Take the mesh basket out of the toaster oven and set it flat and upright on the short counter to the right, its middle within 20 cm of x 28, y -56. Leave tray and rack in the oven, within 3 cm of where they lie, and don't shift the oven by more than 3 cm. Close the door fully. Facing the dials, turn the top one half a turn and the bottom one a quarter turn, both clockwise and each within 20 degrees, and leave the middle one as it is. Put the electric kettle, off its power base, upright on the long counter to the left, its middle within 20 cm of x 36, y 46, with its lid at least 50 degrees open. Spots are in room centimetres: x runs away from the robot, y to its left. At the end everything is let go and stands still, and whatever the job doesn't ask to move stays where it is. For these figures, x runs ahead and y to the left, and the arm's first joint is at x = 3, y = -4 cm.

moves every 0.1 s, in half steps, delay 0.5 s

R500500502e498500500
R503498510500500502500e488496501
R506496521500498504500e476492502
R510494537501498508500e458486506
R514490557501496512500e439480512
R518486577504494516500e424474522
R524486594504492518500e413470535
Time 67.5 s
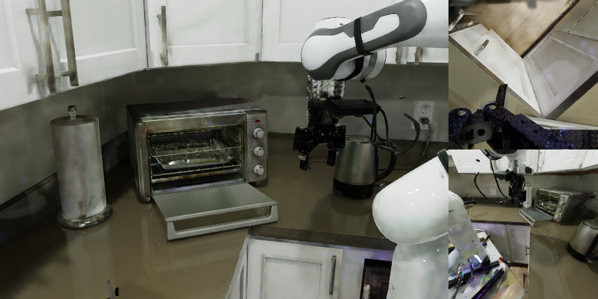C518 R555586474496600492416493446088e611498374

R531486607506492519500e409468549
R540488619510490521500e410468565
R553490629512490523500e415470577
R566492636517490524500e423472590
R581494643521490524500e434476601
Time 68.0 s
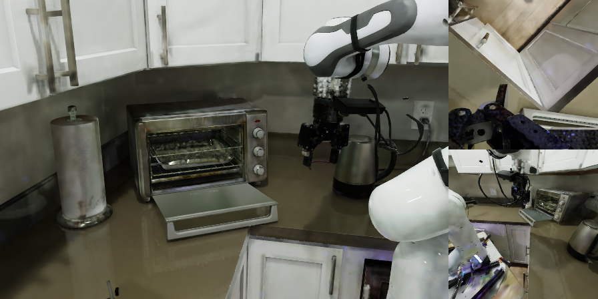C518 R558586482489599493418487445088e603496375

R595496645525492524500e449480610
R609498646528492521500e465484614
R623498642532494519500e484488616
R634500637536494516500e502492614
R644500628538496514500e517496609
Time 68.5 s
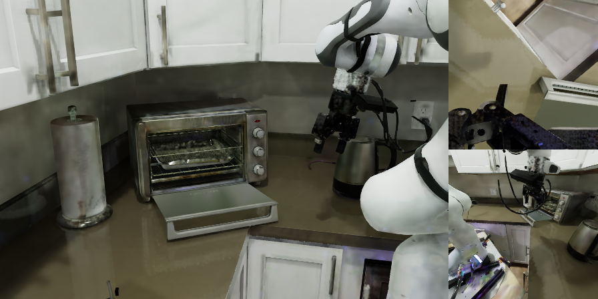C518 R569584502475597500422480441088e590492385

R651498617539498512500e528500600
R651498605539500510500e539502591
R650496591539500506500e546506578
R643494578536500502500e549506565
R629492565534502501500e548508553
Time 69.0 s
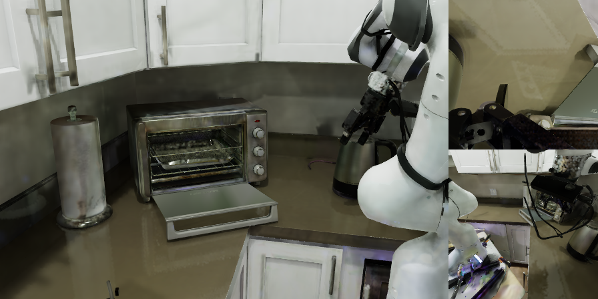C518 R593585525463591517425482436088e585489402

R610492555530502499500e542508542
R585490546524502498500e533506533
R558490536518500496500e525506524
R531490529512498497500e514504515
R514488523510498497500
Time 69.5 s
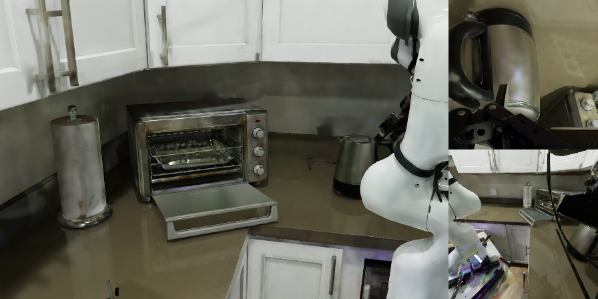C518 R621586538460583537424492435088e591490415

R508488519508498497500
R508488517508498497500
R510490515508500497500
R510490515508500497500
R509492511
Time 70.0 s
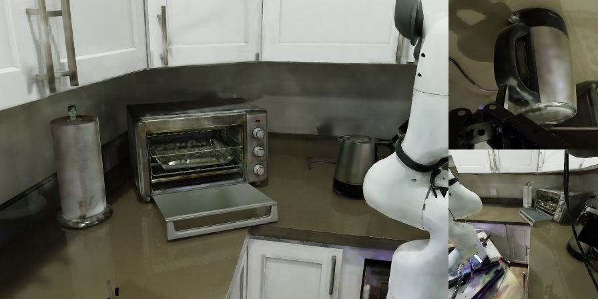C518 R631587541460580544423497436088e596491419

R505494508
R503498506
hold
hold
hold
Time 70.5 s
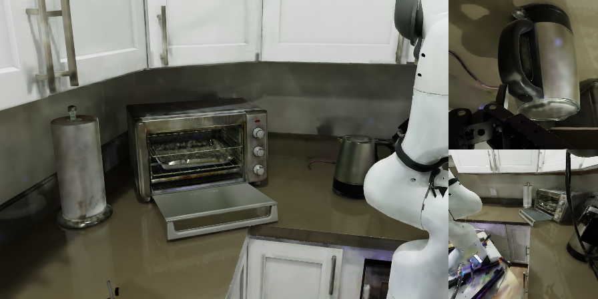C518 R632585543461579546423499436088e596491419

hold
hold
hold
R500512520496492496500
R500526542491482493500
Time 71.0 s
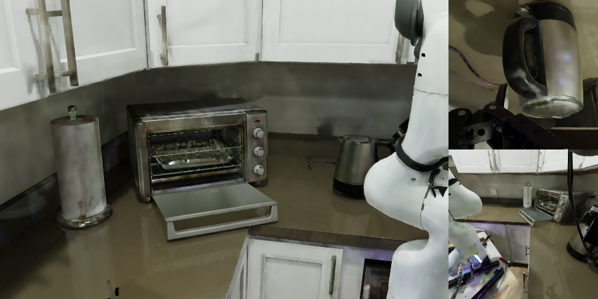C518 R632585544461579547423500436088e597491421

R498540562489472491488
R498552579487466491488
R493550569494462503490
R486544556502460516500
R484536536509458525500
R482528524511456531500
R480520518516456535500
R476516519518458536500
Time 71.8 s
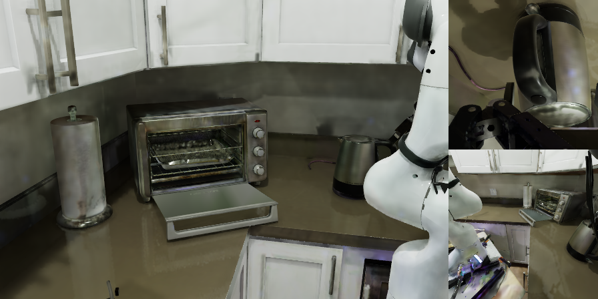C518 R631590553459582539434502425076e605494428

R474512517515464533500
R469512515513468529500
R465510514508476521500
R461510512504482516500
R468502505501488510500
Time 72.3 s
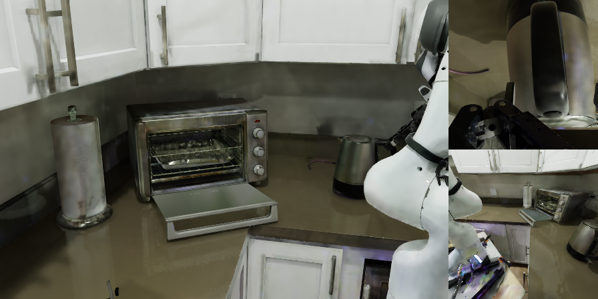C518 R628597558437571532455500411076e618503439

R478496498499490506500
R487492493498492504460
R491492489496494504460
R491494489496494504460
R491496487496494502460
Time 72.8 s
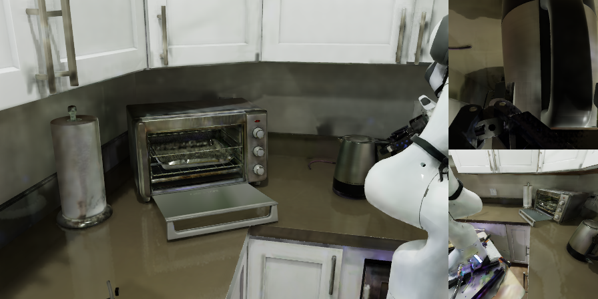C518 R623601562425561528466501406076e626510444

R495498490496496502460
R497500492498498500460
R498502496498498500462
R496502498498500498469
R496502498498500498469
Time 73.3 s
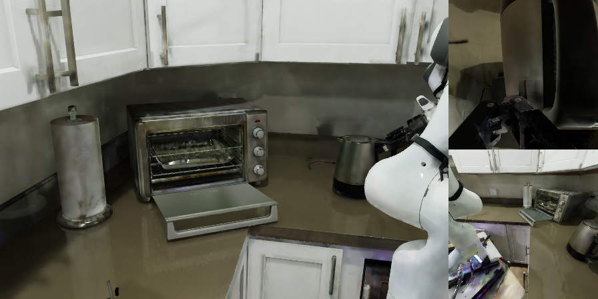C518 R621600562424559526468501405047e627510445

R496502498498500498469
R496502498
R498502498
R498502498
R498502498
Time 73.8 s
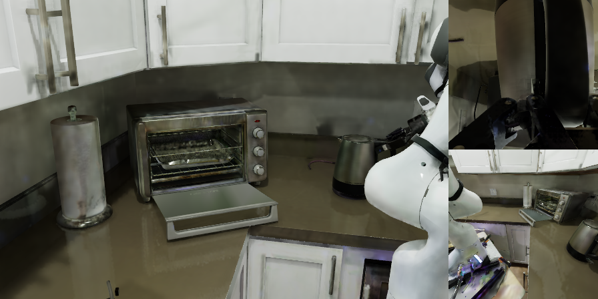C518 R621600561423559525469501405032e627511445

R496482496498504498490
R495462494498510500490
R486446485498514500490
R477432474500518500490
R468426465502518500490
R460426460504518500490
R460434458504518500490
R473448469504516500490
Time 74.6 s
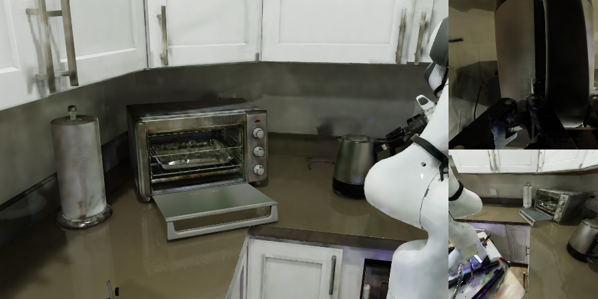C518 R621599561423559525468499405032e625509444

R481454474504516502490
R486458479504516502490
R488458485506516503490
R491458487506514501490
R491458489506514501490
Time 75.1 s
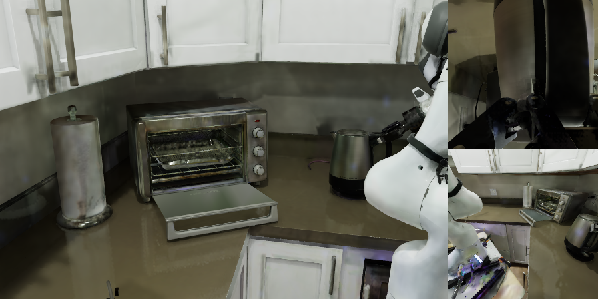C518 R614592556425561528464498407032e618503439

R493458489506512501490
R493456491506514501490
R495458492506512501490
R500462496506512501490
R502464500506512501490
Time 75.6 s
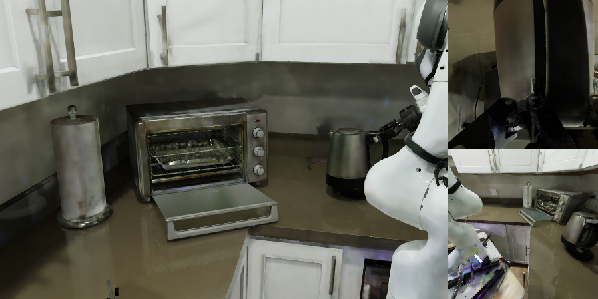C518 R611590552426561529462498408032e613499435

R504466504506512503490
R507468505506512503490
R507468505506510503490
R507468505506510503490
R506470503506508501490
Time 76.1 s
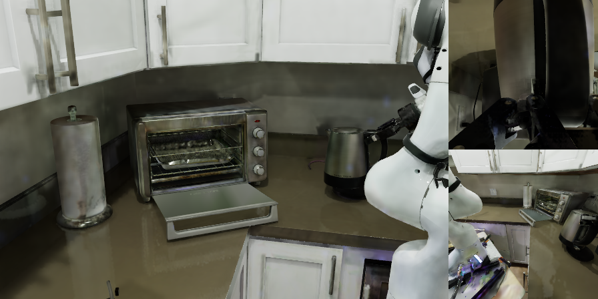C518 R609589550427561530461498408032e610497433

R504480500504506500490
R500490498
hold
hold
R500504502
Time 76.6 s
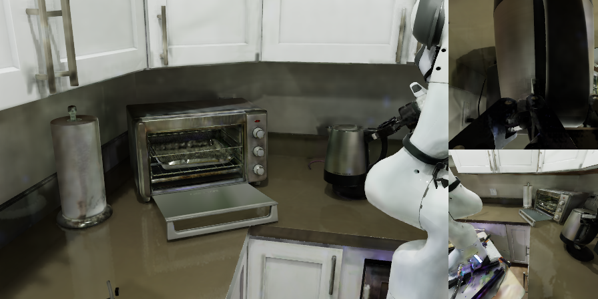C518 R609586551427559534457499410032e609496431

R502502504
R503500506
R503500506
R503500506
R503500506
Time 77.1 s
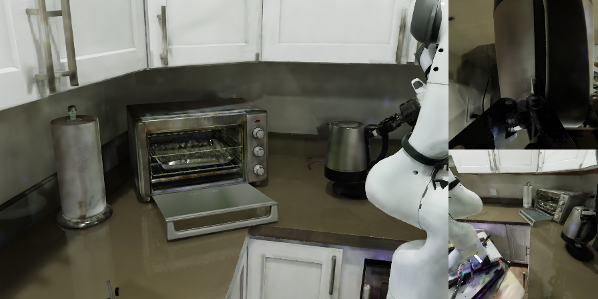C518 R609585550428560535456500410032e607495429

R503500506
R503500506
R479496490500496502490
R453492477500492502490
R430490461500490500490
R410488445500486500490
R401484432500486498490
R400482422500486498490
R403480419500486498490
R407482417502486498490
R409484419502486498490
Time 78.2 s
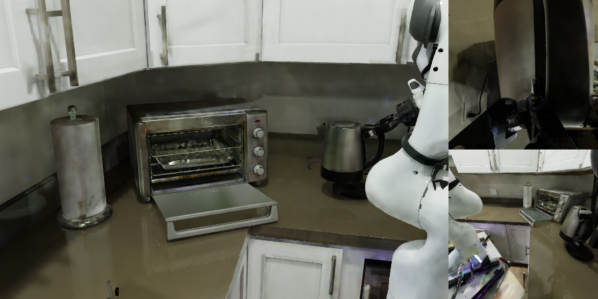C518 R603584549426559534458500409032e605494428

R411486419502488498490
R411486419500488498490
R411486419500488498490
R411486419500488498490
R414488420502488498490
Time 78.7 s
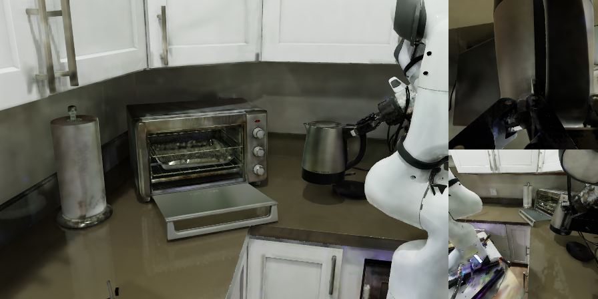C518 R586582540424558528465500406032e594491422

R416488420502488498490
R418488420502488498490
R418488420502488498490
R420488420502488498490
R420490420502488498490
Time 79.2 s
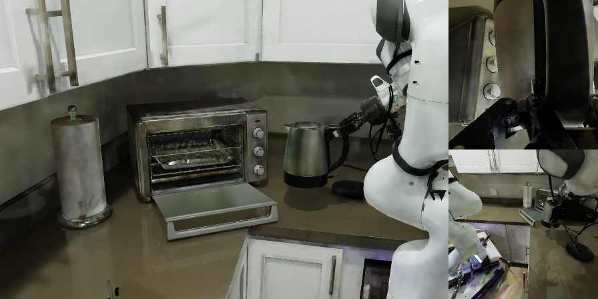C518 R569580530422559522472499404032e583490413

R422490419500488500490
R422490419500488500490
R423490419500490500490
R423492419500490500490
R425492419498492500490
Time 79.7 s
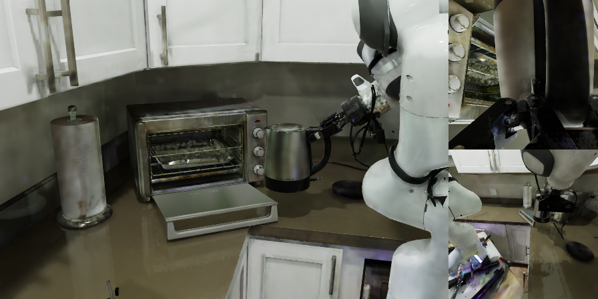C518 R554578519421559516480500402032e573491404

R425492419498492498490
R427492419498492498490
R428492421498492500490
R430492421498492500490
R432494420496492500490
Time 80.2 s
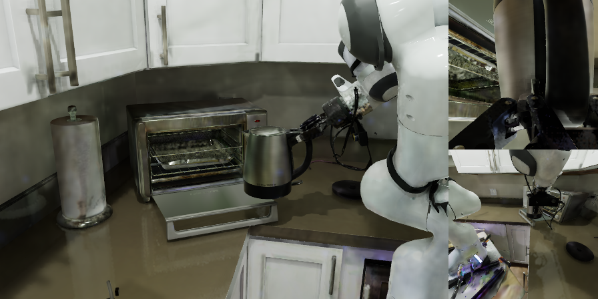C518 R538578508420559510488501401032e565494393

R432494420496492500490
R434496420496492500490
R434496420498492500490
R436496420498494500490
R438498420498494500490
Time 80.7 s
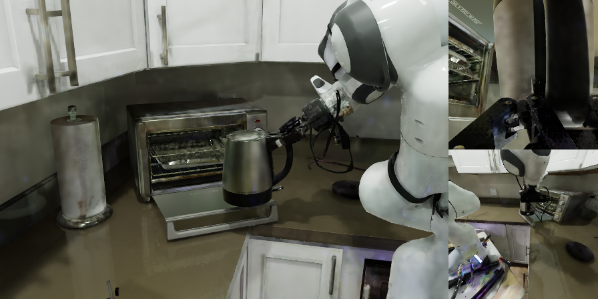C518 R523577496420559504496502400032e561498381

R440498420498494500490
R442500419498494500490
R444502421498494500490
R446504423498494500490
R448506425498494500490
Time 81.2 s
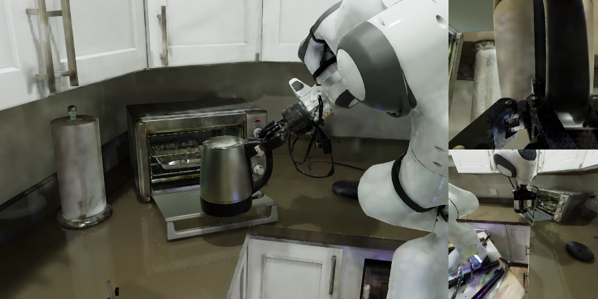C518 R508577483420560498503501400032e560503370

R450508425498494500490
R452508426498496500490
R453510428500496500490
R453510430500498500490
R453510432500498498490
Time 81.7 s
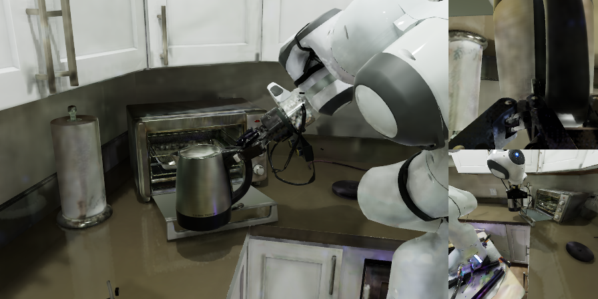C518 R495579468420559491512501401032e562509359

R455510432500498498490
R455510434500496500490
R453508434500496500490
R453508436500498500490
R452508439502498500490
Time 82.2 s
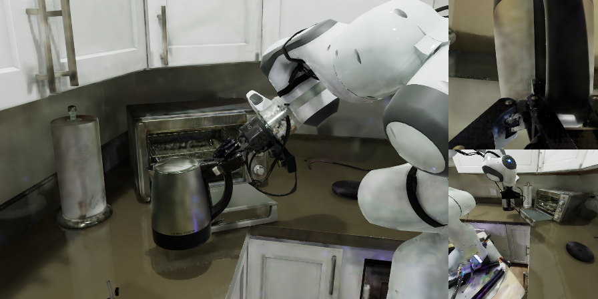C518 R483581453421559484519500402032e567513351

R448506439502498500490
R446510439502496500490
R444512441500496500490
R451520453
R456528462500500500490
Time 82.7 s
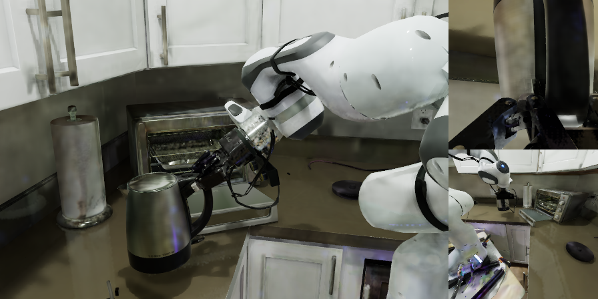C518 R473585438422559478526500404032e572517346

R470540481
R481550494
R489554507
R494554517e476464541
R498546524e476460543
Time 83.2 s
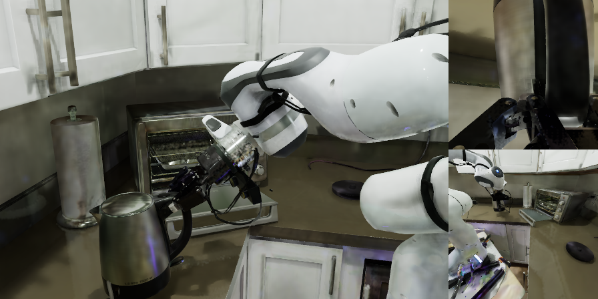C518 R463591424424560474532500405032e574519343

R500536524
R500518522
R504514518
R506512516502502500531
R505512514504502498531
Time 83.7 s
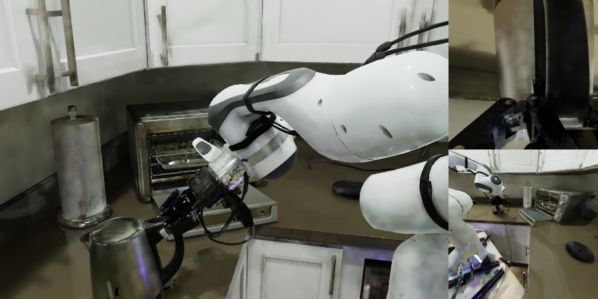C518 R461602421425561474532499405032e572519344

R505512514504500498531
R507512513504500498524
R511514511504500496515
R511514509502500496507
R510514503
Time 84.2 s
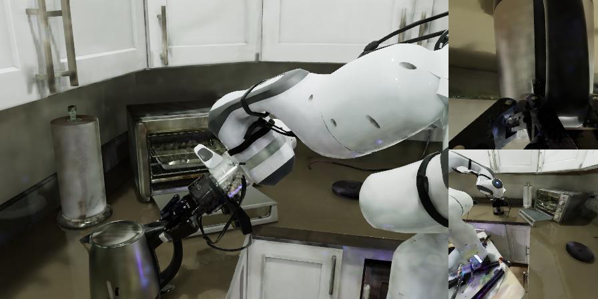C518 R460603422423558474531499405039e570516347

R508512501
R508508499
R506504499
R504502498
hold
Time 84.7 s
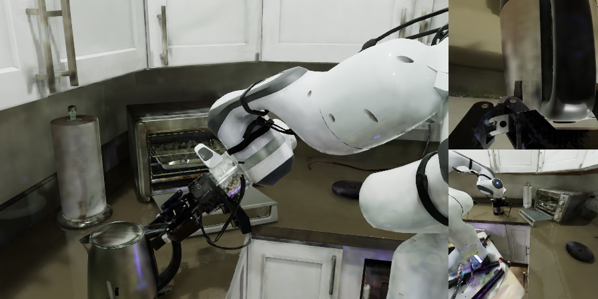C518 R460603424423558476530500405063e569515348

hold
R514484503503500494500
R527466507505500485500
R531450511506502479500
R531440507508504475500
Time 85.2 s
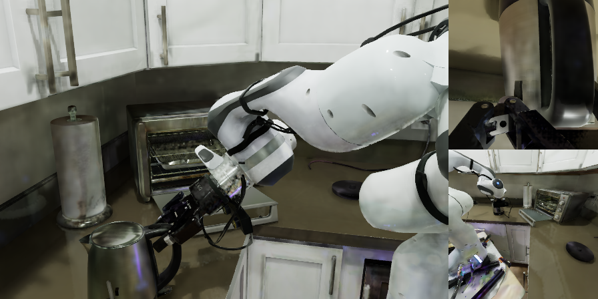C518 R461604424424559475531500405063e570514349

R524442502509504471500
R520444498511504467500
R514450497512504465500
R512452495512504463500
R509456491510504463500
R509460493508504463500e488524481
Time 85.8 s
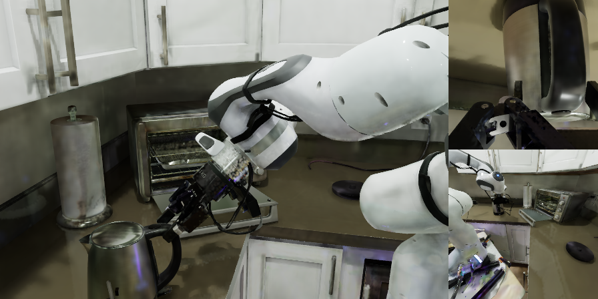C518 R466599426432570477533500406063e573515347

R508470495503506474500e487518487
R506480495500506484500
R506488495497506492500
R505492493496504496500
R505494493496504496500
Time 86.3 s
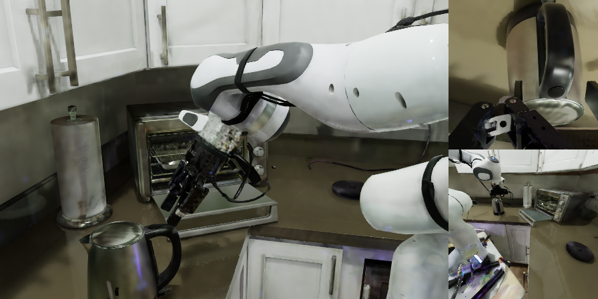C518 R469592427451586485533502406063e575518344

R505494491496504496500
R503492494
R502494496
R500496498
hold
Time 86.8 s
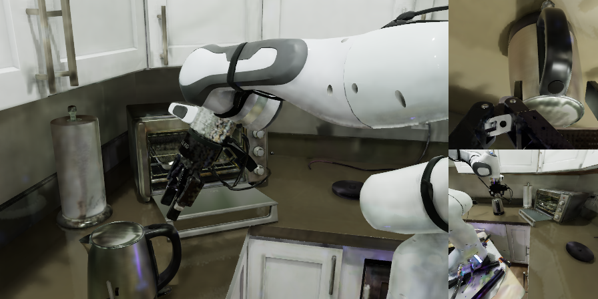C518 R469590427455588486533502406063e574519343

hold
hold
hold
hold
R483504492500498498460
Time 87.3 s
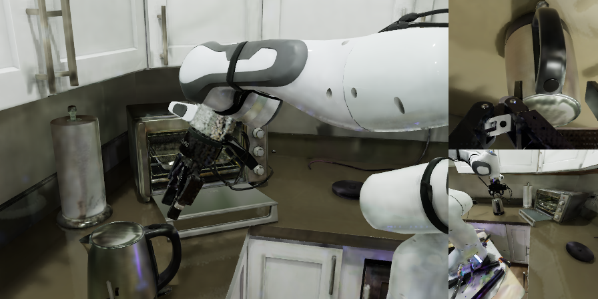C518 R469589426456589486531500405063e573521342

R466506483499498494460
R451510477501496492460
R443512474501496490460
R456510480501496494460
R471506489500498496467
R485514495498498498476
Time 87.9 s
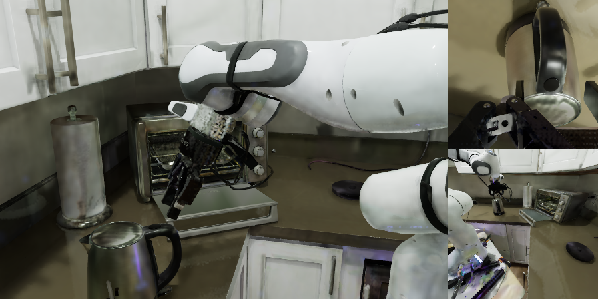C518 R468589426457589486531501405051e572521342

R492522499496500500485
R494532499496500500494
R492536499
R492528499
R490518499
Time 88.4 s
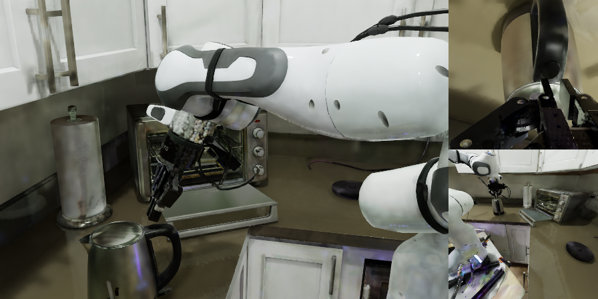C518 R462590423461591488533501405006e569522342

R488512499499498506500
R490510499499498506500
R490510499499498506500
R492510499499498506500
R500488504500498504536
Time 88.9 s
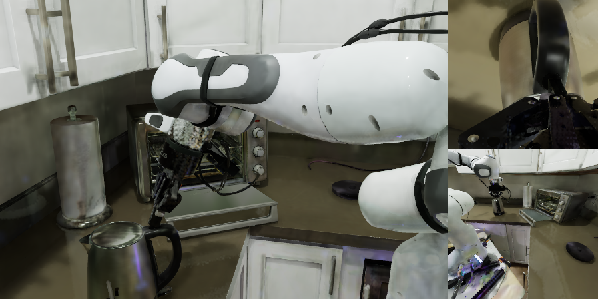C518 R463594423463592487532500405000e567522342

R511466509500498502536
R521450526500498502534
R530440539500498500525
R535436547500498498517
R537438549498496496508
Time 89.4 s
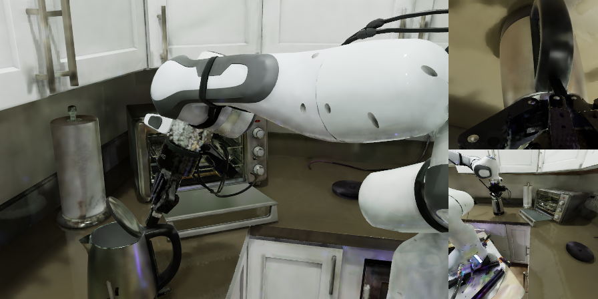C518 R461595423461591486532500405002e567521343

R535438551498496496500
R532438553498496496500
R522450534498496496500
R514464517498496496500e496482519
R510478499497494494500e501490510
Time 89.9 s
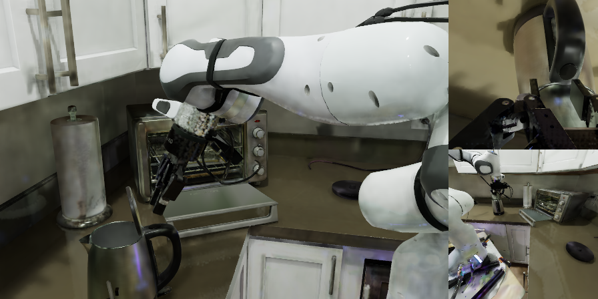C518 R464587431459590488531502405036e568518346

R509484493499494494500
R509484491499496494500
R509484493499496494500
R507484493
R506488497
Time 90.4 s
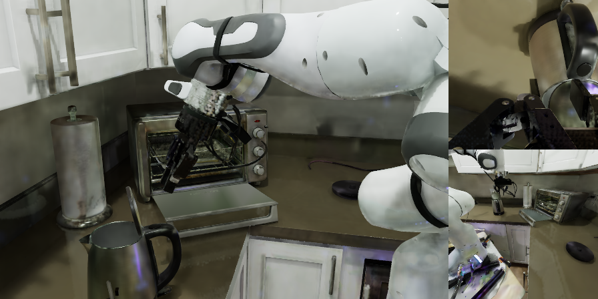C518 R467581438458590487531501405036e566515349

R504494500
hold
hold
hold
hold
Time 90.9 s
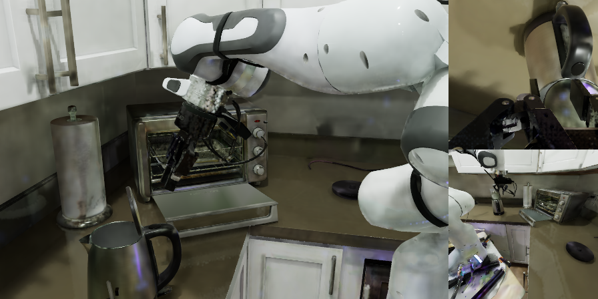C518 R468579437461591486534500406036e566514350

R494492505500506504500e502500500
R479470514495514513500e507486511
R457436530485528526500e517466530
R431398557474544543500e528442559
R419366589457560557500e541416592
R420350627440576566500e551396628
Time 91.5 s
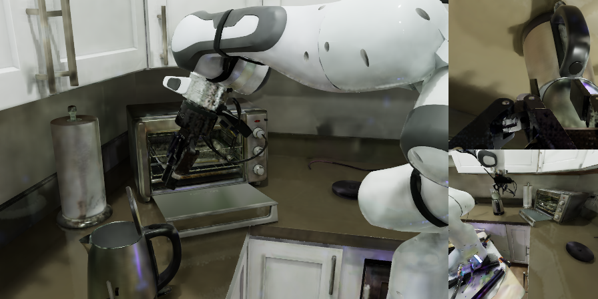C518 R468579437461591485533499406036e567513351

R435352671421588570500e557386663
R458378717405600570500e556388693
R488424759390608565500e550400716
R517484788379612560500e539420731
R513520708410578541500e526448678
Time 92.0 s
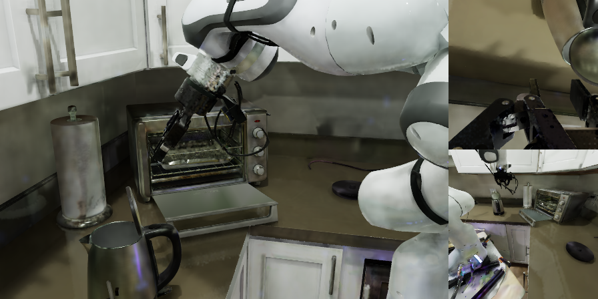C518 R460559449437577490505491401036e570507359

R531570710407580536500e516468679
R552612716399590532500e508486676
R583656729388602529500e500500681
R561636663418574520500e496506639
R569666644421572516500e488516638
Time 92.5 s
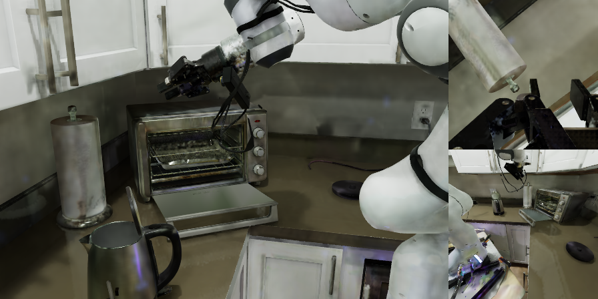C518 R462541495410542508462431438036e577493386

R577680623423574512500e483524628
R585692608422574508500e480530619
R578680581434564505500e478530603
R553640551452546501500e482526578
R525590524472530499500e485518550
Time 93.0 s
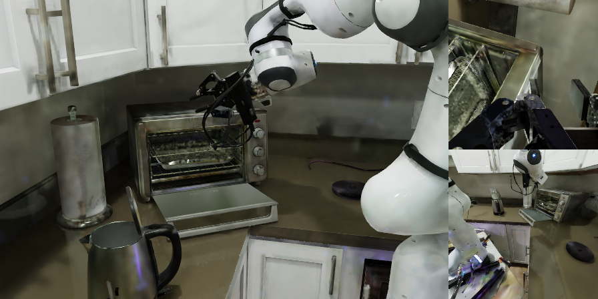C518 R477560532413537533463407507036e578491413

R503552506484518498500
R493530495490510497500
R493526489492508497500
R495528486493506495500
R494530484493506495500
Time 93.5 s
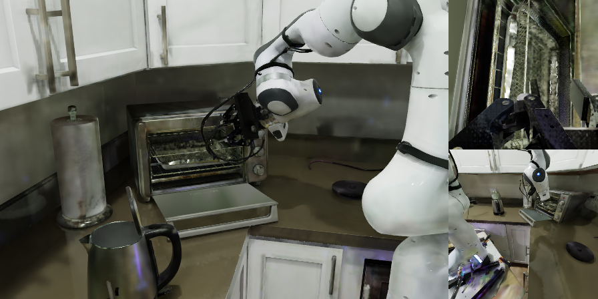C518 R492586548425548546478417550036e577494429

R494528484495504494500
R497522488
R501514494
R504506500
R504500502
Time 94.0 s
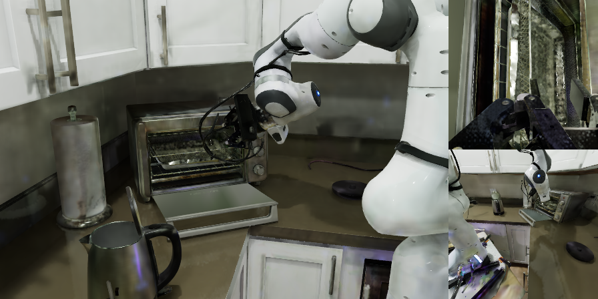C518 R492587549427549547480418553036e576495431

R504498502
R504498502
R504498502
R504498502
R504498500
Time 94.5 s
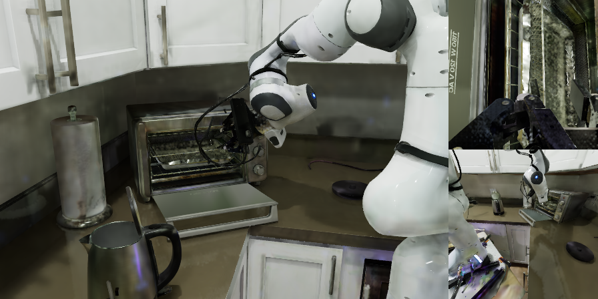C518 R491590547428551547479419555036e575495432

hold
hold
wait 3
R483510508
R466522520
R447536532
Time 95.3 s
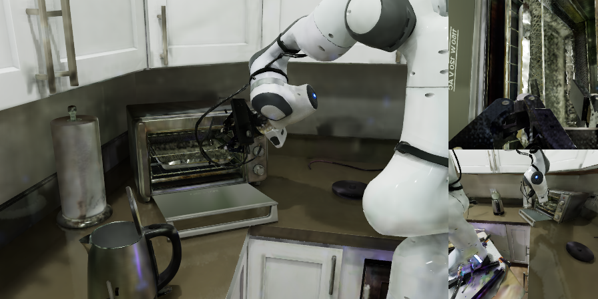C518 R492590547428551547479419555036e575495432

R432548545
R431552549
R433552553
R443546548
R448538545
R454534543
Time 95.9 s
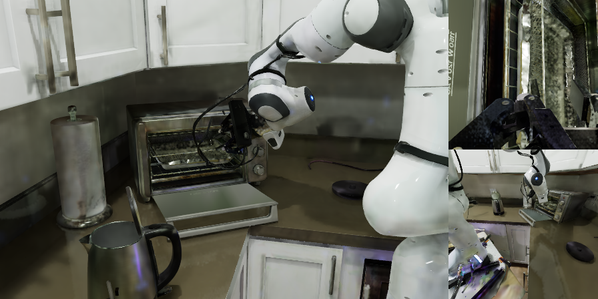C518 R488592549427550547479419554036e574497436

R456530541
R460530538
R461530536
R471524529
R480518522
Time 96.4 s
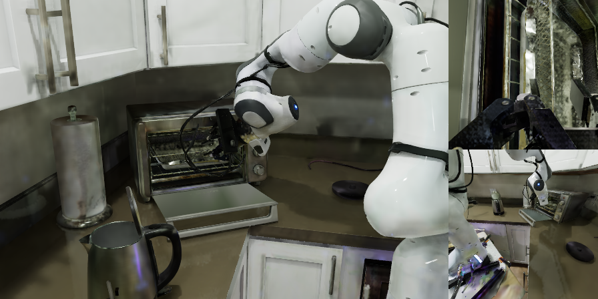C518 R479599554427550546479419554036e570503446

R488512517
R491508515
R491508513500504498477
R491508511500504498477
R493508509500504498480
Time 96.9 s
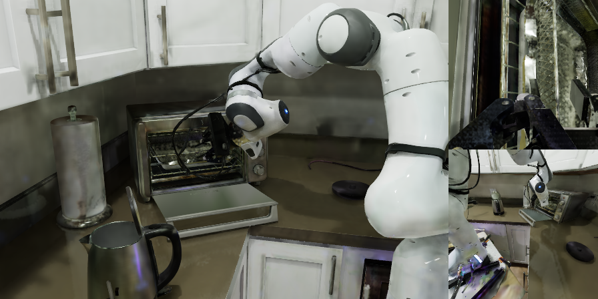C518 R474603558427550546479419555036e567507450

R495508507500502498489
R497504506
R500506502
R502506500
R502506500
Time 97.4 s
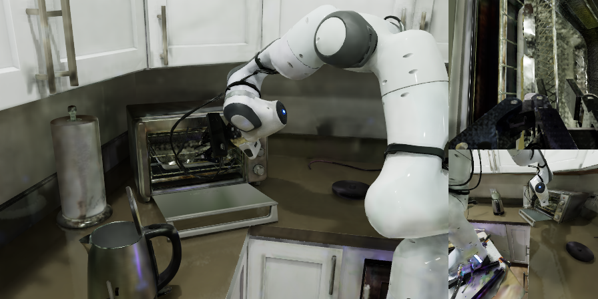C518 R473603559428550547479419555016e566508451

R504506498
R504506498
R502506498
R502506498
R505506491492500497500
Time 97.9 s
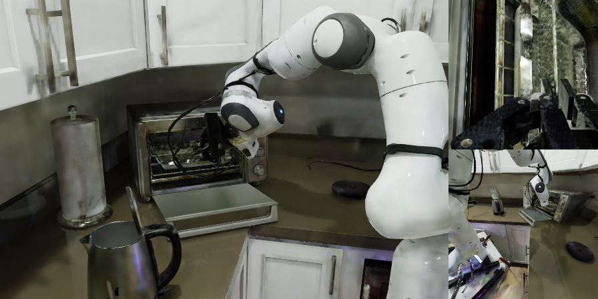C518 R472603560428550548480419555014e566509452

R507506485487500495500
R510506479481500494500
R511508473479500492500
R513508467477500492500
R514506460475500492500
R517508452473500493493
R521508446473500491493
R522508437469500491494
R525510431467500489490
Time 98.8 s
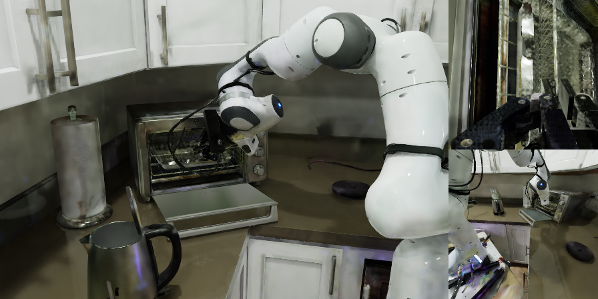C518 R473603560430556544477424561014e566509452

R526510423463498490490
R530512415459498488490
R535512404459498488490
R540512395461498488492
R543506387467498489494
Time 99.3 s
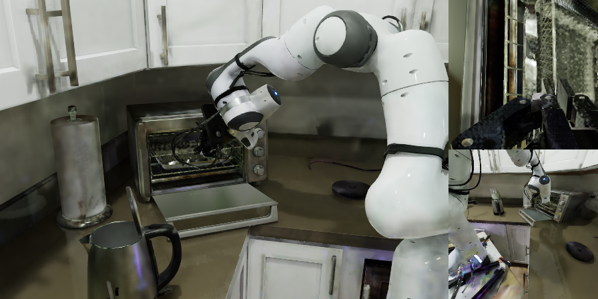C518 R473603558434565537474433570011e566507450

R544496383473500491500
R548492377477500492500
R550488374481500494500
R551486372483500496497
R551482372486500497497
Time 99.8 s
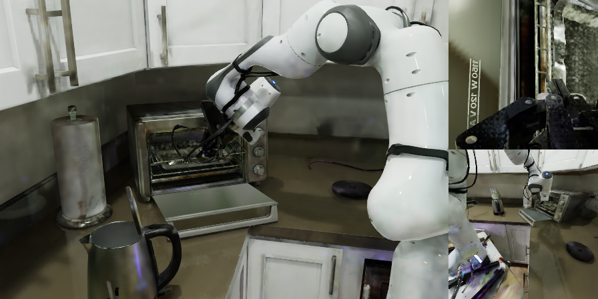C518 R476605549438574524470449580004e567504444

R549478372488500499497
R547476373488500501497
R545474373490500501497
R545472373492498501497
R546472375494498501497
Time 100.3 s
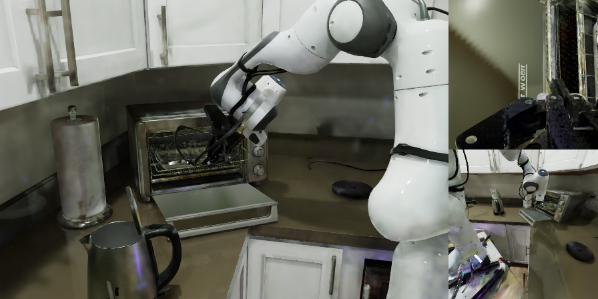C518 R482607534441578518468456584004e570498435

R546470377494498503497
R544468379
R544466383
R535468408
R532468414
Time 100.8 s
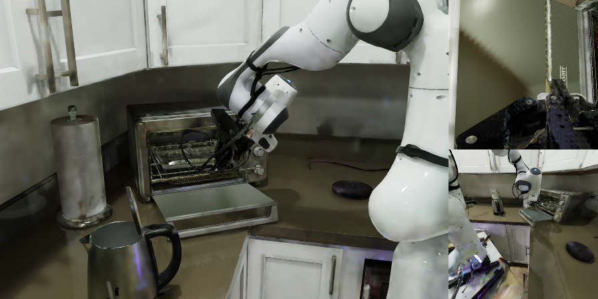C518 R488607517442580516468460586004e575493424

R528470423
R527472425
R523474433
R520474440
R519474446
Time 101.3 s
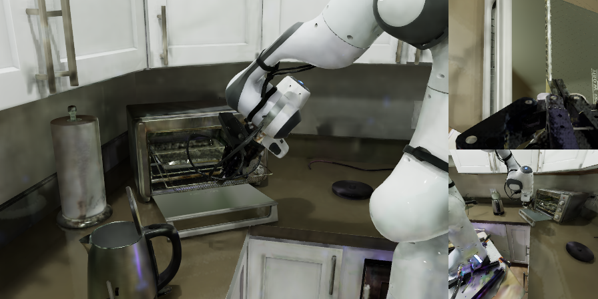C518 R494606503442580515468461587004e580490412

R517476450
R515476452
R513476452
R513476452
R511476455
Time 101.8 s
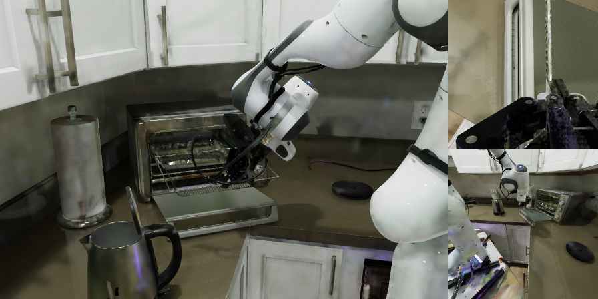C518 R497605496442580515468461586004e583489405

R510478461
R509478467
R507480471
R505480473
R506480475
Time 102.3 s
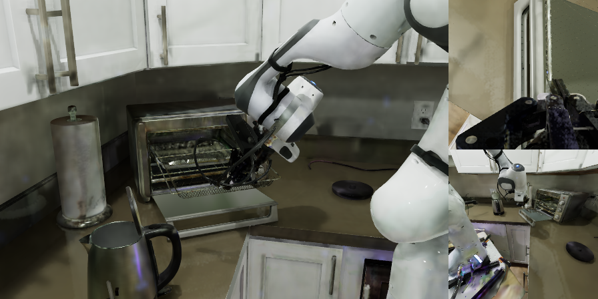C518 R498605492442580515467461586004e585489401

R504480476
R504480479
R505482487
R505486493
R504494500
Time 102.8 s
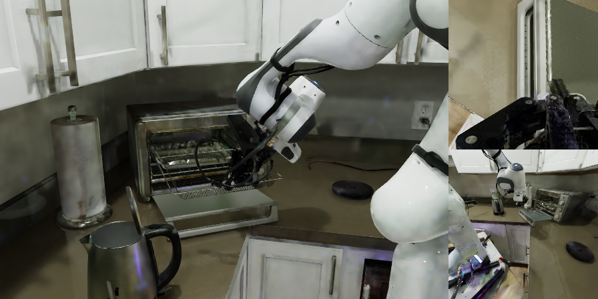C518 R499605490442580514467461586004e586489398

hold
R498504504
R498504504
R496504504
R496504504
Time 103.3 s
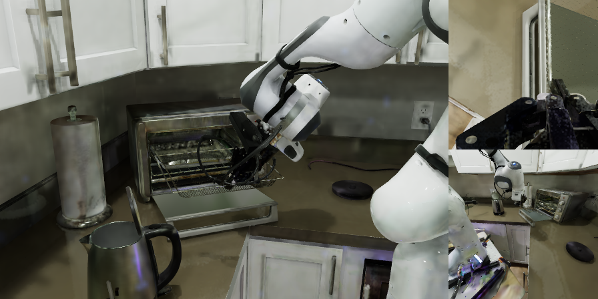C518 R499602487440579514468461586004e588490395

R496504504
R496504504
R496504504
R496502504
R494500505
R494498505
R496496504
R496498504
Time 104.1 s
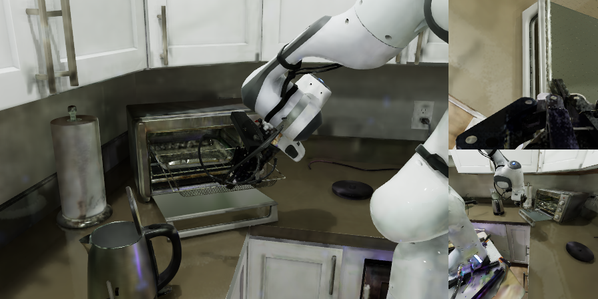C518 R500602487441579514468461586004e588490394

hold
hold
hold
hold
hold
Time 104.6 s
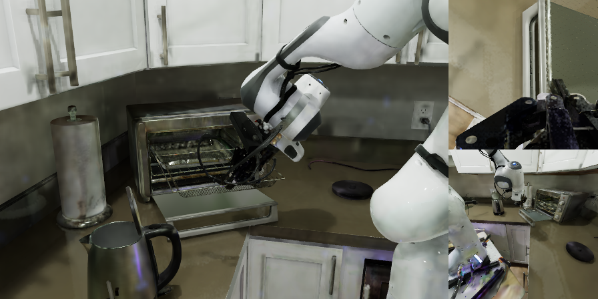C518 R499602487441579514468461586004e588490395

hold
R529504505502506500497
R553506511502512500497
R580510514502518500497
R598510512502522500497
R607508507502524500497
R609504503504524500497
R609504501504524500497
R606502499504524502497
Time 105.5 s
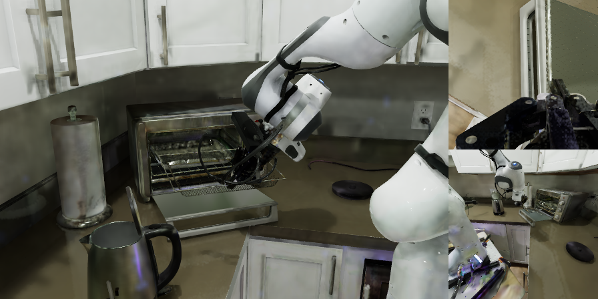C518 R503603490441580515471462588004e588490394

R606504499504526502497
R607504501502526502497
R607504501502524502497
R605504501502524502497
R605506501504524502497
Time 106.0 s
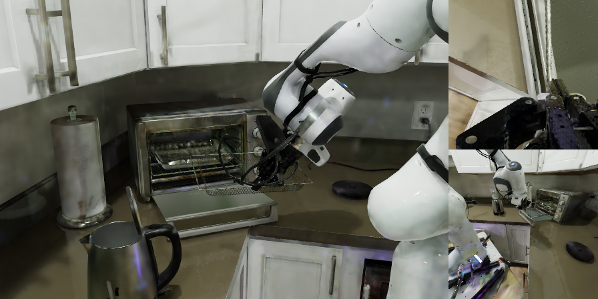C518 R521606494445580523484463591004e590490389

R602506500504524500497
R602508500504522500497e499514452
R602508500504522500497
R603508502504522500497
R601508502504522500497
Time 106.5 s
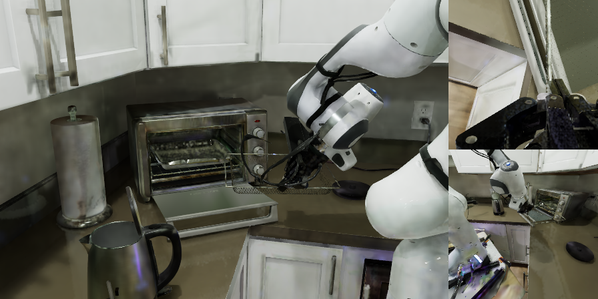C518 R539608497449580532500463593004e592492384

R599508502504520500497
R599508502504520500497
R599510502504520500497
R599512502502522498497
R599514502502522498497e488500501
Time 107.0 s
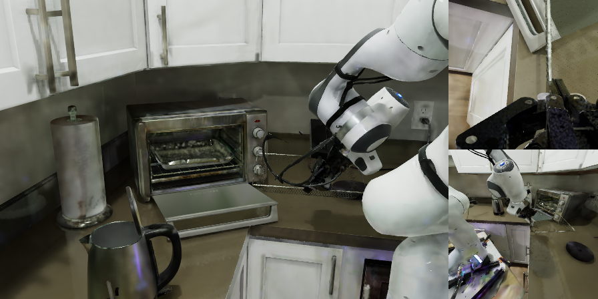C518 R557610500455580540515463592004e591493381

R599516502502520498497e487498509
R599518504502520498497
R597520506500520498497
R596518510500522498497
R596516514500522498497
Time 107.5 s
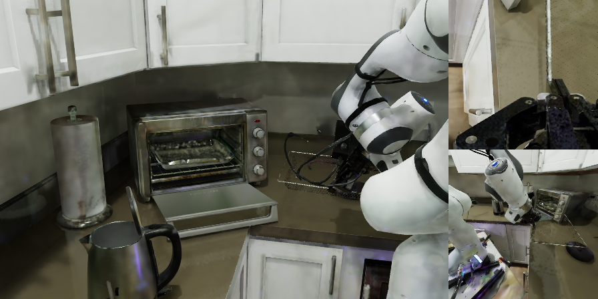C518 R575611503461579547529463588004e590492381

R596516518500522500497
R597516520500522500497
R599518520500522500497
R599518520500522498497
R599518520500522498497
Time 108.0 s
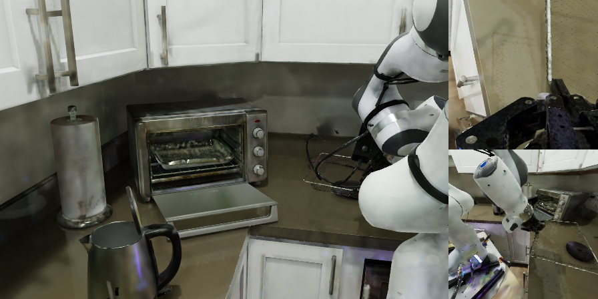C518 R593613504469580552542462583004e588492384

R599520520500522498497
R598520518500522498497
R598520518500522498497
R598520518500522498497
R598518518500522496497
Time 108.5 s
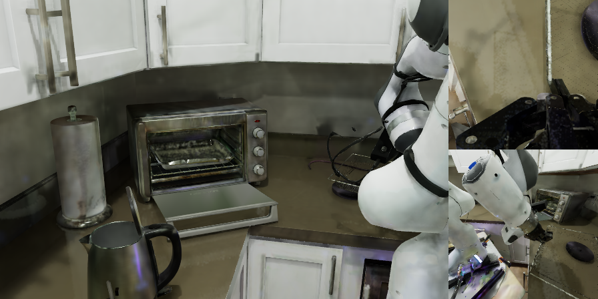C518 R610615507477580556554463576004e590490393

R598524518498522496497
R596528518498522498497
R584540516498518498497
R574550513496516500497
R549562509496510500497
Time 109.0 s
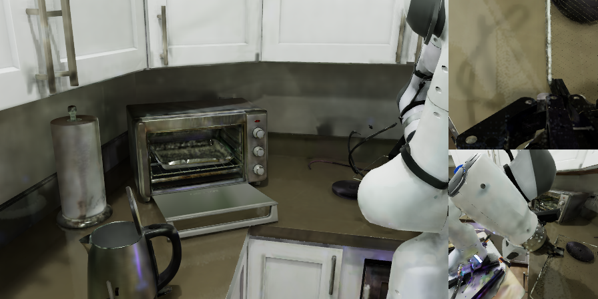C518 R628617510485579559565463566004e593489403

R529570507496504502497
R513574507
R507572505496498504497
R507560505
R507548505
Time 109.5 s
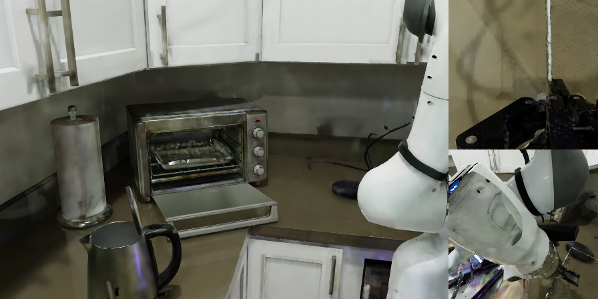C518 R642623513493580559573464558004e597490415

R505528506
R502514504
R500512498502498500520
R497512494502498500520
R497512492502498502519
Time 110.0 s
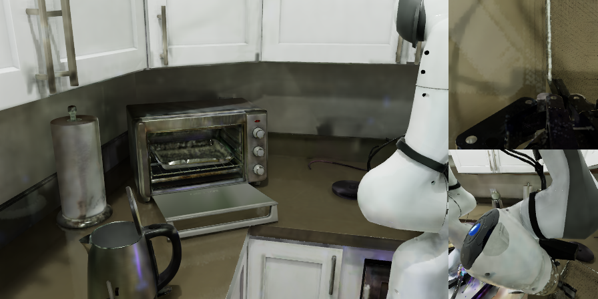C518 R644636513492582556575468558004e600493427

R495510492502498502510
R497508494
R495504494
R496502496
R496500498
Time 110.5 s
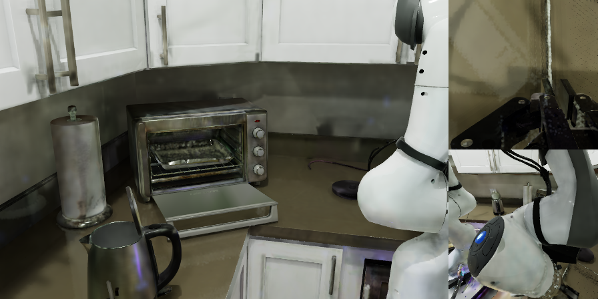C518 R645636514492582557574466558022e600494430

R496500498
R496500496
R498500496
R498500496
R498478484
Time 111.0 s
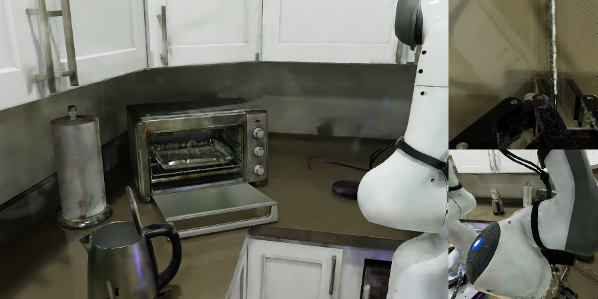C518 R644637514491581558574466558024e601494430

R499456470
R493430469
R485406471
R478392478
R474386483
R478414484
R484442485
R493470487498504496500
R499486488496504496500
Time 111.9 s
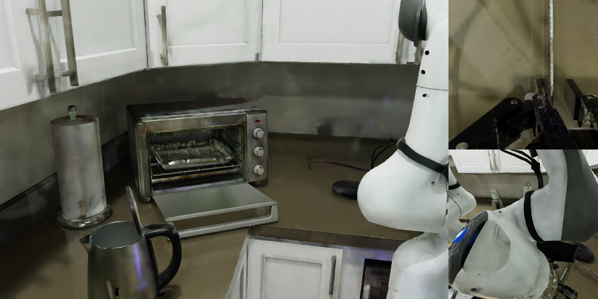C518 R644630511489581557573467560024e599492421

R503492492496506496500
R505492493496506496500
R504492496
R502492498
R502494498
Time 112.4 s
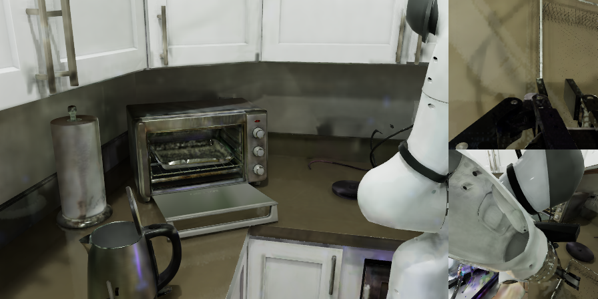C518 R640620510489580559573467560024e596489408

hold
hold
hold
hold
hold
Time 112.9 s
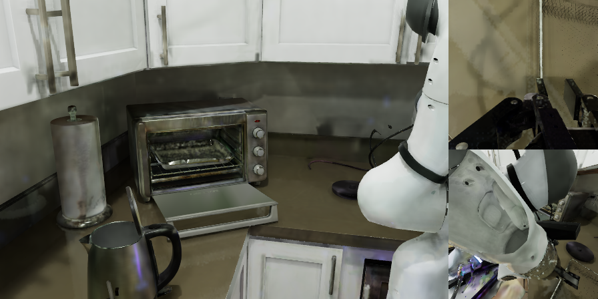C518 R641619509491582557574467558024e595489407

R494502503502498500500e500500502
R481502508502492498500e498500502
R459502514504484498500e496500502
R432502523506474495500e494500503
R404502528509464493500e490500501
R379502532513454493500e488500499
R357502533515446492500e485500495
R340500528519440490500e485500493
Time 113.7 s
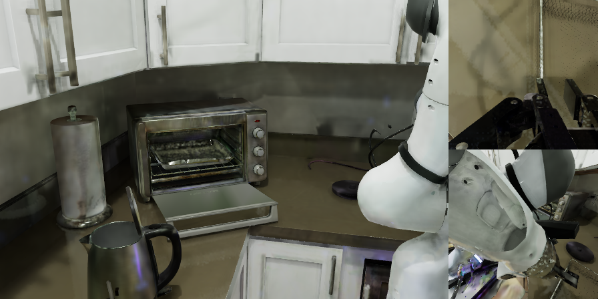C518 R640619509491582557573467560024e595489407

R327498523521436490500e483500492
R317496515525432489500e481500488
R310496505527430487500e480500486
R307494495531428487500e480500484
R305494484533428487500e482500482
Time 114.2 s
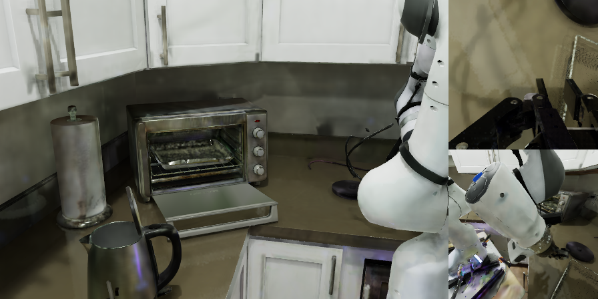C518 R619620514480580557552460575024e592489407

R307492475535428486500e482500480
R313492465537430486500e482500478
R321492458537432488500e484500478
R332492451539434488500e485502475
R346490447539438490500e487502475
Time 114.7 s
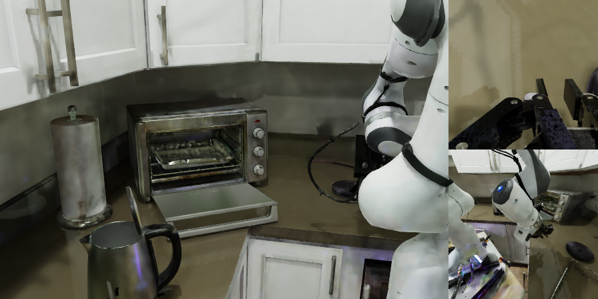C518 R584621515462575555513446583024e588489405

R360490444537444490500e489502475
R374490444535450492500e491502475
R386490447535454492500e494502477
R403488454532460495500e494502479
R420488462528466497500e496502482
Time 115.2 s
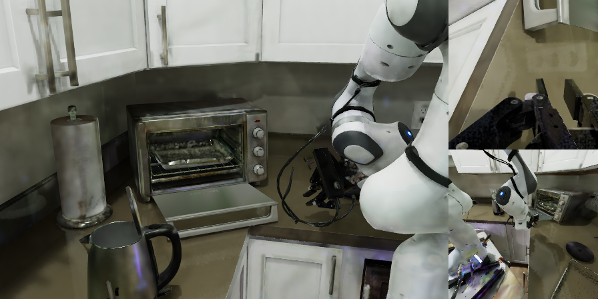C518 R551621506447569549473432568024e584489402

R437488470524474500500e499502486
R454488483518482502500e501500490
R467488491514490503500e501500494
R476488498511494505500
R480488500509496505500
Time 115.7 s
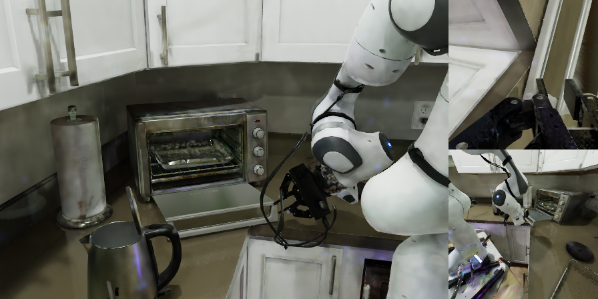C518 R532622495438566544452425545024e582490399

R482488502507496505500
R482488502507498505500
R480488502507498505500
R484490502507498505500
R490492503
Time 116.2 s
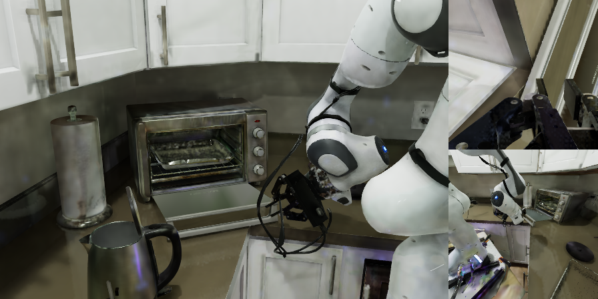C518 R529622493437564543448424538024e582490397

R496496502
hold
hold
hold
hold
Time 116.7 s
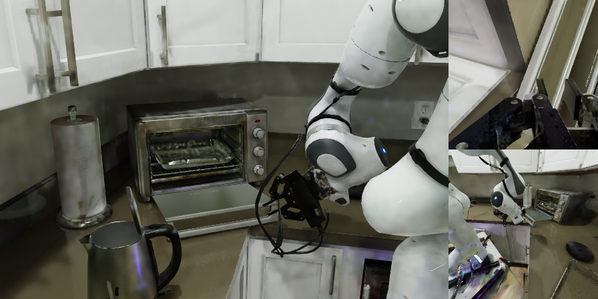C518 R526620493435562544449421535024e582490397

hold
R497516510500500500476
R492532523500500500476
R489548531498500498479
R486562544496500498488
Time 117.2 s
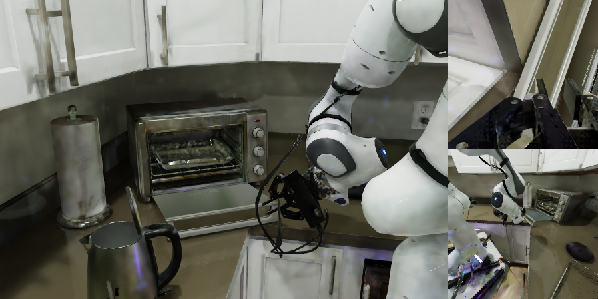C518 R526620493435561544449421535024e582490398

R483562554
R480560560
R478550565
R478540565
R480526562
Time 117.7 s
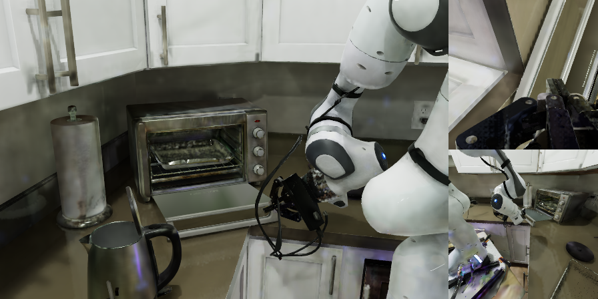C518 R525623494434561545449420533000e582490403

R482516560
R487490548
R493468535
R492438539
R490414543
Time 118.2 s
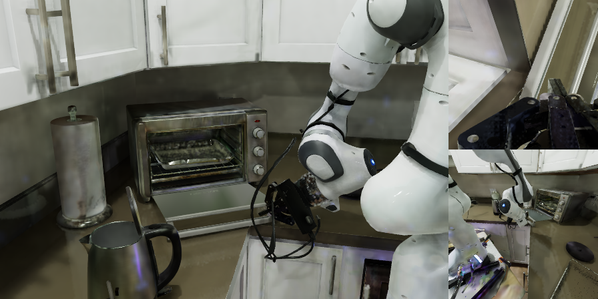C518 R522629502434560544450420533000e580491416

R489394547
R486388544
R484390544
R485396546498506496500
R485404550498506496500
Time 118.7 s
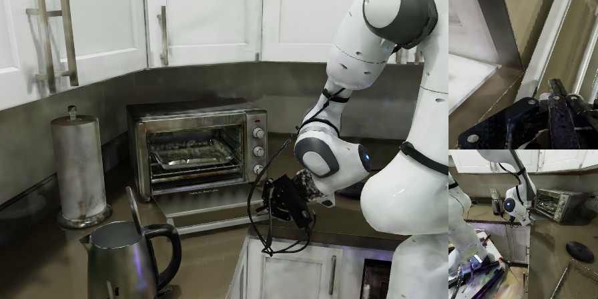C518 R521625506433561543449421534000e580491417

R484408556498506496500
R482414564498506498500
R481418570498506498500
R480424576498506498500
R478428581498506496500
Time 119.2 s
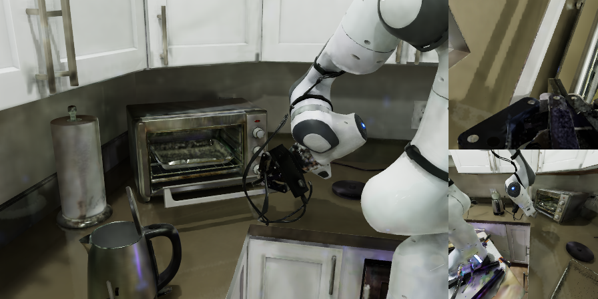C518 R518606513433560543449420533000e581490406

R477432587498506496500
R475438593498506496500
R474446599496506496500
R472454605496508498500
R473462609496508498500
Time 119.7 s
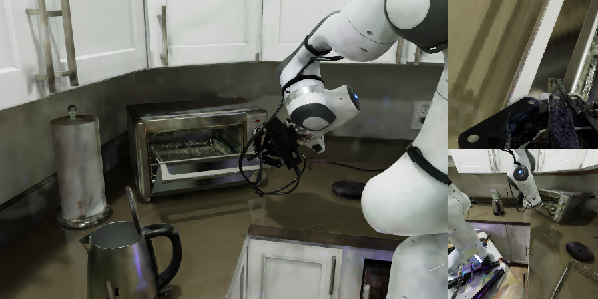C518 R514591522433560543449420532000e582489403

R471470613496508498500
R473478609496506498500
R475482607498506498500
R478482597498508498500
R481480586498508498500
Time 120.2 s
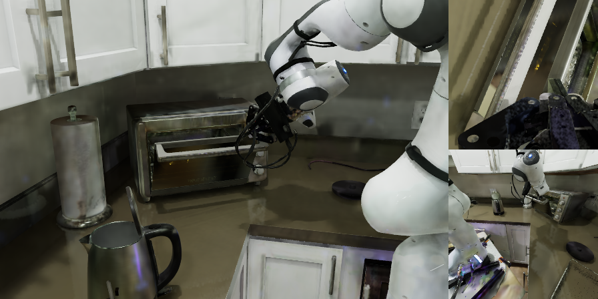C518 R509579534433560543449420532000e581490408

R489472565498508498500
R494468545498508498500
R504468520498506498500
R510468501498506500500
R515478488498506500500
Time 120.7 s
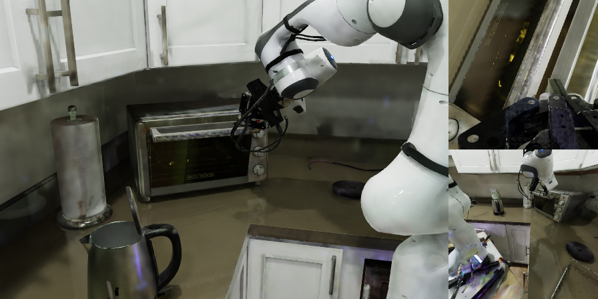C518 R505573547433561543449421533000e580491417

R518484480
R520492478496504498500
R518496476494504499500
R516496478494504501500
R516496480
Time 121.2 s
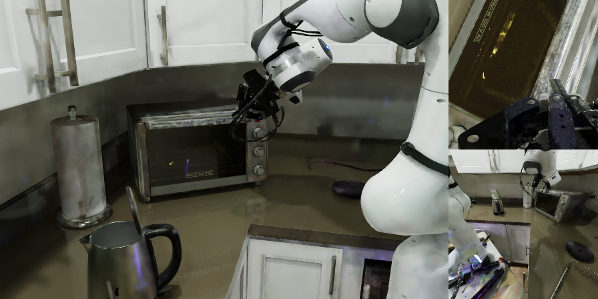C518 R504568550434560544449420533000e580491418

R516496480
R515498484
R511498491
R510498495
R508498499
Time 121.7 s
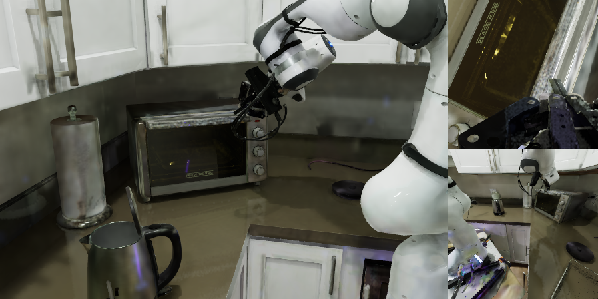C518 R506566546434561544449421533000e581490413

R506498501
R506498501
R504500502
hold
hold
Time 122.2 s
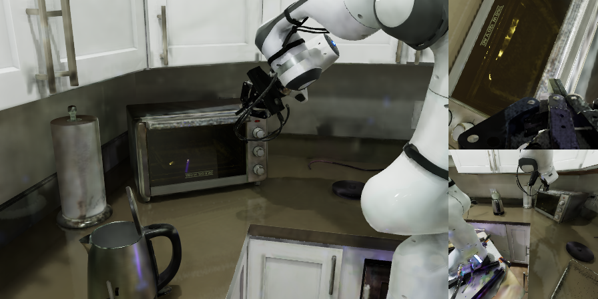C518 R507566544435561544448421533000e581490411

hold
hold
hold
hold
hold
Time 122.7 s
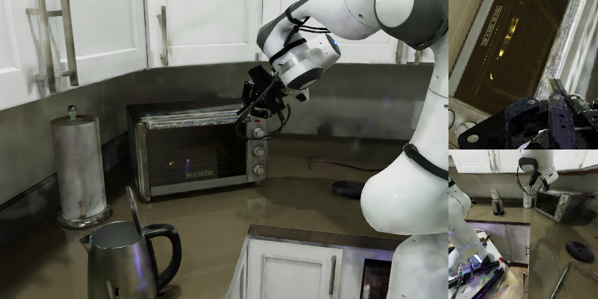C518 R508566544434561544450421535000e581490410

hold
R509506505510498495540
R515512511519498492540
R522520518531496489540
R526526523539498486540
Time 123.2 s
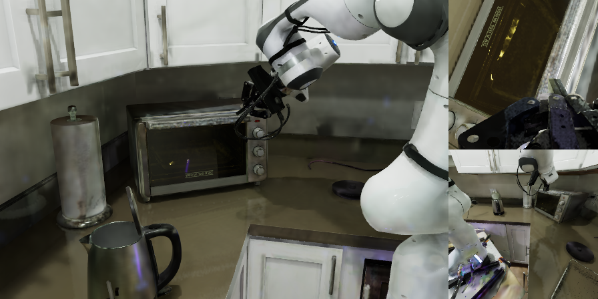C518 R507566544435562544450421535000e581490410

R526530523541498486540
R525532524539498484536
R521534524537498484528
R521534526534498482519
R519534526532498483511
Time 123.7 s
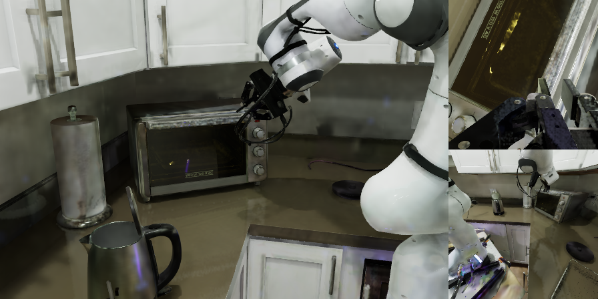C518 R510567545436559549447420526028e581490411

R519534528532500483500
R521534532532500483500
R526534536534500482500
R526534540536500482500
R524534542538498482500
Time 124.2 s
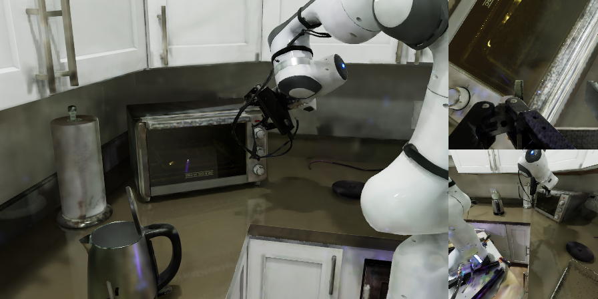C518 R514571547438550560441419506064e581490412

R526538542542496482500
R530542541546496479500
R534548539550496479500
R536550537550496477500
R538552534550498477500
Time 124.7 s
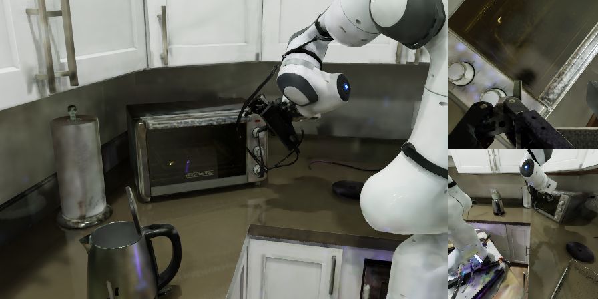C518 R519575551441541570435425489064e581490415

R535548531548498479500
R526540523536500482500
R524538522531502485500
R520532520529502485500
R518530520527502485500
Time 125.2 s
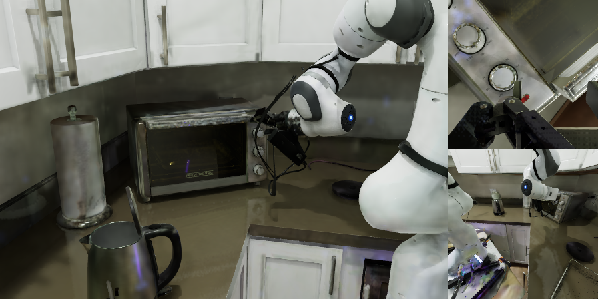C518 R524580557441524577429439465064e582491421

R518530518523504488500
R516528517517504490500
R514528517517504490500
R516528517519504488500
R516530517519504488500
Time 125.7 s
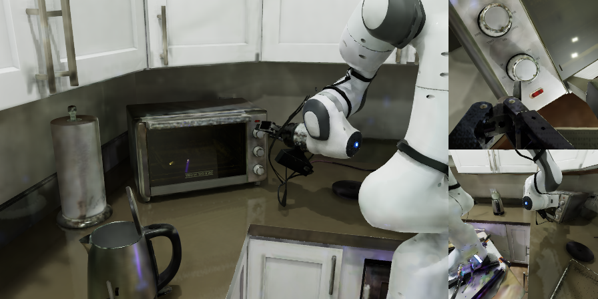C518 R528583560441512580426453452064e584493427

R514530515515504490500
R511528513509504491500
R507524509505504493500
R505520508503504494500
R505518508503504494500
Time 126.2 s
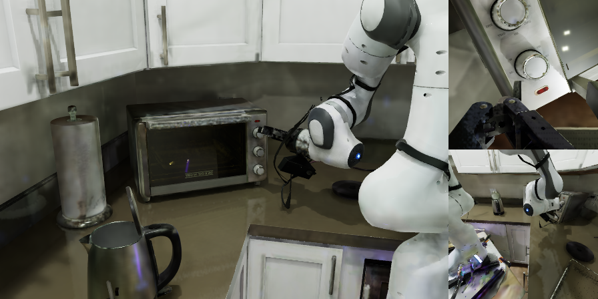C518 R530585561440505580425461447064e585494431

R505520508503504494500
R505518508501504494500
R503514506
R499508506
R496500504
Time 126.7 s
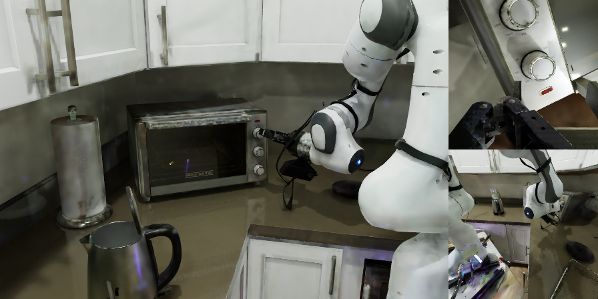C518 R531586562441503580424464446064e585495434

R494496505
R496496504
R498496504
hold
hold
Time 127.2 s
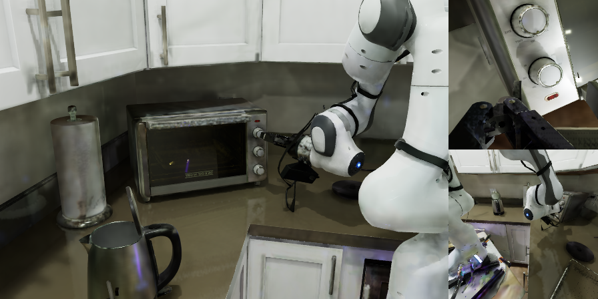C518 R532589562442504581423466447064e585495435

hold
hold
hold
hold
hold
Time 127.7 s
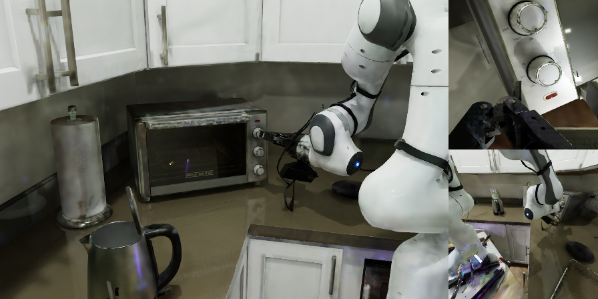C518 R532588563442504581423466446064e585495435

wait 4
R489500513
R480498524
R480498524
R479502528
R481504526
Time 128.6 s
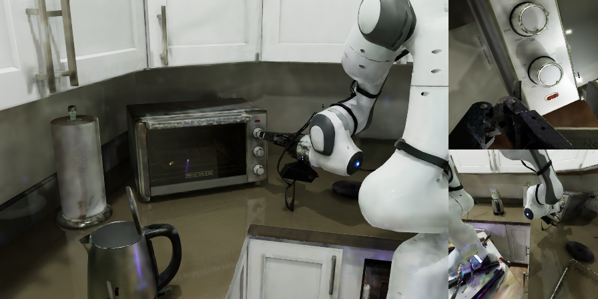C518 R532588563442504582422466447064e585495435

R483504526
R486504520
R488504517
R488502517
R488502517
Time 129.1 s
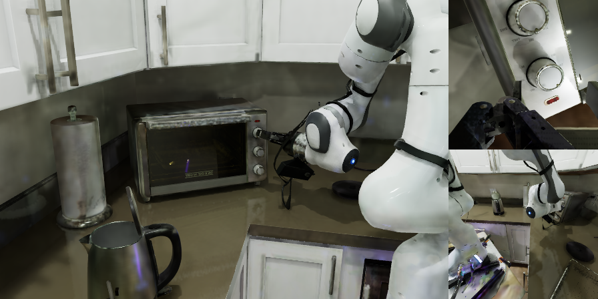C518 R529587566442504581423466447064e585496437

R486502518
R489502515
R493502511
R497502506
R498502504
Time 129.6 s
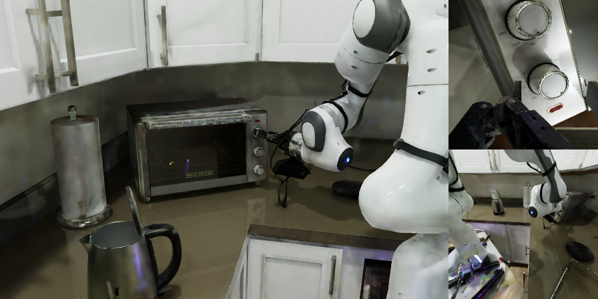C518 R527588570442505581423465447064e584498440

hold
R498500500502500500460
R500500500502500500460
R500500500502500500460
R502498502502500500460
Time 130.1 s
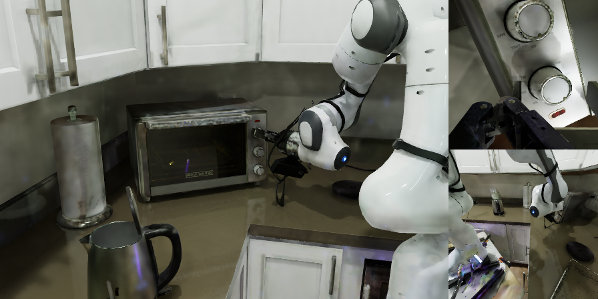C518 R525588571442505581423465447064e584498442

R502498502502500500460
R498496500502500502464
R498496500502500502464
R498496500502500502464
R498496500
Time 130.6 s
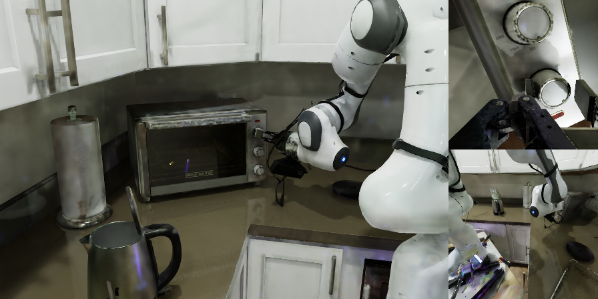C518 R525589572442505582422466447036e584499442

R498496500
R498496500
R498496500
R498496500486500523490
R498496500470502545490
R498496500446502578490
R498496500430502600490
R498496500419502615490
R500498500414504621490
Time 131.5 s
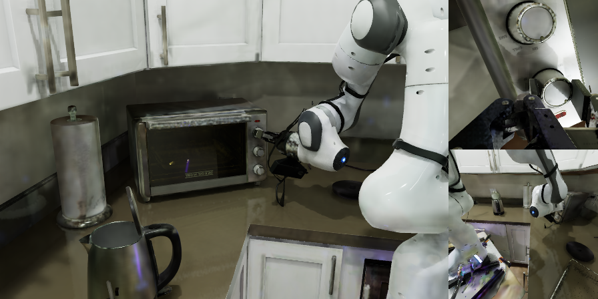C518 R525589572442504582423464447036e584499442

R500498500410504624490
R500498500410504626490
R500498500408502626490
R500500500408502626490
R500500500406502626490
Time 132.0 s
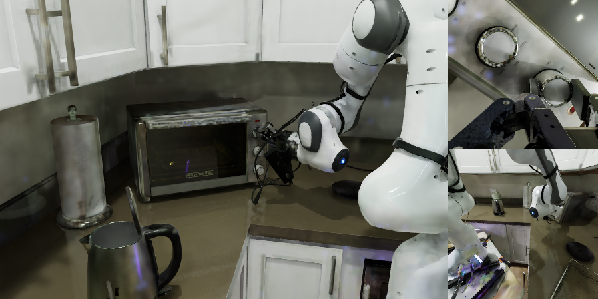C518 R525588571442503581460412474035e585499443

R500500500406502626490
R500500500406502624490
R500500500406500624490
R500500500406500624490
R498502500404500626490
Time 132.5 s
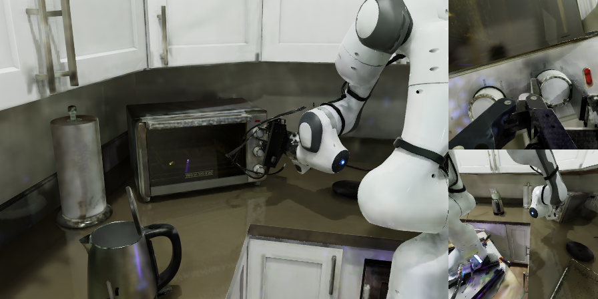C518 R525588571442500582536411526033e587499444

R498502500416498607490
R498502500431498589490
R498502500453496557490
R496502500471496531490
R496502500482496516490
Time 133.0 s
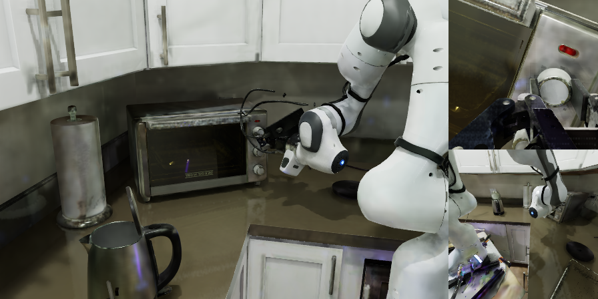C518 R525588571444499583582486556035e589499444

R496502500487496507490
R496502500488496505518
R496502500488496503518
R496502500490496503518
R498504498492496501514
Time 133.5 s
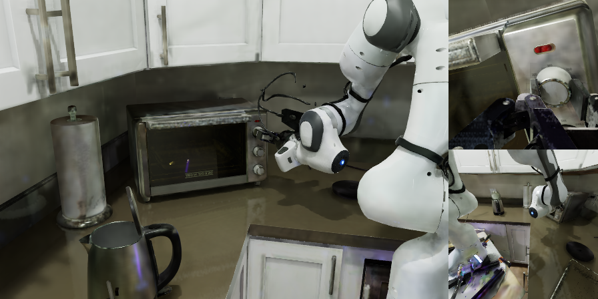C518 R525588571444499583579530553035e590500444

R502508496492498501505
R505510493
R504506496
R504504496
R504500496
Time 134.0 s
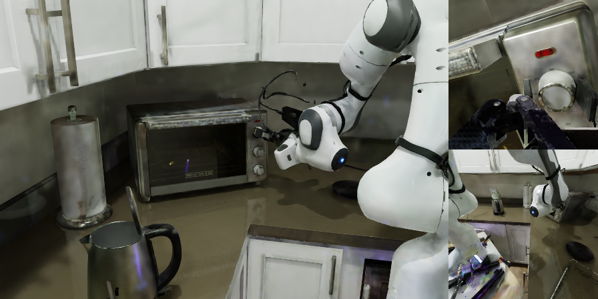C518 R524587572443500582577534554053e590500444

R504500496
R504500496
R504500496
R502500496
R502500496
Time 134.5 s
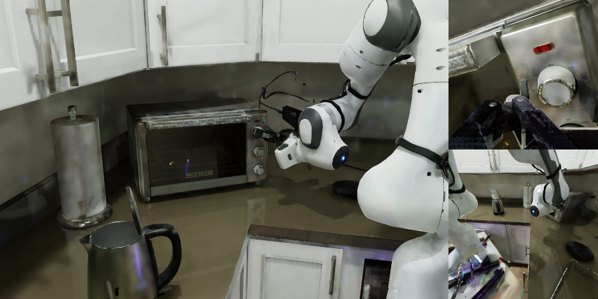C518 R525588572443503582577536553053e590499444

R500500496
R500500496
R500498496
R500498496
R500496496
R498496498
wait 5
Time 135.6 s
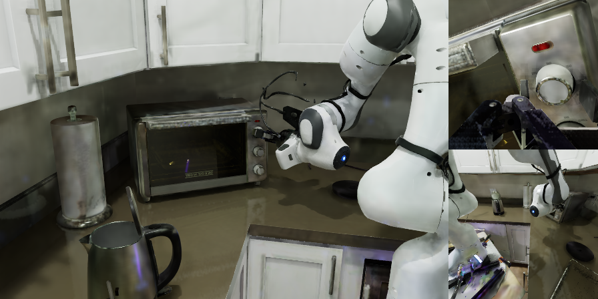C518 R525588571443503582577535553053e590499444

R516502480500500496500
R530504459501500492500
R542512441501500486512
R547518431500498484512
R538538442500498480510
R528558455500498476500
R513576473501498474500
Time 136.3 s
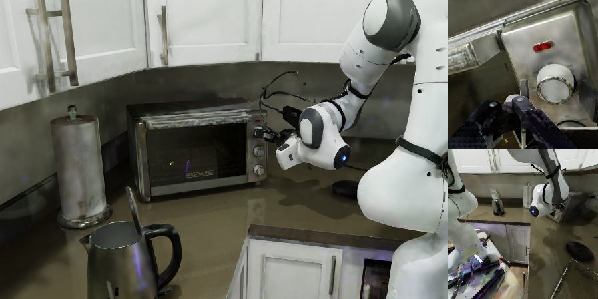C518 R526589570443504582578534553053e590498442

R505588487501498472500
R500572498502498478500
R497572506500500480500
R495570511500500480500
R493568513500500480500
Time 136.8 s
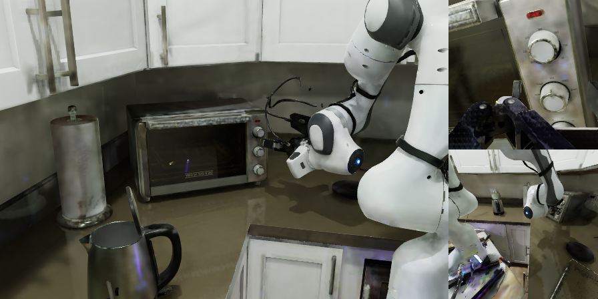C518 R532596560443512581581526553064e589496437

R494558517498502484500
R494550521499502486500
R494544523499502486500
R494540523499504488500
R494540523499504488500
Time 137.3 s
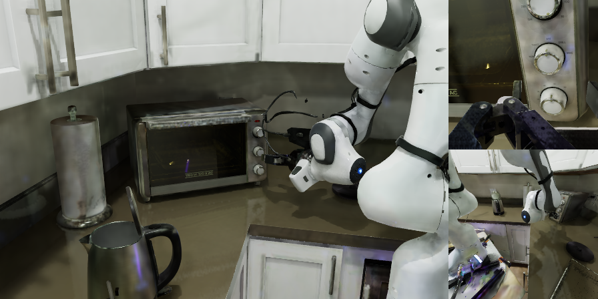C518 R533607557443518580582517554064e590498441

R494538521499502488500
R494538521499502488500
R496538521501502490500
R496532521501502492500
R496528521499504492500
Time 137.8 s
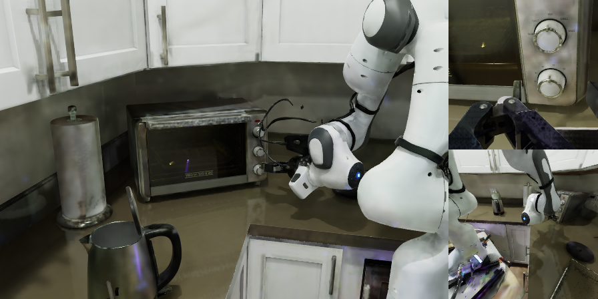C518 R533612557444522580583513554064e591500444

R494522521499504494500
R494518519499502494500
R494516519499502494500
R496516519499502494500
R496516517
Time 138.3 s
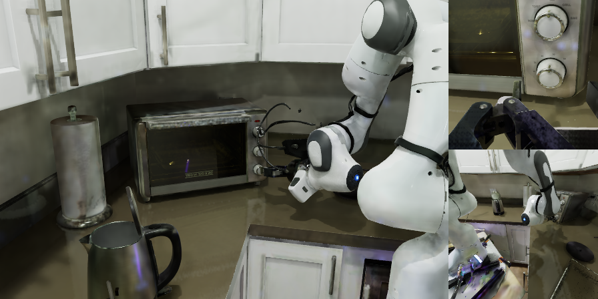C518 R533616557445523580583510554064e591501446

R495512513
R497508506
R498504502
hold
R500496498
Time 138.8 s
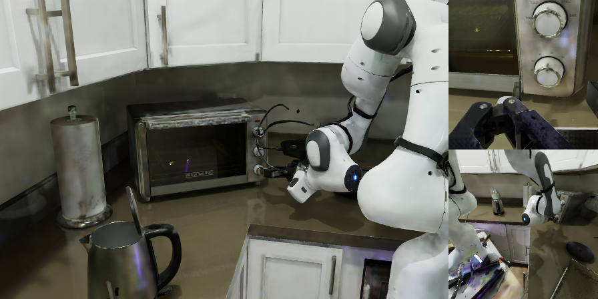C518 R533617558446525581584509554064e591502448

R500494496
R500494496
R502494498
R504494498
R504494498
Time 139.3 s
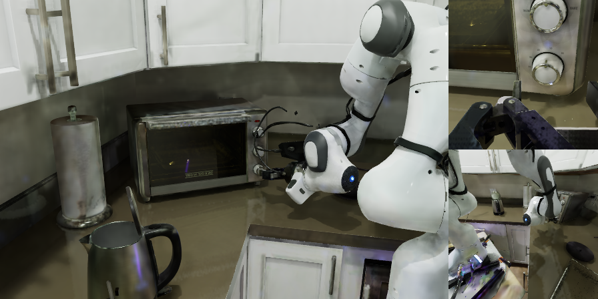C518 R532619560446525581584508553064e591503450

R504494498
R504494498
R504496498
R502496496
R502498496
R500500496
R502500496
R502502496
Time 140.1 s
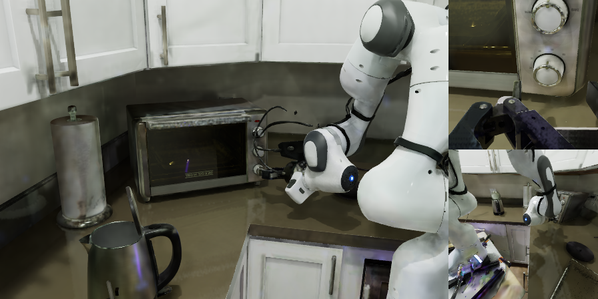C518 R532618560446525581584508553064e591503450

R491504511
R483508526
R476512539
R469516549
R465524554
R463530556
R472530545
R482530536
R489526527
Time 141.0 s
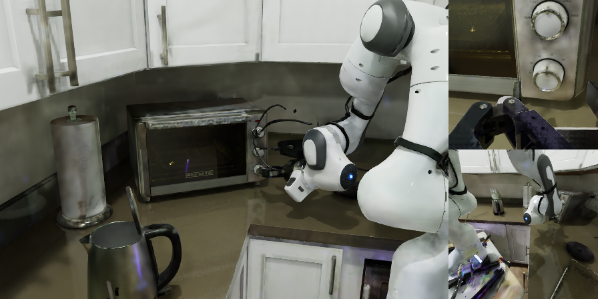C518 R531617562447525581584508553064e591504451

R492522521
R494520519500500498460
R494518519502500498460
R496518517502500498460
R497514512500500498460
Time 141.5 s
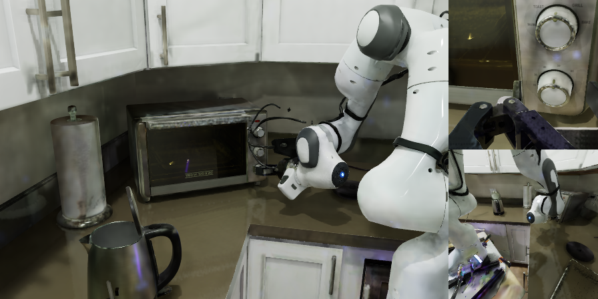C518 R527618566446525581584509553064e591506455

R499510506500500500460
R500502502500500500465
R500502502500500500466
R500502502500500500466
hold
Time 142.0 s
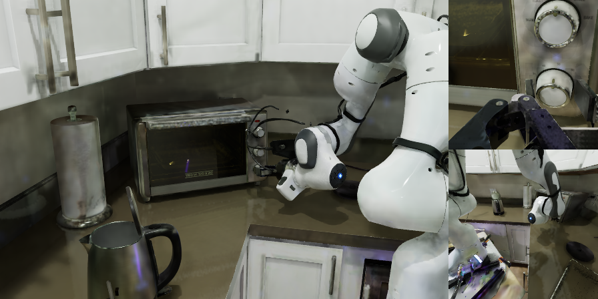C518 R526620568446525581584508554035e591508456

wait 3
R500502502486508522490
R500502502472514541490
R500502502451524573490
R500502502435530597490
R498502502427534612490
R498502504424536618490
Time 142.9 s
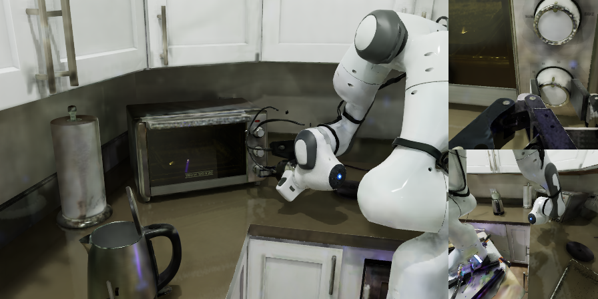C518 R526620568446525581584509553035e592509457

R498502504422536620490
R498502504422536620490
R498502502432530605490
R498500502443526588490
R498500502462516558490
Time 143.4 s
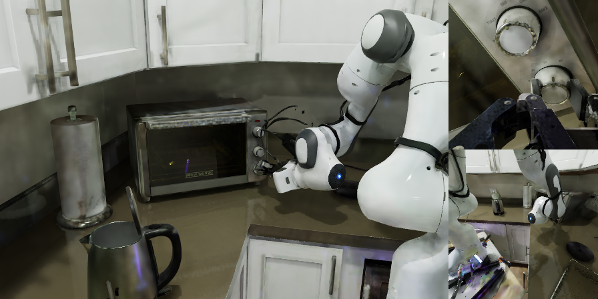C518 R527620568448525581569568524032e597510458

R498500502477508534490
R498500502488504517490
R496500502491500511490
R496500502493500509519
R496500502493500507519
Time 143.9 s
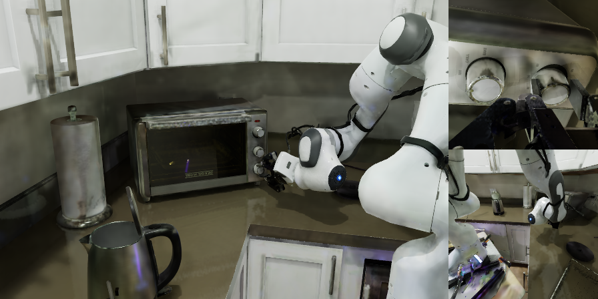C518 R527620568448525582518597482034e605513460

R496500502495500507519
R498498502497500506514
R498496498498498504505
R500494496
R502492496
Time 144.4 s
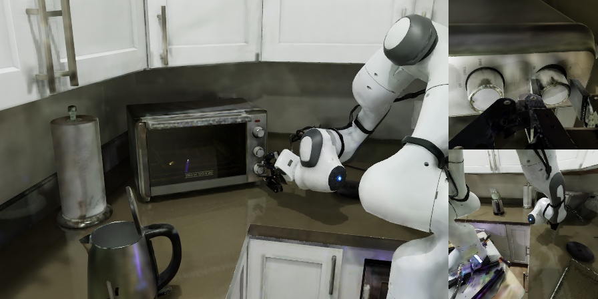C518 R527621568448525582512597478038e607515461

R502492496
R502494496
R502496496
R499498494
R501498494
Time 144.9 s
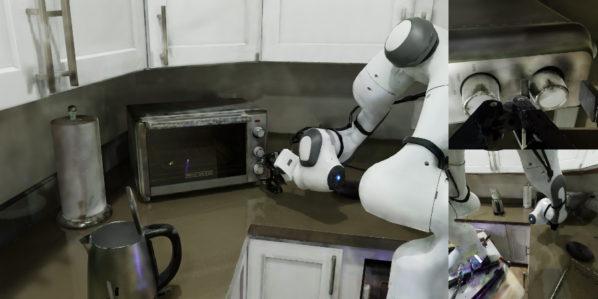C518 R526621569448526581509596475052e608516462

R512490479
R522480464
R533470448
R540466442
R538464442
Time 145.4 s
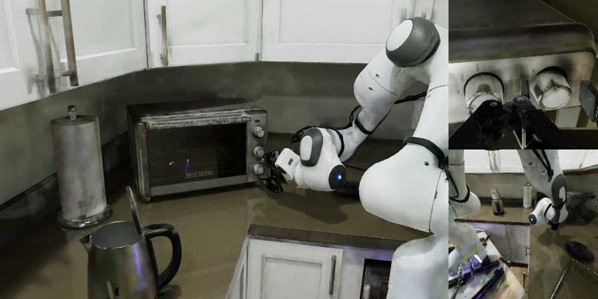C518 R526621569447525581509597476052e609515461

R527470453
R522472460
R516472464
R517474468506502501500
R515474472506502501500
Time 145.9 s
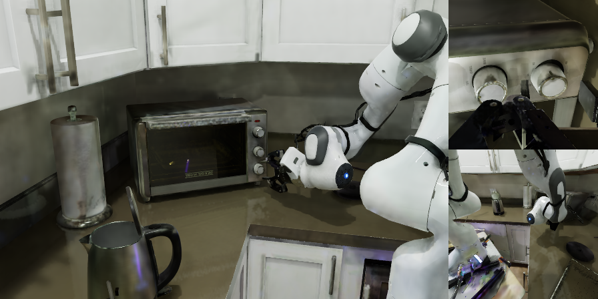C518 R531618563447527580510596474052e610511456

R516476476506502501500
R514476478506502501500
R512476481506502501500
R512476481506500503500
R509478485506500503500
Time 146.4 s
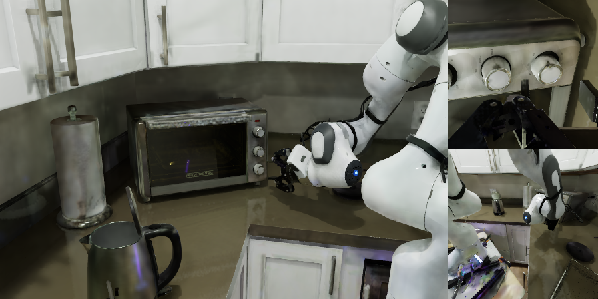C518 R534616557447528580511596473052e608505450

R507480489506500503500e474480477
R503482494506502503500e474484481
R500484496506502501500
R500486498506502501500
R500486500506502501500
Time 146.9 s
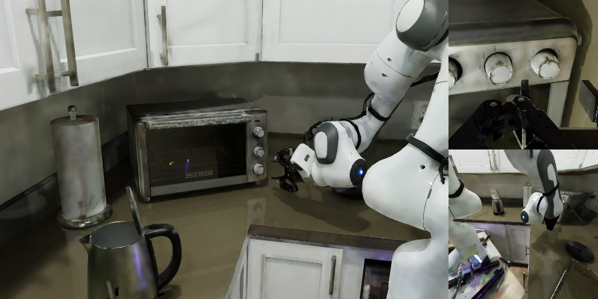C518 R536614554447528580511596473052e607503446

R500490500506502501500
R502492500
R502496500
hold
hold
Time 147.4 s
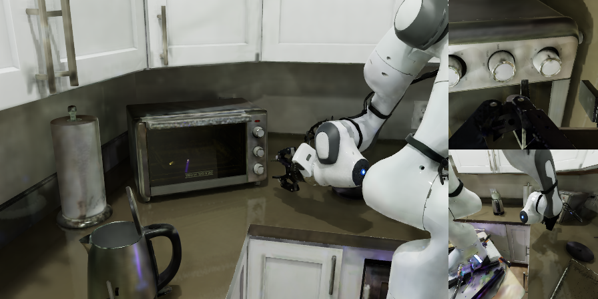C518 R536613554447527580510596474052e605501444

hold
hold
hold
hold
hold
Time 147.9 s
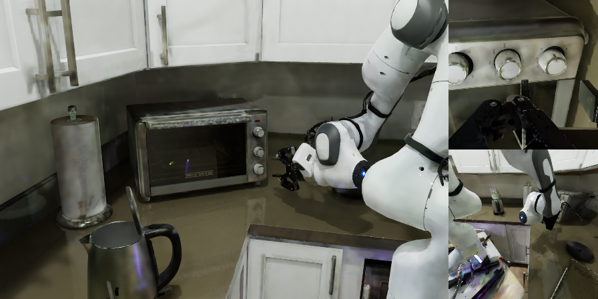C518 R537612553447525581510597476052e603500443

hold
hold
hold
hold
hold
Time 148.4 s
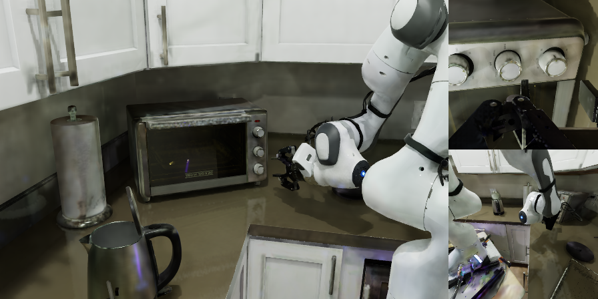C518 R537612554447525581510597476052e603500443

hold
hold
hold
hold
hold
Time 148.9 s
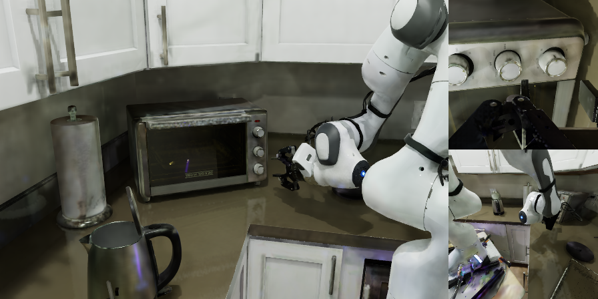C518 R537612554447525581510597476052e603500443

done
